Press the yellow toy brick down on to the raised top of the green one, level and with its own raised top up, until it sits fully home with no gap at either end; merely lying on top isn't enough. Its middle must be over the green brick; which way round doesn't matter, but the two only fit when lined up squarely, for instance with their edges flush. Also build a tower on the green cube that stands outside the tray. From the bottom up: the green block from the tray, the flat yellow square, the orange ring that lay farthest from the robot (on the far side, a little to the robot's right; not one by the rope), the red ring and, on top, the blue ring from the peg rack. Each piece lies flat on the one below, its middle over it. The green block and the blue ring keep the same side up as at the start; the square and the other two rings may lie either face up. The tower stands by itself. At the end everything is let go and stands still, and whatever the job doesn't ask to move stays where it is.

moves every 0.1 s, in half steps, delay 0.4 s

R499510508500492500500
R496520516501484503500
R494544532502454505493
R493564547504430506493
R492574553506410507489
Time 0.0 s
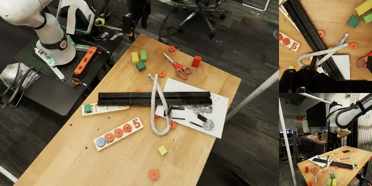C562 R497626377502598480549516585083e384529422

R490576554506402507495
R491570550508396507490
R493566547508394507495
R494562543507394509490
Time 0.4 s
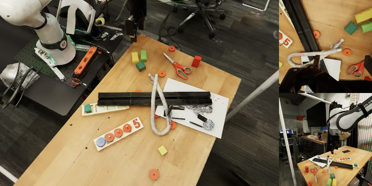C562 R496632382503598481528517594075e384528421

R495562541507394509495
R497564542507394509489
R497566540508394507493
R500568539508394507489
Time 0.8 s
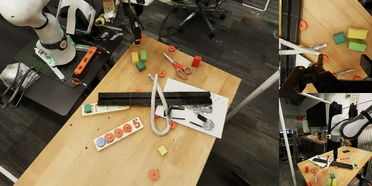C562 R494643390506599486475515596065e384528418

R499570536510394508495
R500578534507394509491
R502584533507394509495
R504584527508406507492
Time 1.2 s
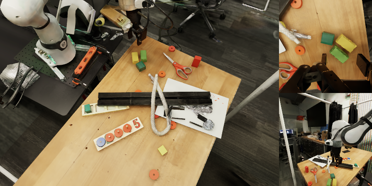C562 R493653396505600492428509569053e388528414

R505582521506420507500
R508566512505444504500
R510550506504464501500
R512530502503480499500
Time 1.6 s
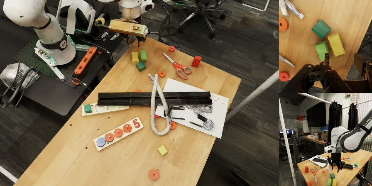C562 R491664401502600497402503522044e396528411

R515516499503490499500
R515504499503494497500
R515498499
R515496499
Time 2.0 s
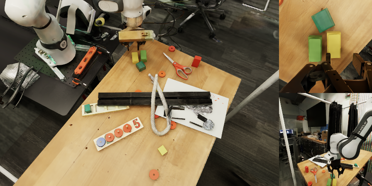C562 R490674403499600499400499493040e406528410

R515496499
R515496499
R511498500
R506500500
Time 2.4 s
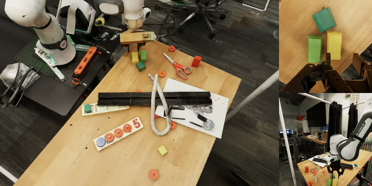C562 R490676403499600500401499490040e408529410

hold
hold
hold
hold
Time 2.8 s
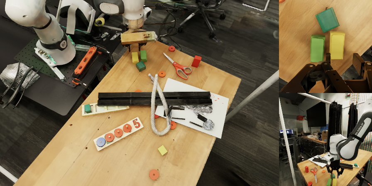C562 R492675403500600501401500489040e409529410

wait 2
R500504500
R500510500500504500500
R500516500
R498520499
R498522499
R496520500
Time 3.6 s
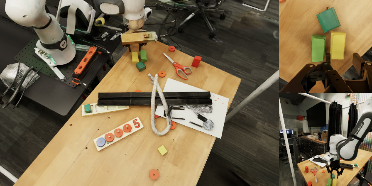C562 R492676403500600501401500489040e409529410

R497520501
R497520501
R497518501
R497518501
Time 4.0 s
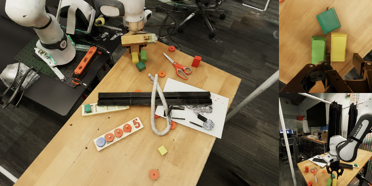C562 R492678403500600501400500490040e412530410

R497520503
R497518503
R497520503
R497520503
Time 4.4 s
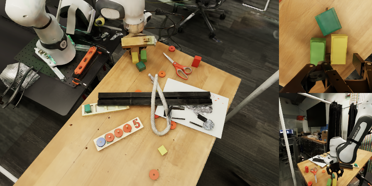C562 R492681403500600501400500491040e414530410

R497518503
R499520504
R499520504
R499518504
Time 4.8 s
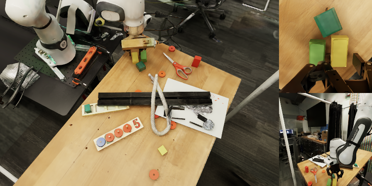C562 R492683403500600501400500491040e417531410

R500520506
R500520506
R500518506
R502518507
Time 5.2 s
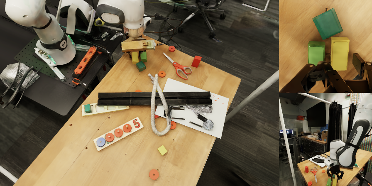C562 R492686402500600501400500491040e420532410

R502516507
R502512507
R502510507
R502506507
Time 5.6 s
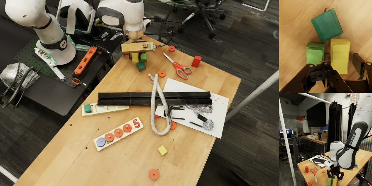C562 R491689402500600501400500491040e423533410

R502504507
R502502507
R500500506
R500500506
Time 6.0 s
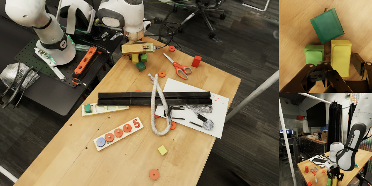C562 R491691402500600501400500491040e425534410

R500500506
R500500504
hold
hold
hold
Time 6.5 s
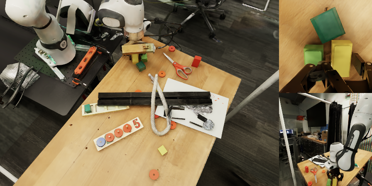C562 R492691403500600501400500491040e425534410

hold
hold
hold
hold
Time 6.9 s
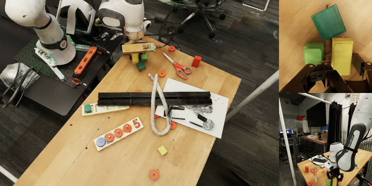C562 R492691403500600501400500491040e425534410

R500500500498500499460
R500500500498500499460
R498500499500500500461
R497500501499500502468
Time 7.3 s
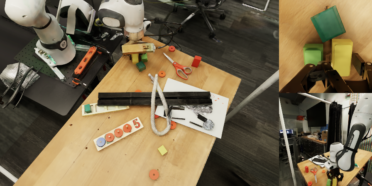C562 R492691403500600501400500491040e425534410

R497500501499500502468
R497500501499500502468
hold
hold
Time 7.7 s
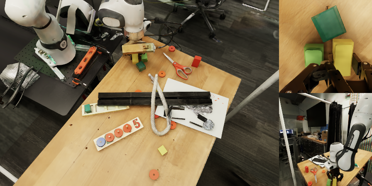C562 R492691403500600501400501491032e425534410

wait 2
R497488501
R497474501
R502444501
R506412502500502500490
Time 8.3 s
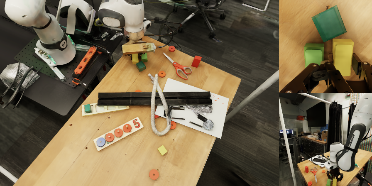C562 R492691403500600501400500490032e425534410

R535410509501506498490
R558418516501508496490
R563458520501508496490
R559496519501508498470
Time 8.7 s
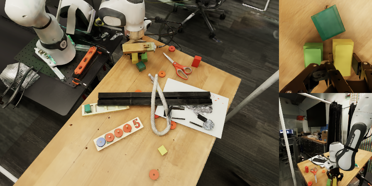C562 R492689403499600500400499491032e423533410

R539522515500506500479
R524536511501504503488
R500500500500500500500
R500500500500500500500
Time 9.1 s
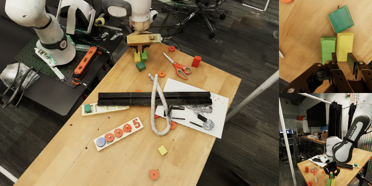C562 R499679405501600500400501494016e418531410

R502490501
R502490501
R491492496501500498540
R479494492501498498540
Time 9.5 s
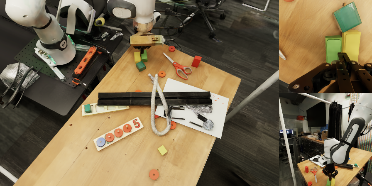C562 R501682406499600500400499495000e422533411

R462500487501496496540
R447504482502494494533
R455506483500494494525
R469508486501494492517
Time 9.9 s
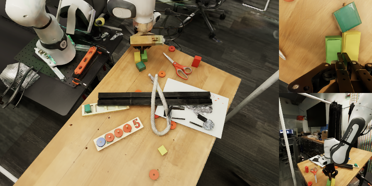C562 R501682406499600500400499495006e422533411

R484504492500496494510
R492500493502496494500
R498496493502496494500
R500496494502496494500
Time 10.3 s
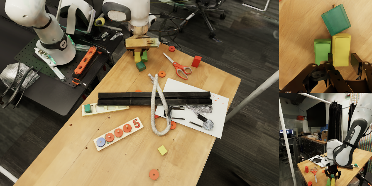C562 R495685404498600500400498494038e421532410

R500494494502498494500
R500496494502498494500
R500496496502498494500
R499496497
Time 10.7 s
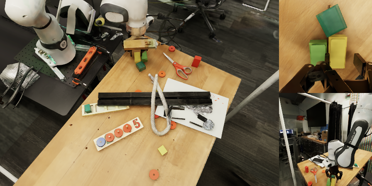C562 R493686404498600500400498493044e421532410

R498494499
R499494502
R499494504
R500494504
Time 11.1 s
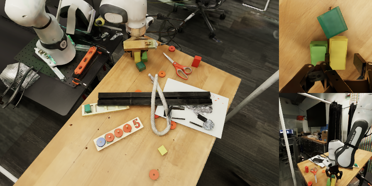C562 R494686403500600500400500493044e421532410

R499496502
hold
hold
hold
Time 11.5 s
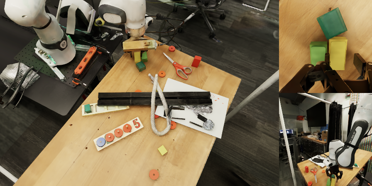C562 R494686403501600501400501492044e421532410

hold
hold
R497504501
R496508500
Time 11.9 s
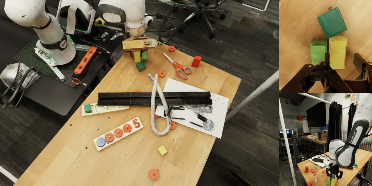C562 R493685403501600501400501492044e420532410

R498512499
R500514500
R503514499
R503516499
R503518497
R505518498
R505520498
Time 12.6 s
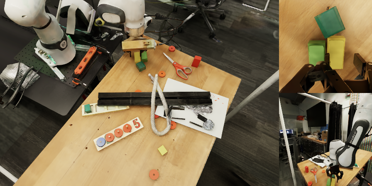C562 R493686403501600501400501493044e420532410

R505518498
R505518498
R507518498
R507518498
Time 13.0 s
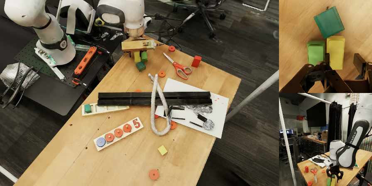C562 R492686403501600501400501493044e420532410

R507518498
R507516498
R507516498
R505516498
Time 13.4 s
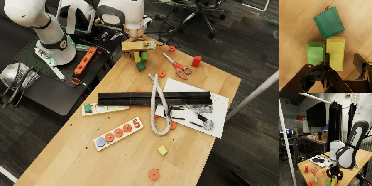C562 R492687403501600501400501493044e421532410

R505516498
R500500500
R500500500
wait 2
R500496500
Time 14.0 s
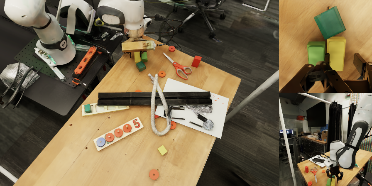C562 R493687403502600501400502493044e422532410

R502496501500498504500
R502496501
R502496501
R502496501
R502496501
R503496499
R503496499
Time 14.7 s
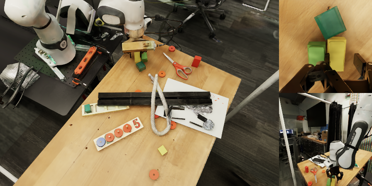C562 R493688403501600501400501492044e422533410

hold
hold
hold
hold
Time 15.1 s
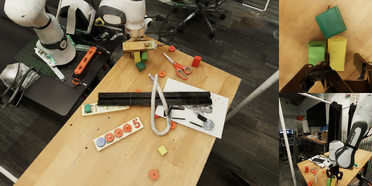C562 R493687403500600501400500492044e422533410

hold
R498500499
R498502499
R498504499
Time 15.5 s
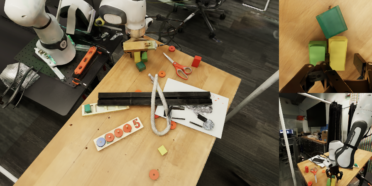C562 R493687403500600501400500492044e422533410

R498506499
R498508499
R500510500
R500508500
R502506501
R504504501
R504504500
R504504500
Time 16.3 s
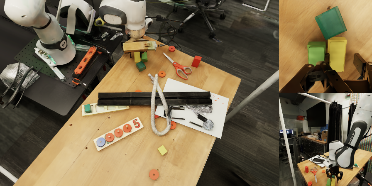C562 R493688403499600501400499491044e422533410

R504504500
R504502500
R504502501
hold
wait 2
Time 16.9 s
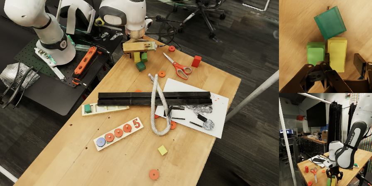C562 R493688403499600501400499492044e423533410

hold
hold
R496500500
R493498502
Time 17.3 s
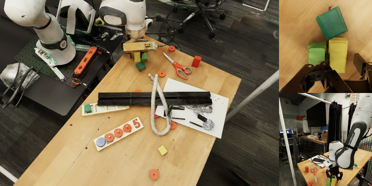C562 R493688403500600501400500491044e423533410

R487498501
R480498501
R478498500
R472498500
R466498500
R466498500
R461498500
R460498499
R461498500
R464498499
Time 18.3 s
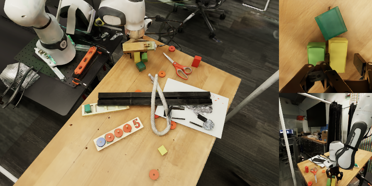C562 R493688403501600501400501492044e423533410

R472498500
R480498501
R487498501
R490500503
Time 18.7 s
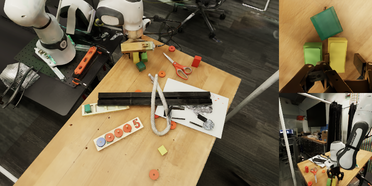C562 R491688403501600501400501492044e422533410

R492502503
R493506502
R493510502
R493516502
R493518502
R493522502
R492522503
R500500500500500500500
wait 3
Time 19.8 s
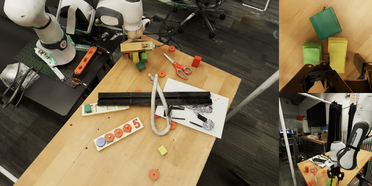C562 R491688403501600501400501492044e422533410

R496498500
R494496500
R487496499
R481496499
R477496498
R471496497
R471490497
R473484498
R479484498
R487482499
R496484500
R502484501
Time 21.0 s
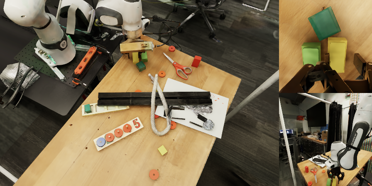C562 R490688403501600501400501492044e421532410

R502488501
R502492501
R500492500
R500492500
R500492500
R500492500
R500492500
R500492500
R498492499
R497494501
R497494501
R497494501
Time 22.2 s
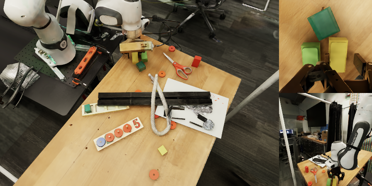C562 R490688403502600501400502492044e421532410

R498496499
hold
hold
hold
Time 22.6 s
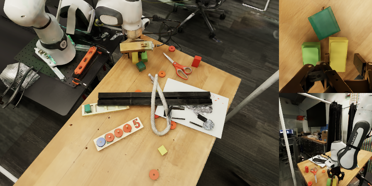C562 R490688403501600501400501492044e421532410

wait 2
R502500501
R508500501
R507504503
R507506503
R506512502
R506518502
R506518502
R506524502
R508526501
R510526502
R513524501
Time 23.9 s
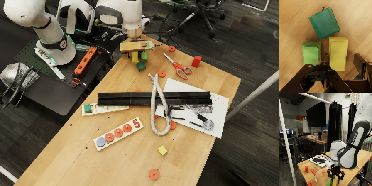C562 R490687403501600501400501492044e420532410

R500500500500500500500
hold
hold
hold
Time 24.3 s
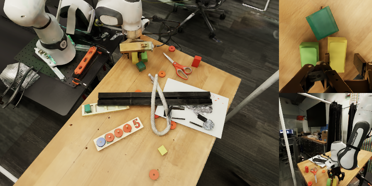C562 R490688403500600501400500491044e421532410

R506498500
R511496500
R515494501
R515494501
R513496501
R510496502
R508498501
R507498503
R507498503
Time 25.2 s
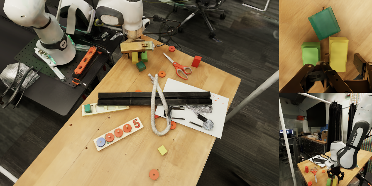C562 R490688403500600501400500491044e421532409

R506500502
R504500501
hold
hold
hold
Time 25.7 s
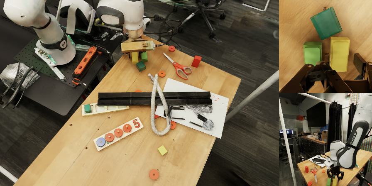C562 R491687403500600501400500491044e421532409

R500504500
R500506500
R500510500
R500512500
R500516500
R501520498
R503522499
R504524500
R507522498
R509520499
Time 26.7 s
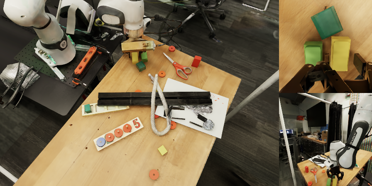C562 R491688403500600501400500491044e421532410

R509516499
R509512499
R509510499
R510510497
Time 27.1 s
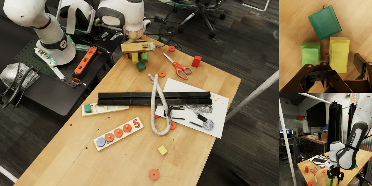C562 R490689403499600501400499491044e423533409

R507510498
R504508500
R502504501
hold
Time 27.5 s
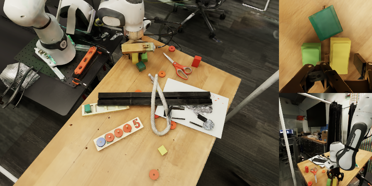C562 R491690403499600501400499491044e424533409

hold
hold
hold
hold
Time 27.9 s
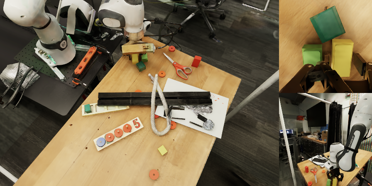C562 R492691403500600500400500491044e425534409

hold
R498498499500498500460
R498498499500498500460
R498498499500500500460
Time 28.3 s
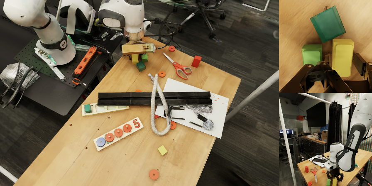C562 R492691403500600501400500492044e426534409

R498498499500500500467
R498498499500500500468
R498498499500500500468
R498498499500500500468
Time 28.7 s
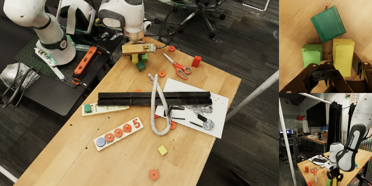C562 R492691403500600501400500492032e425534409

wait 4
R498484499
R498472499
R502440501
R504414501
R531416510
R558430516
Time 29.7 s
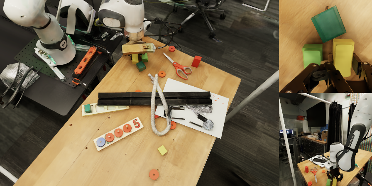C562 R492691403500600501400501492032e424534409

R566472519497498501490
R563512520
R541540516497500507490
R526554510497500507490
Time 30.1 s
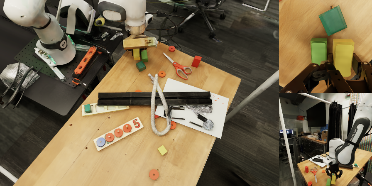C562 R495681404501600502400502491032e418531410

R517548506497502507490
R514538503496502505490
R514526503
R514518503
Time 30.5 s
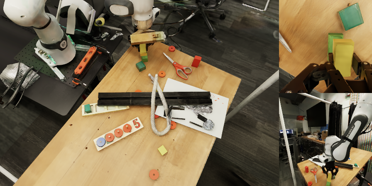C562 R502679406502600502401503489032e419531410

R514514503
R511512504
R511512504
R509512504
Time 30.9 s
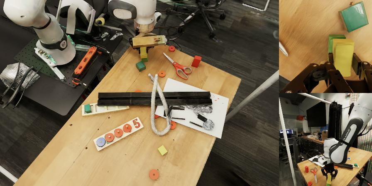C562 R503683406500600502401500489032e423533410

R507510503
R504506500
hold
hold
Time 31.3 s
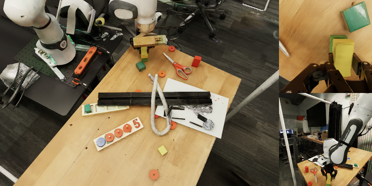C562 R504683406500600501401500490032e424534410

R499496497
R499496497
R496496499
R496498499
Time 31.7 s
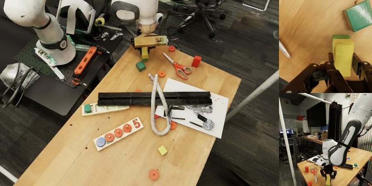C562 R504685407500600501400500490032e426534410

R496498499
R496498499
R496498499
R496498499
R496498499
R496498499
R498498499
R497498501
R497498501
R497498501
R497498501
R497500501
R497502501
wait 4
R502504501
R500504500
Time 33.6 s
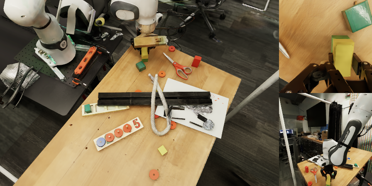C562 R504685406500600500400500490032e426534410

R500504500
R500504500
hold
hold
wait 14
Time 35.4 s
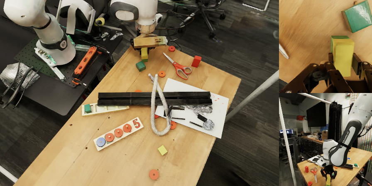C562 R504685406500600500400500490032e426534410

hold
hold
hold
hold
hold
R502500501
hold
hold
hold
hold
R500504500
R500504500
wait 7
R500502500
R500504500
R500508500
R500512500
R498516499
R498518499
R498522499
R498526499
R497528501
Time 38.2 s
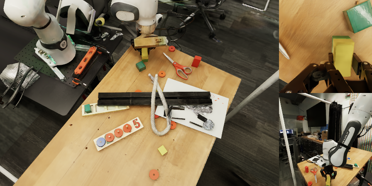C562 R504686406500600500400500490032e427535410

R496528500
R496528500
R496524500
R496522500
R496522500
R496522500
R496522500
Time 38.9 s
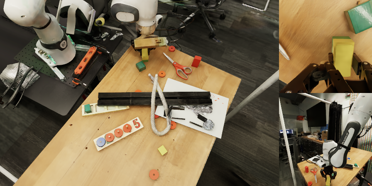C562 R505687406501600500400501490032e428535410

R496522500
R496510500
R496500500
R496500500502500501517
R496500500502500501517
R496500500500500500517
R496500500499500502512
R496500500
R496500500
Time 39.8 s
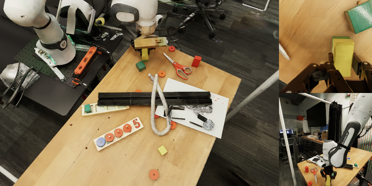C562 R505687406501600500401501490034e428535410

R496500500
hold
hold
hold
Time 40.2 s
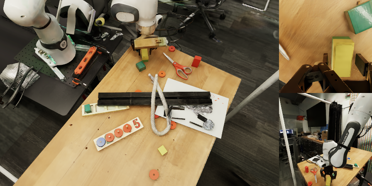C562 R504687406500600500401500490049e428535410

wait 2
R497486501
R500472500
R495438496500506500500
R493406491501512498500
R467392457501526498500
R441392426499538497500
R405418390499556497500
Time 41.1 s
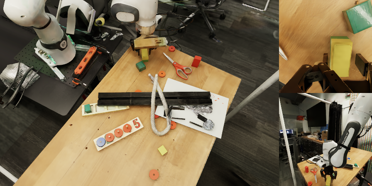C562 R504686406499600500401499490049e427535410

R379446370499568497500
R365470362499578497500
R361482360499584497500
R364486364500588496500
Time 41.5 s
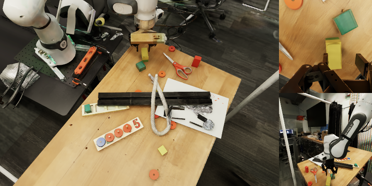C562 R501674401498600501400498502049e416531409

R370486366498592495500
R375486368498592495500
R377488369498592495500
R381490368498586495500
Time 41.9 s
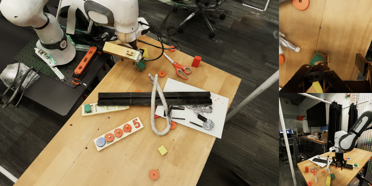C562 R483670379498600501408498540049e401528407

R383490369498582495500
R394494380497568497500
R405496390497558497500
R430500409495542496500
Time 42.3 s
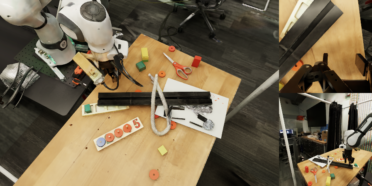C562 R463670357498600501436498577049e392528407

R447506422494532498500
R469516441496522499500
R482522457496514500500
R493522469498510499500
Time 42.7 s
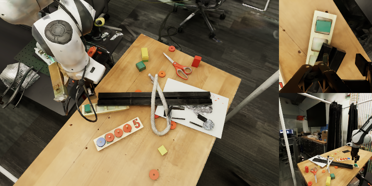C562 R446670340499600502466498594049e389528406

R499518476498506499500
R502512479496506499500
R505506482497504497500
R506502485497504497500
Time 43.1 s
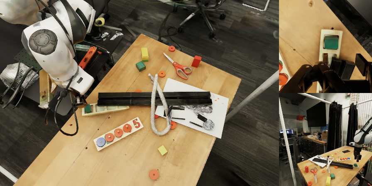C562 R440671333500600501476499597049e390528404

R506500485497504497500
R506500485497504497500
R505500487
R505502493
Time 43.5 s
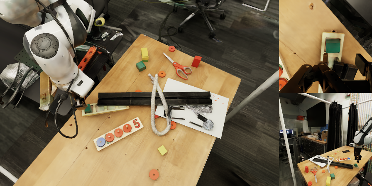C562 R439673332499600501476498597049e392528402

R503502497
hold
hold
hold
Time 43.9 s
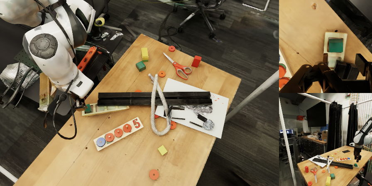C562 R440673331500600500478500597049e393528402

hold
hold
hold
hold
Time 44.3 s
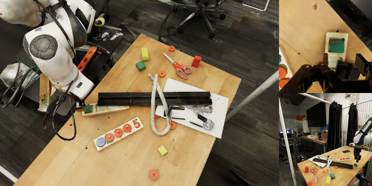C562 R440673330500600500478500598049e393528401

hold
R499508497
R497520497500496500500
R497542497500492500500
R495564496500486500500
R494570498502488501500
R492572499501490503500
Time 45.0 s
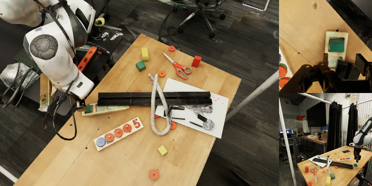C562 R440673330500600500478500598049e394528401

R492558499500492504500
R494544498499494502500
R497528497
R501516498
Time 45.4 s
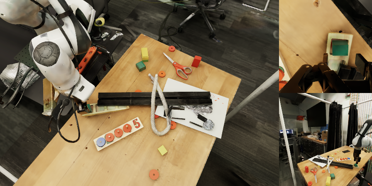C562 R441680330502600500475500597049e400529396

R503508499
R504504500
R504502501
R504502501
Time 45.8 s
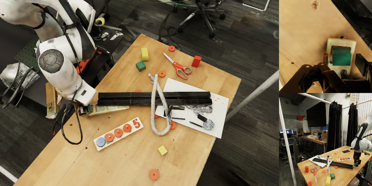C562 R439687330501600500474500597049e407531392

R504502501
hold
hold
hold
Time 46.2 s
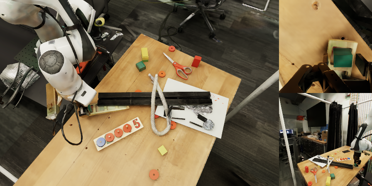C562 R439687329501600500474500597049e407531391

R496500499
R496500499
hold
hold
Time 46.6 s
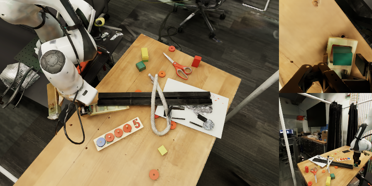C562 R440687330501600500472500596049e408531391

hold
hold
hold
R500500500500500500460
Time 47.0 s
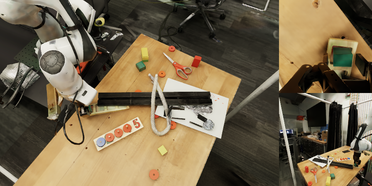C562 R440687329501600500473500596049e408531391

R500500500500500500460
R500500500500500500460
R500500500500500500462
R500500500500500500468
R500500500500500500468
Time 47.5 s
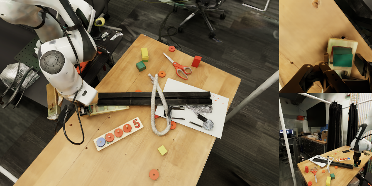C562 R440687330501600500472500596042e408531391

R500500500500500500468
hold
hold
hold
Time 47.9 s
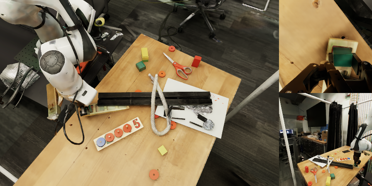C562 R440687329501600500472500596032e407531391

hold
R500492500
R500484500
R500464500
R499442502
R509414516502500501490
R517390528503500499490
R544384558503496499490
R567388586501494498490
R595412616500492500490
R609438639500490500490
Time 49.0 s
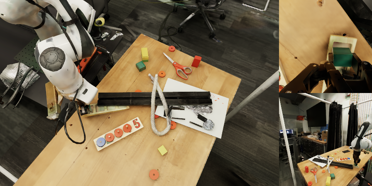C562 R441682329500600500470500595032e403530394

R615464652501486503490
R617482652501486503490
R618492651501486503490
R617498646503488503490
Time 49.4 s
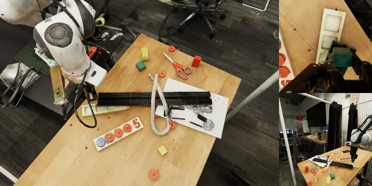C562 R453667338501600500466501594032e392528405

R620504639503488503490
R625512632503490503490
R615532613502492505490
R606550599502494505490
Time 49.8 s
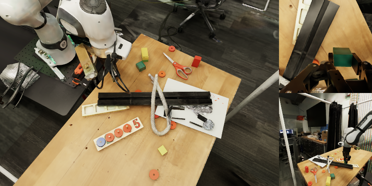C562 R473664361502600499457502590032e392527409

R580566570
R559574548
R536566524
R523554513499504502490
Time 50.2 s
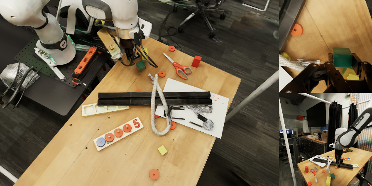C562 R490665381502600500449501586032e400528410

R514534508
R509520505
R506508507
R504502506
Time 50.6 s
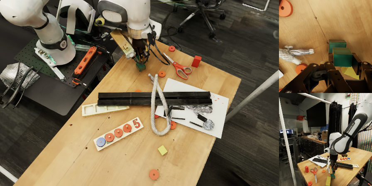C562 R498674388501600501447500585032e413530407

R504500506
R504500506
R502500505
R502500505
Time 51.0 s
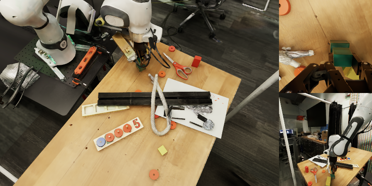C562 R499678388501600501447500585032e417531406

hold
hold
R498500495
R498500495
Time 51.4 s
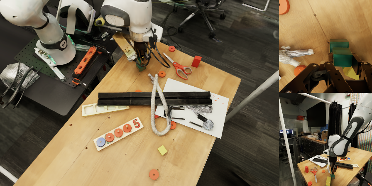C562 R500678389501600501448500586032e418531406

R498500495
hold
hold
hold
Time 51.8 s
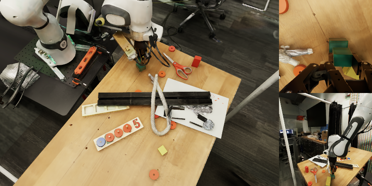C562 R500678389501600500449500586032e418531406

hold
R499506502
R498512499
R498516499
R498514499
R501514498
R501510498
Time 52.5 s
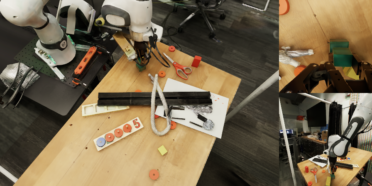C562 R499678389500600500449500586032e418531406

R501508498
R503504499
R503504499
hold
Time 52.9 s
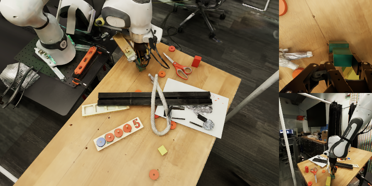C562 R499680389500600500449500586032e419532406

hold
hold
hold
hold
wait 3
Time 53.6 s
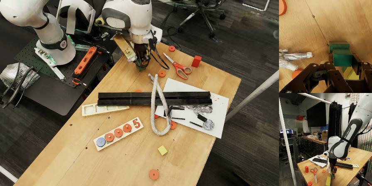C562 R499681389500600500449500586032e420532405

R498500499500498500517
R498500499502498501517
R498500499502498501517
R498500499502498501512
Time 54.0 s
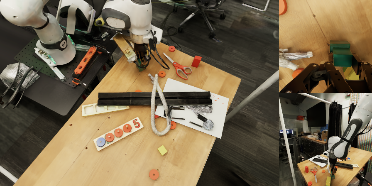C562 R499681389500600500449500586032e420532405

hold
hold
hold
hold
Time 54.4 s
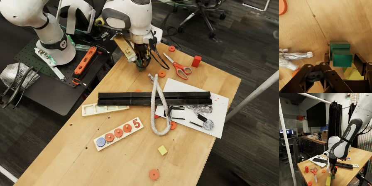C562 R499681389500600500449500586047e420532405

hold
hold
hold
hold
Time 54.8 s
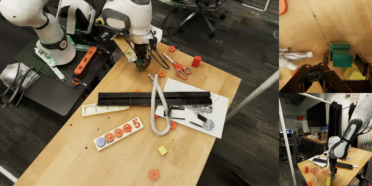C562 R499681389500600500448500585049e420532405

R499486502
R499474502
R500450496
R501426487
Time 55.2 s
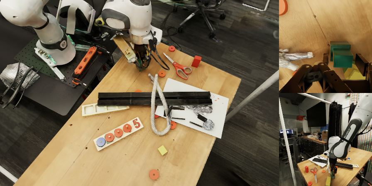C562 R499681388500600500448500585049e420532405

R507424449
R512430413
R518452370
R524474344500498500500
R530492329
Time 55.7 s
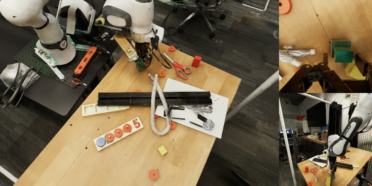C562 R500676387500600501448499585049e418531405

R537506328499496502500
R543514328500494504500
R549516330500494504500
R551516329500494504500
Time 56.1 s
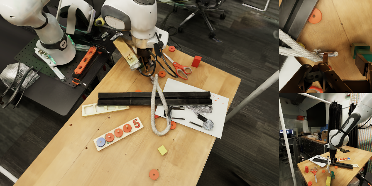C562 R503668368502600500448501585049e416531403

R553514325501496503500
R553514323501496503500
R551514323
R553516325501496503500
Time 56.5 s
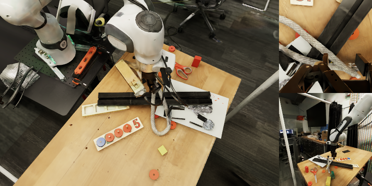C562 R507667342502600500446501584049e423535394

R552520327
R549532345501496503500
R547542362
R542552396
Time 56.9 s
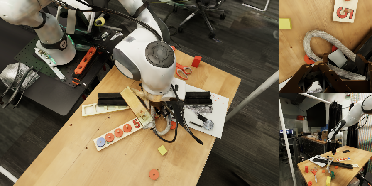C562 R513667316502600500444501583049e432544383

R536558424
R530552456
R523542474
R518528488
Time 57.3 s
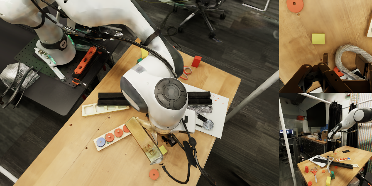C562 R517670294502600500443501582049e439555372

R513516494
R510508497
R507502498
R507502498
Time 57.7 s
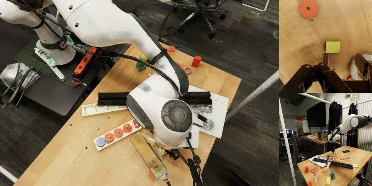C562 R520678287501600501443500582049e443564366

R506502500
R504504500
R504504500
hold
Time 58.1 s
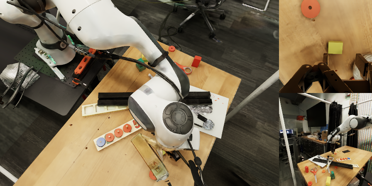C562 R521679286501600500443500582049e444565365

hold
hold
hold
hold
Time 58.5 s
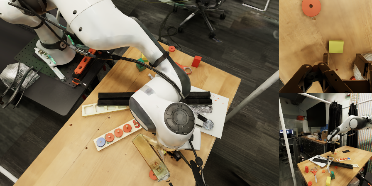C562 R521679286501600501443500582049e444566365

R498508499
R499518497
R500540496499504502500
R501558492
R504562491
R506560490
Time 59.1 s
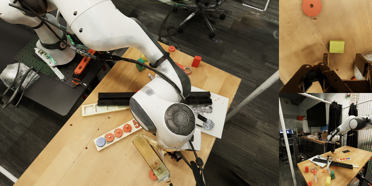C562 R521680286501600501443500582049e445567365

R508546490497504497500
R508534490495504496500
R508520490495504496500
R509512493495504496500
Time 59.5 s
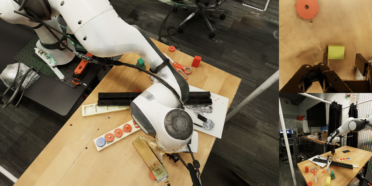C562 R520687286499600502443497582049e446570363

R509504493
R508502495
R507502494
R507502494
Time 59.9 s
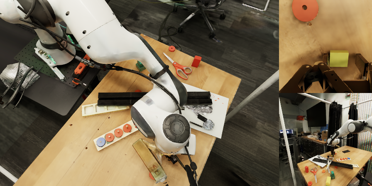C562 R520692286499600502444498583049e447573362

R507502494
R503502497
hold
hold
hold
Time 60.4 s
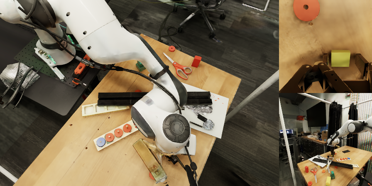C562 R521692285500600501444499583049e447573362

hold
R497500503
R497500503
hold
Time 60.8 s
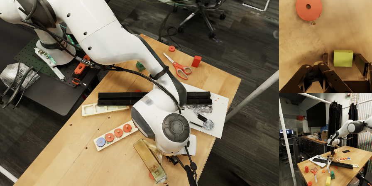C562 R522693285501600500445500583049e447574362

hold
hold
R499496502
R499496502
R499496502
R499496502
R499496502
R499496502
R499496502
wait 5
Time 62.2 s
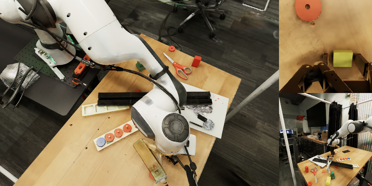C562 R522693285501600500445500583049e447574362

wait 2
R498500499499498502460
R499500497499500502460
R499500497499500502460
R499500497499500502462
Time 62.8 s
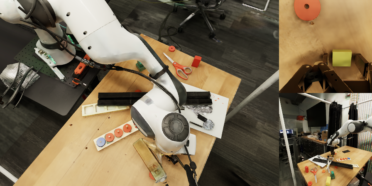C562 R522693285501600500445500583049e447573362

R499500497499500502468
R499500497499500502468
R499500497499500502468
hold
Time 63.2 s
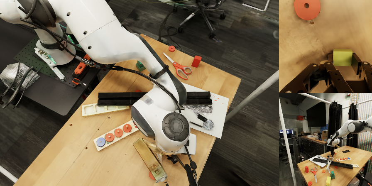C562 R522693285501600500445500583032e447573362

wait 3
R498488499
R500476500
R500442506
R497412514
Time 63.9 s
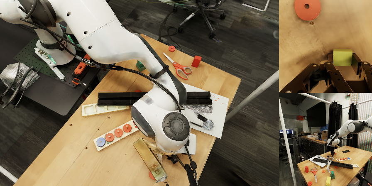C562 R521692285500600500445500583032e447573362

R489390551
R478382590
R464402636
R451424670
R442452690
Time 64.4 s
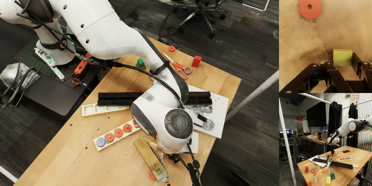C562 R522685285500600500445500583032e446569364

R440472695
R440486695
R438492693
R440494689
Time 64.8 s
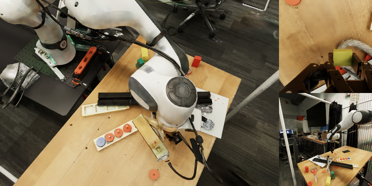C562 R520671301499600500445499584032e440555374

R441492685498498495490
R445490682498498495490
R448488679497500492490
R450488674497500492490
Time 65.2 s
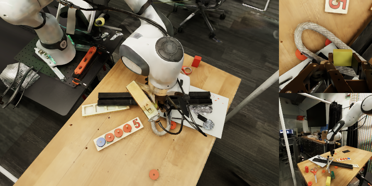C562 R514669330498600501445498583032e432542386

R450488669497500492490
R455494650496500494490
R462500631496500494490
R471510598497500492490
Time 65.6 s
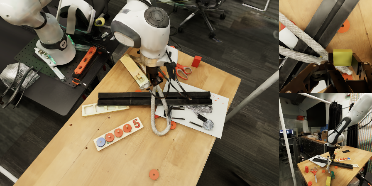C562 R507670357497600502445497583032e423535397

R479520571497500492490
R489522541498502493490
R496522522498502493490
R503516510
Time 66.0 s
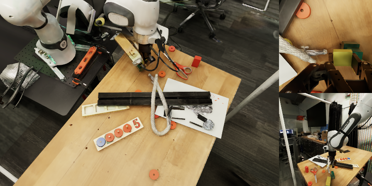C562 R501670381497600501444497583032e415531405

R507512505
R511508504
R512506502
R514506503
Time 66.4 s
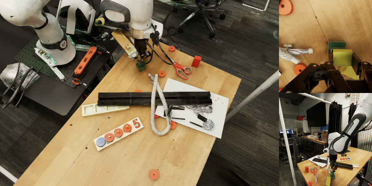C562 R498674388498600501445498583032e414530407

R514506503
R512506502
R509506504
R506504500
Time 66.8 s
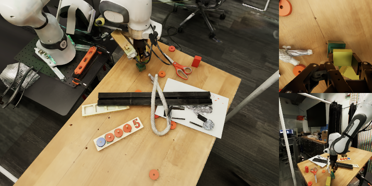C562 R497674388499600500445499583032e414530407

hold
hold
R500498496
hold
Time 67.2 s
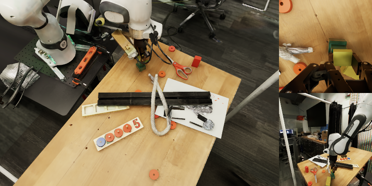C562 R499675389500600500445500583032e414530407

hold
hold
hold
hold
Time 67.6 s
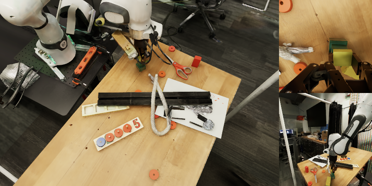C562 R499675389501600500445500583032e415530407

R502502501
R502504501
R502508501
R502510501
R502510501
R502510501
R502510501
R502508501
R500506500
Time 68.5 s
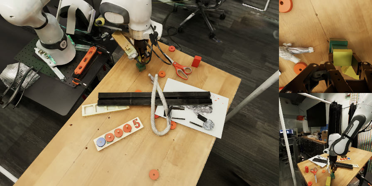C562 R499675389501600500445500583032e415531407

R500506500
R500504500
R500504500
hold
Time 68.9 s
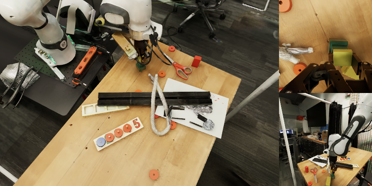C562 R499676389501600500445500583032e416531406

hold
hold
hold
hold
R501500498499498502517
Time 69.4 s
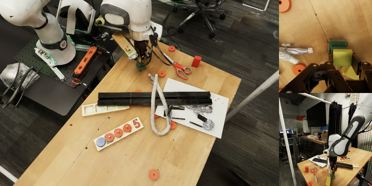C562 R499677389501600500445500583032e416531406

R501500498499498502517
R501500498500500500517
R502500501500500500512
hold
hold
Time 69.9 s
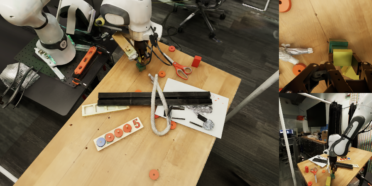C562 R499677389501600500445500583034e416531406

hold
hold
hold
hold
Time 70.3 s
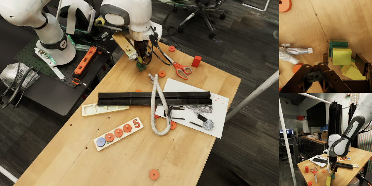C562 R499677389501600500444500583049e416531406

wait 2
R500486500
R500474500
R499458487
R497444475501502503500
R497446430501504503500
R498456390501506503500
R501472348502508501500
R503484325501508503500
R509496317503510503500
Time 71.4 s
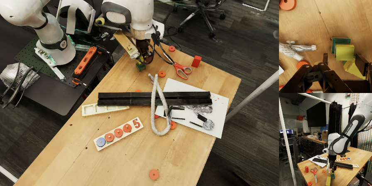C562 R501673387501600500445501584049e415531406

R515504317503510503500
R519508319503510503500
R522510320505510504500
R524510321505512504500
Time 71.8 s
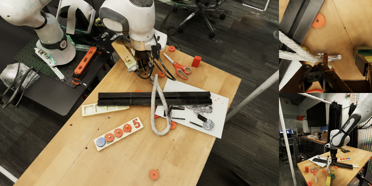C562 R502668365502600499451502587049e415531402

R527508320505512504500
R529508320506514502505
R531508319506514500505
R533508320506512500500
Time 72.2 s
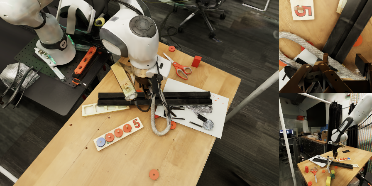C562 R503668337502600498458502591049e422535392

R534508318506512500500
R536510319506510500500
R538514319507510498500
R537524337507508498500
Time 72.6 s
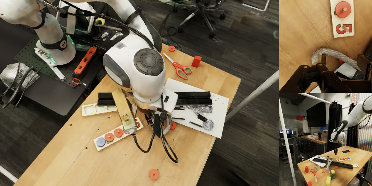C562 R505668309500600497466503594054e430543381

R538536352505506498500
R534548389505502498500
R534556419505500498500
R530550451505498498500
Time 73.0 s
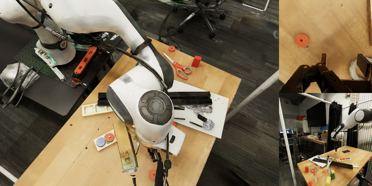C562 R507668282499600498474502597054e436556368

R527538474506496496500
R521520489506496496500
R519508496506496496500
R513498501506496496500
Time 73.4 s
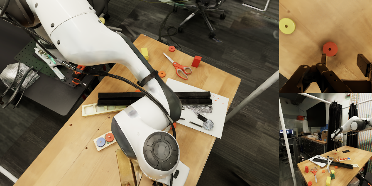C562 R509675265499600498478502598054e440571357

R511494504506496496500
R509492505506496496500
R509494505506496496500
R508494507506496496500
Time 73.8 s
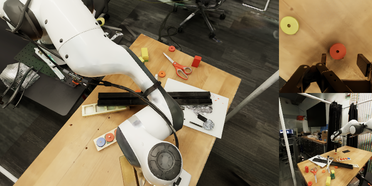C562 R511680262499600498478502598054e442578354

R505496504503496497500
R504498501
hold
hold
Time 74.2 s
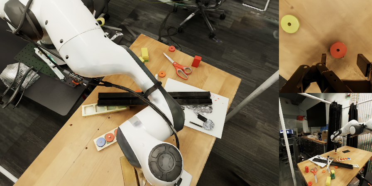C562 R511680262499600499478501597054e442578354

hold
hold
hold
hold
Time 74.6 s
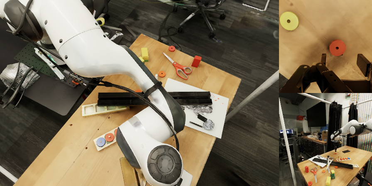C562 R512679263500600500476500597054e442578354

R500510500
R500518500
R500540500
R500556500
R503560497
R507558494
R507544492
R509532493
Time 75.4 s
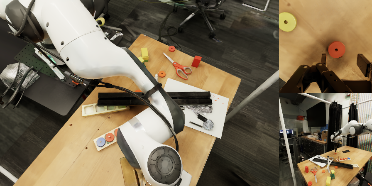C562 R511682263500600501476499597054e442580354

R509518493
R509510493
R509504493
R508502495
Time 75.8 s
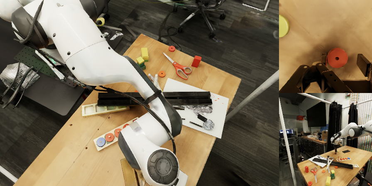C562 R511691264499600502476498597054e443583353

R508502495
R508502495
R508502495
R508502497
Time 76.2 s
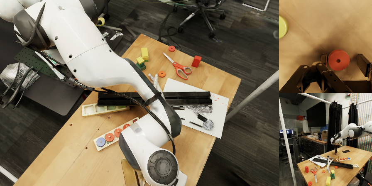C562 R511693263499600501476498597054e444585352

R504502500
hold
hold
hold
hold
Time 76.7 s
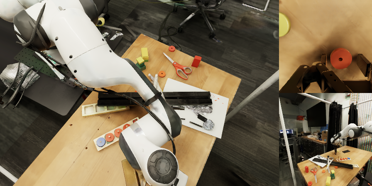C562 R512693263500600500476500597054e444585352

R497500501500500500460
R497500501500500500460
R497500501500500500460
R497500501500500500460
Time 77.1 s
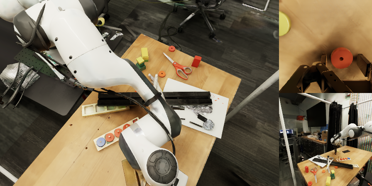C562 R512693263501600500476500597054e444585352

R497500503502500501464
R497500503502500501464
R497500503502500501464
R497500503
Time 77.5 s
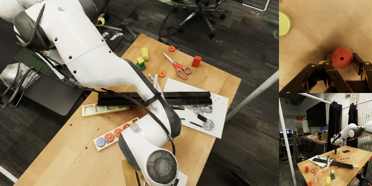C562 R512693262501600500476500597036e443585352

R497500503
hold
R497500503
R497488503
R497474503
R498438512
R497402520
R493378562
R486368602
R476388651
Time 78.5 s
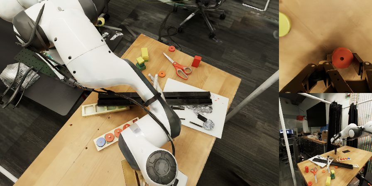C562 R512692262501600500476500597036e443584352

R469412685
R463442702496502505490
R454466707494504504490
R450478706495504502490
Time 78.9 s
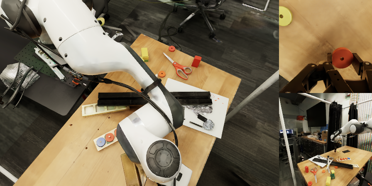C562 R513678268502600501475499597036e441573357

R448484701495504502490
R448482694493504502490
R452480690494504500490
R456478687492504499490
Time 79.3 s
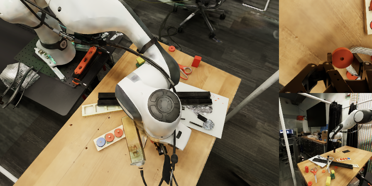C562 R512671296501600503475497597036e436554371

R459478684493504497490
R460478680493504497490
R464478677493504497490
R465478673493504497490
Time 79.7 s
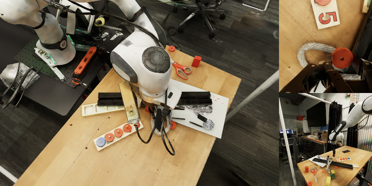C562 R508672326499600504475496597036e430542384

R469478670491504496490
R473478653491506495490
R478480635493506495490
R482486602493506495490
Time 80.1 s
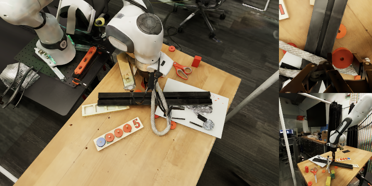C562 R504671355498600504474496597036e422534396

R489494577494506493490
R495500547496506494490
R500506528496504494490
R505502510496504494490
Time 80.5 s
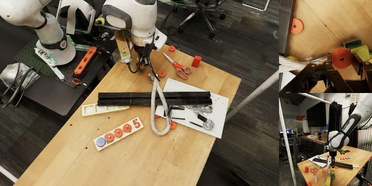C562 R500671380498600502474497597036e415531404

R510500502498506495490
R511496498498506495490
R513494499498504495490
R514494497498504495490
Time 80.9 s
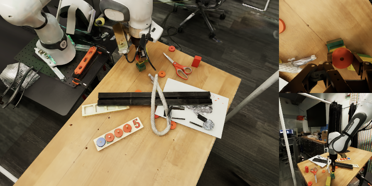C562 R498673389498600502474498597036e413530407

R513494499497504497490
R514494497497504497490
R514494497497504497490
R513494499
R510494497
R508496497
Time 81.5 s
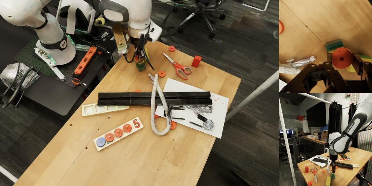C562 R497673389499600501475498597036e413530407

R504496495
R504498495
hold
hold
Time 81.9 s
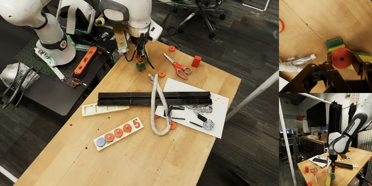C562 R499673389500600500476500597036e413530408

hold
hold
hold
R498504499
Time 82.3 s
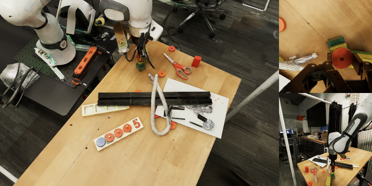C562 R499672389500600500476500597036e413530407

R499508497
R499510497
R499512497
R501512498
R503510499
R504508500
R505506498
R505506498
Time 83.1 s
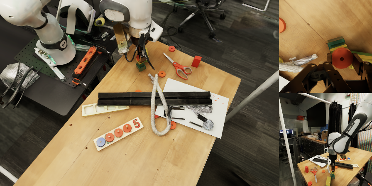C562 R499673389500600500476500597036e413530407

R505504498
R503504499
hold
hold
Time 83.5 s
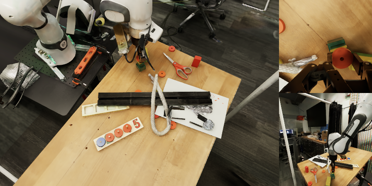C562 R499674389500600500476500597036e414530407

hold
hold
hold
R498498499500500500517
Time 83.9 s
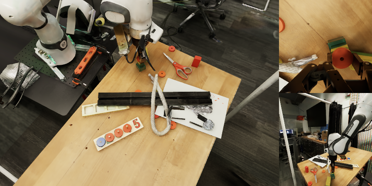C562 R499675389500600500476500597036e415530407

R498498499500500500517
R498498499500500500517
R498498499500500500512
hold
hold
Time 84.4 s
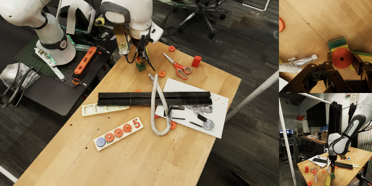C562 R499675389500600500476500597039e415530407

hold
hold
hold
hold
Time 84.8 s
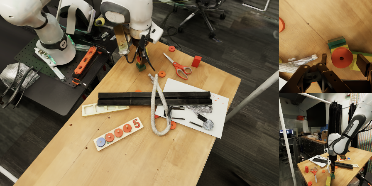C562 R499675388500600500476500597053e415530407

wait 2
R500486500
R500474500
R510462508
R517452517
R548460542
R577472568
R609490596
R631504611
R645520614
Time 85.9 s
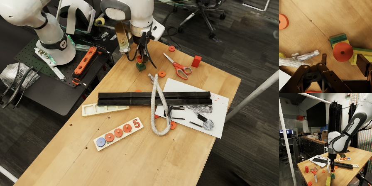C562 R502670388501600499476501597053e413530408

R652532612504502506500
R639546596504502506500
R626558585503502508500
R595568565502502507500
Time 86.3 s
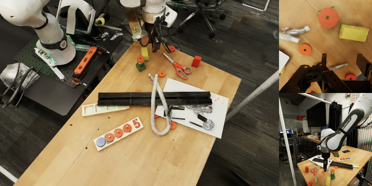C562 R516665401503600499476502597053e418532408

R571572549502502507500
R543564532502502507500
R527554519
R517538511
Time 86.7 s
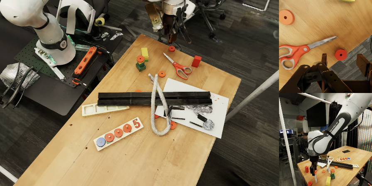C562 R535668414503600500476501597053e433538407

R512528509
R508518507
R505514508
R505512508
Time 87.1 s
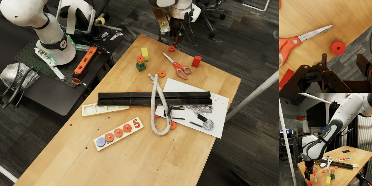C562 R541676419501600501476500597053e442544406

R503512508
R503514508
R502512507
R502510505
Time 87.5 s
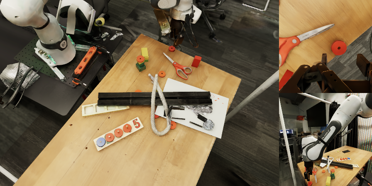C562 R542678419501600501477499597053e444545406

R501506503
hold
hold
R499496497
R498496499
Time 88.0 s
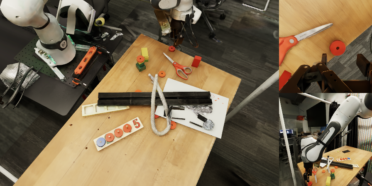C562 R542679420500600501477500597053e445546407

hold
R496498500
R496498500
hold
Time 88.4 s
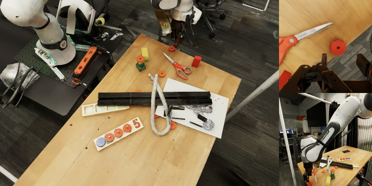C562 R542679420500600500477500597053e446547407

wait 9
R499508502
R499518502
R500540504
R500562504
R504572506
R509576504
R513564501
R513552499
R515536499
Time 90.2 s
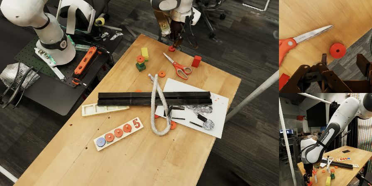C562 R541682420499600500476500597053e447548407

R517526500
R517520500
R520518499
R518518498
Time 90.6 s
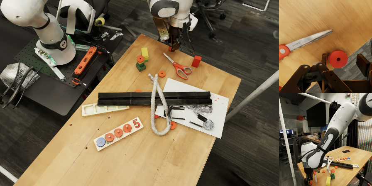C562 R540690420498600500476499597053e450551406

R518518498
R518518498
R517518500
R515516499
R511512500
R508506501
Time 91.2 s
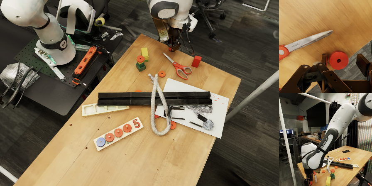C562 R540691420498600500476499597053e451551406

R504500500
hold
R498496499
R496496499
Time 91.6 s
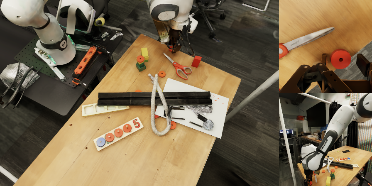C562 R542693420500600500477500597053e452553406

R496496500
R496496500
R496496500
R496496500
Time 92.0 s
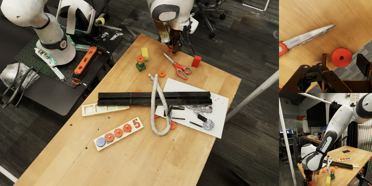C562 R543693420500600501477500597053e453553406

R496496500
R496498499
R496498499
R496498499
R496498499
R496498499
R496498499
R496498499
R496498500500500500460
R496498500500500500460
R496498500500500500460
R498500499500500500460
R498500499500500500463
R500502500500500500464
R500500500500500500464
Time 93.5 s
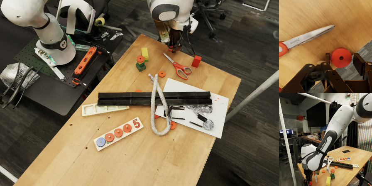C562 R543693420500600500477500597039e452553406

hold
hold
hold
hold
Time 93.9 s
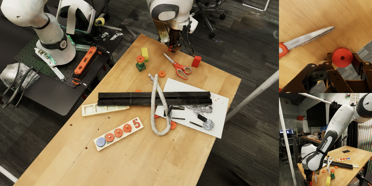C562 R542693420500600500477500597036e452553406

R502488501
R502474501
R497438497
R490406494
R459378478
R433362463
R392384437
R361410416
R339448406
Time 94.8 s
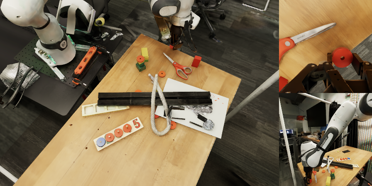C562 R543685419501600499477501597036e448549407

R332474403504496501490
R346490415504496500490
R366496425503496497490
R398502441502494494490
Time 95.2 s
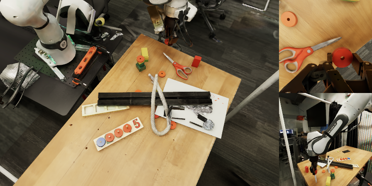C562 R531668409500600499478501598036e432538406

R424506453503494493490
R453510471503496493490
R474512484502496494490
R492510493504496495490
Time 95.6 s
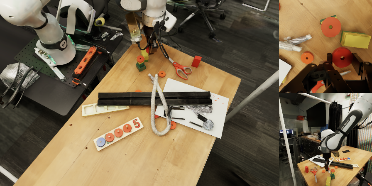C562 R508667394497600499478500598036e416531408

R503508497504496495490
R510504497504496495490
R512502496504496495490
R514500497504496495490
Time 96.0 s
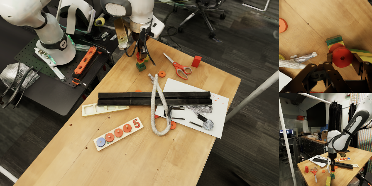C562 R499669390498600499478501598036e411529409

R514500497504498495490
R514500497504498495490
R514500497504498495490
R511500498
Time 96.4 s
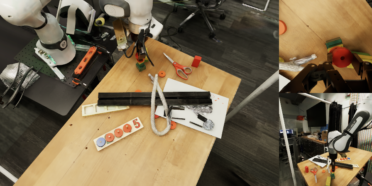C562 R498670390498600499477501597036e410529409

R509502499
R506502500
R506504502
R504504501
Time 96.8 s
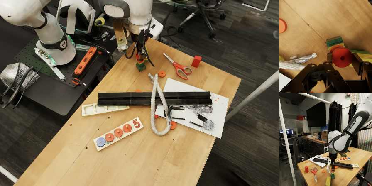C562 R499670389499600500477500597036e410529409

R504504501
R504502501
R504500501
R504498501
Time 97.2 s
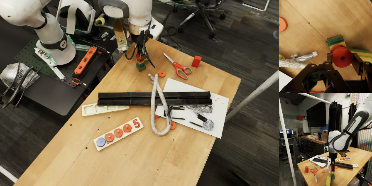C562 R499670389500600500477500597036e411529409

hold
hold
hold
hold
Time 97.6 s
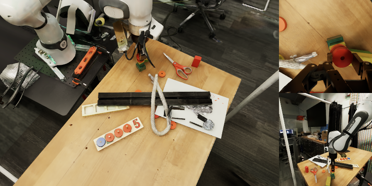C562 R499670389500600500476500597036e411529408

hold
R498504499
R499508497
R499510497
R499510497
R501508496
R503506497
R503506497
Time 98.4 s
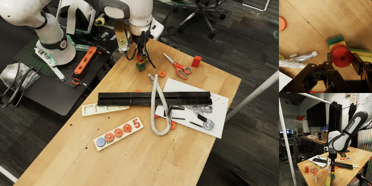C562 R499670389500600501477499597036e411530408

R503504497
R503504499
R503502497
hold
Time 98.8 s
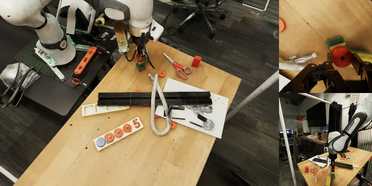C562 R499671389499600501477499597036e412530408

hold
R501500498499498497517
R501500498498498499517
R499500497498498499517
R498502499498498499512
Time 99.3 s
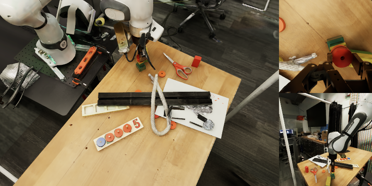C562 R499672389500600501477499597036e413530407

hold
R496502499
R496502499
R496500500
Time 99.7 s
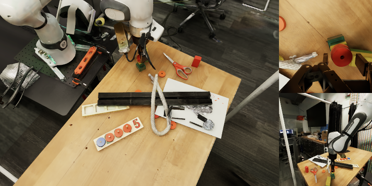C562 R500672389500600501477499597051e413530407

R496500500
hold
hold
hold
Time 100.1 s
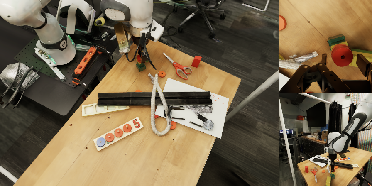C562 R500672389500600501476500597053e413530407

R500484500
R500470500
R492458486
R485448473
R464456432501502503500
R446468396
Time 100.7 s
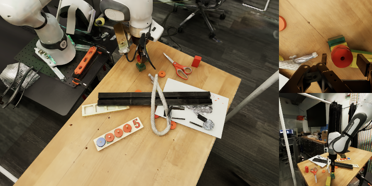C562 R500672389501600500476500597053e413530407

R427484360503506503500
R418494342503506503500
R413500336503506503500
R416500335
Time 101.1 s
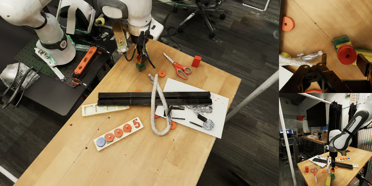C562 R499667383501600499476501597053e409529408

R418502335503504503500
R424504336503504503500
R430506331
R432510328503504503500
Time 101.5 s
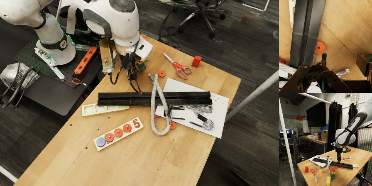C562 R487667359501600499479501598053e406529405

R434512327505504504500
R435514325505504504500
R444520339505504504500
R454526353507504503500
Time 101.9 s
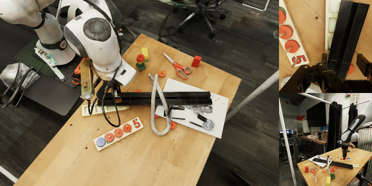C562 R474667333502600498482502598053e406529399

R469536387508502501500
R481544411508502501500
R494544444506500500500
R503540465506500500500
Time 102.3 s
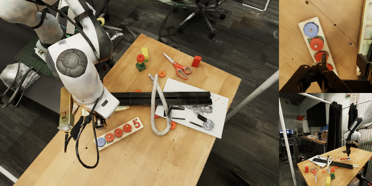C562 R462668308501600497484503599053e409532389

R510530480
R512520485
R511510487
R511504489
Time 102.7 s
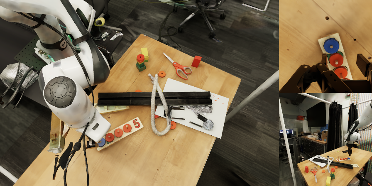C562 R457673296500600498485502599053e414536381

R511502489
R511502489
R507502492
R504504495
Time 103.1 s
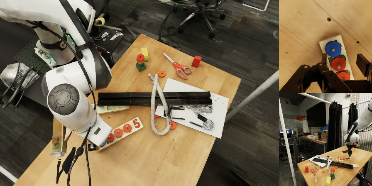C562 R457676295499600499484500599053e416538378

hold
hold
hold
hold
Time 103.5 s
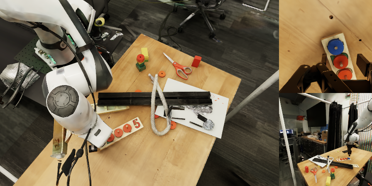C562 R458676294500600500485500599053e416539378

R499496502
R499496504
R499496504
R499498504
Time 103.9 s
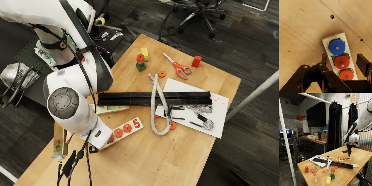C562 R458677293500600500485500599053e417539377

R499498502
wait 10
R498512499
R496528499
R497550497
R497574497
R500576496
R504572495
R507556494
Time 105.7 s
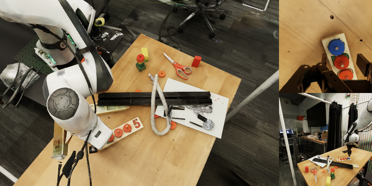C562 R458677294500600501485499599053e417540376

R509538493
R510524491
R511516489
R509514488
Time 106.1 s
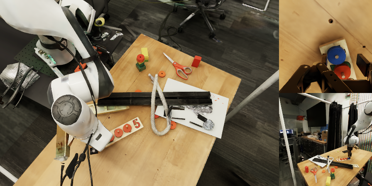C562 R456685294499600502485498599053e420542373

R509514488
R507514492
R504512495
R503508497
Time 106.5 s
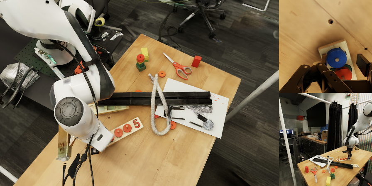C562 R457688294499600502485498599053e421543372

hold
hold
hold
R499496502
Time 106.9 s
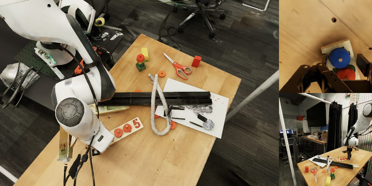C562 R457689293500600500485500599053e421544370

R499496502
R499498502
R499498502
R499498502
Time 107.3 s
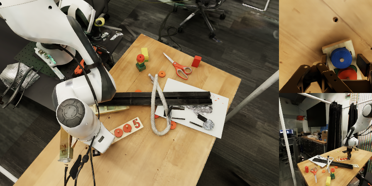C562 R458690293500600500485500599053e422545370

R499498502
R499498502
R499498502
R499498502
R499498502
R499498502
R499498502
R499498502
R499498502
R499498502
R499498502500500500460
R499498502500500500460
R499498502500500500460
R499498504500500500460
R499498504500500500463
R499498504500500500463
R499500504500500500463
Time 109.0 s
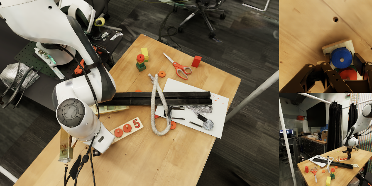C562 R458690293500600500485500599039e421545370

R497500503
R497500503
hold
hold
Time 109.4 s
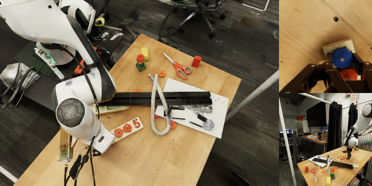C562 R458689293500600500485500599036e421545370

R500494500
R500488500
R500470500
R500454500
R501428509
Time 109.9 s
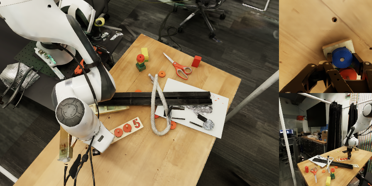C562 R458689293500600500485500599036e421544371

R502410516
R511398545
R521396573
R538412613
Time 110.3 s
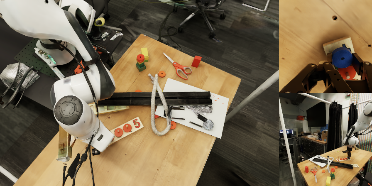C562 R458686293501600500485500599036e420543373

R548428641
R556454661
R557470668
R557484670
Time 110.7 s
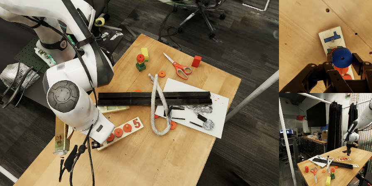C562 R461672298502600500483500599036e414537381

R556490665499504504490
R556494659497504503490
R560496654495504502490
R563496653494506500490
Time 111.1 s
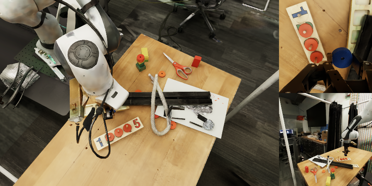C562 R472665322502600502483499599036e408531394

R566496652494506500490
R567496648494506498490
R569496644494506498490
R564498630497506497490
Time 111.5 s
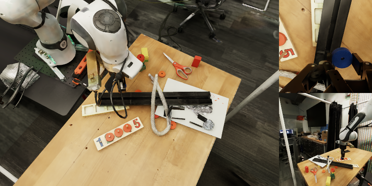C562 R481664348500600503483497598036e405529403

R560500617499506497490
R551506590499506497490
R544512570499506497490
R536518546499506497490
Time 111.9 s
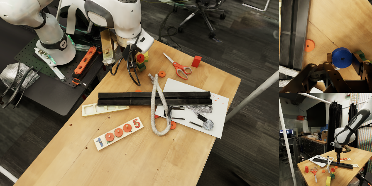C562 R490664372499600501482499598036e404528409

R530524529501506498490
R525524514501506498490
R522522509
R521518506
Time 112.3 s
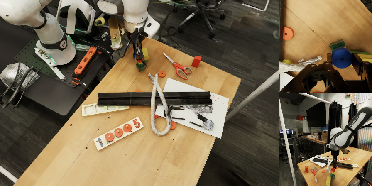C562 R495664386499600500482500598036e404528411

R519512505
R519510505
R520508503
R520508503
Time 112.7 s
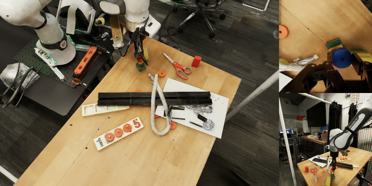C562 R496666389500600500483500599036e406528411

R518506505
R515504501
R511502500
R508500497
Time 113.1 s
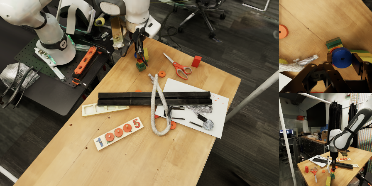C562 R497667389500600500484500599036e407529410

R504500495
R500498496
R497498497
R497498497
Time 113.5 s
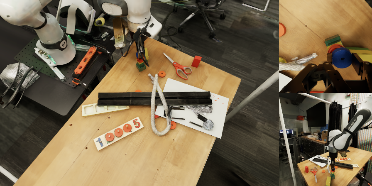C562 R499668390501600501485499599036e408529410

R496498499
hold
hold
hold
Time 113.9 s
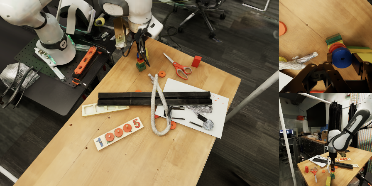C562 R499668389501600500485500599036e409529409

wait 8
R499502497
R500506496
R500508496
R499510497
R501512498
R500512500
R503512499
R503512499
R503512499
R503512499
R503512499
R503512499
R504508500
R505506498
R505502498
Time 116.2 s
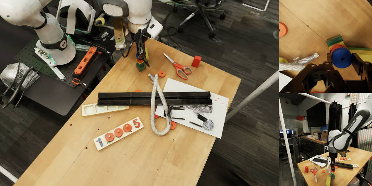C562 R499668389500600500485500599036e409529409

hold
hold
hold
R501498498500500500517
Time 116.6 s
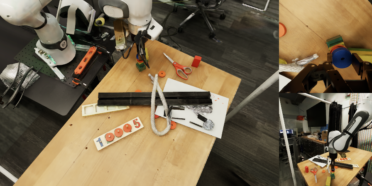C562 R499670389500600500485500599036e410529409

R501498498500500500517
R501498498500500500517
R500498500500500500512
hold
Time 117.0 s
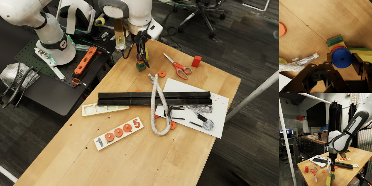C562 R499670389500600500485500599036e411529409

hold
hold
hold
hold
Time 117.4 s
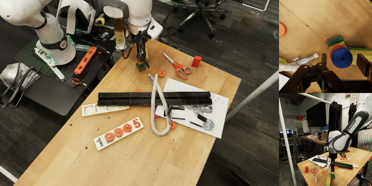C562 R499670389500600500485500599053e410529409

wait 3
R500488500
R500476500
R497448501
R495422502
R492412503
R490410505
R488430508
R487448510
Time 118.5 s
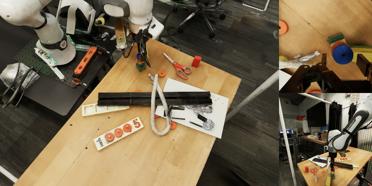C562 R500667388501600500485500599053e409529409

R487468510
R489480511
R491488512
R494492510
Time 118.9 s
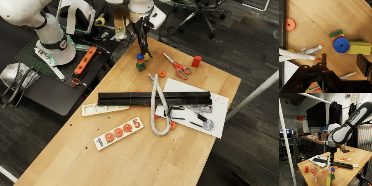C562 R500655387501600498485502599053e402528413

R494494510
R494494510
R494494510
R494494510
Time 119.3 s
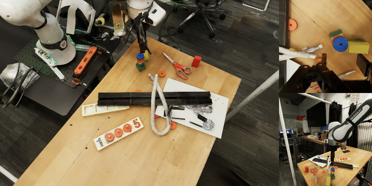C562 R500653387501600498485502599053e399528414

R495494509
R496494505
R497496503
hold
hold
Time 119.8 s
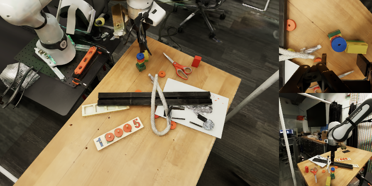C562 R500653388500600499485501599053e399528414

hold
R501504503
R499504502
hold
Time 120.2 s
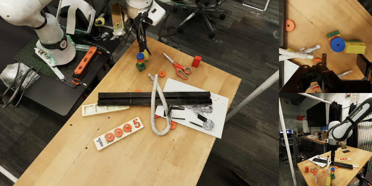C562 R499652388500600500485500599053e398528415

hold
hold
hold
hold
hold
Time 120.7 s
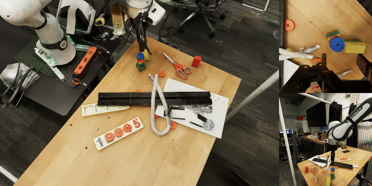C562 R499652389500600500485500599053e398528415

hold
hold
hold
hold
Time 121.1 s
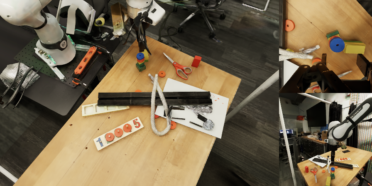C562 R499652389500600500485500599053e398528415

hold
hold
hold
hold
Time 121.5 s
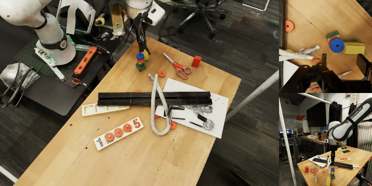C562 R499652389500600500485500599053e398528415

hold
hold
hold
hold
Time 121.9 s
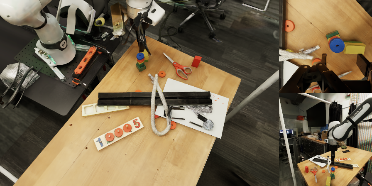C562 R499652389500600500485500599053e398528415

done
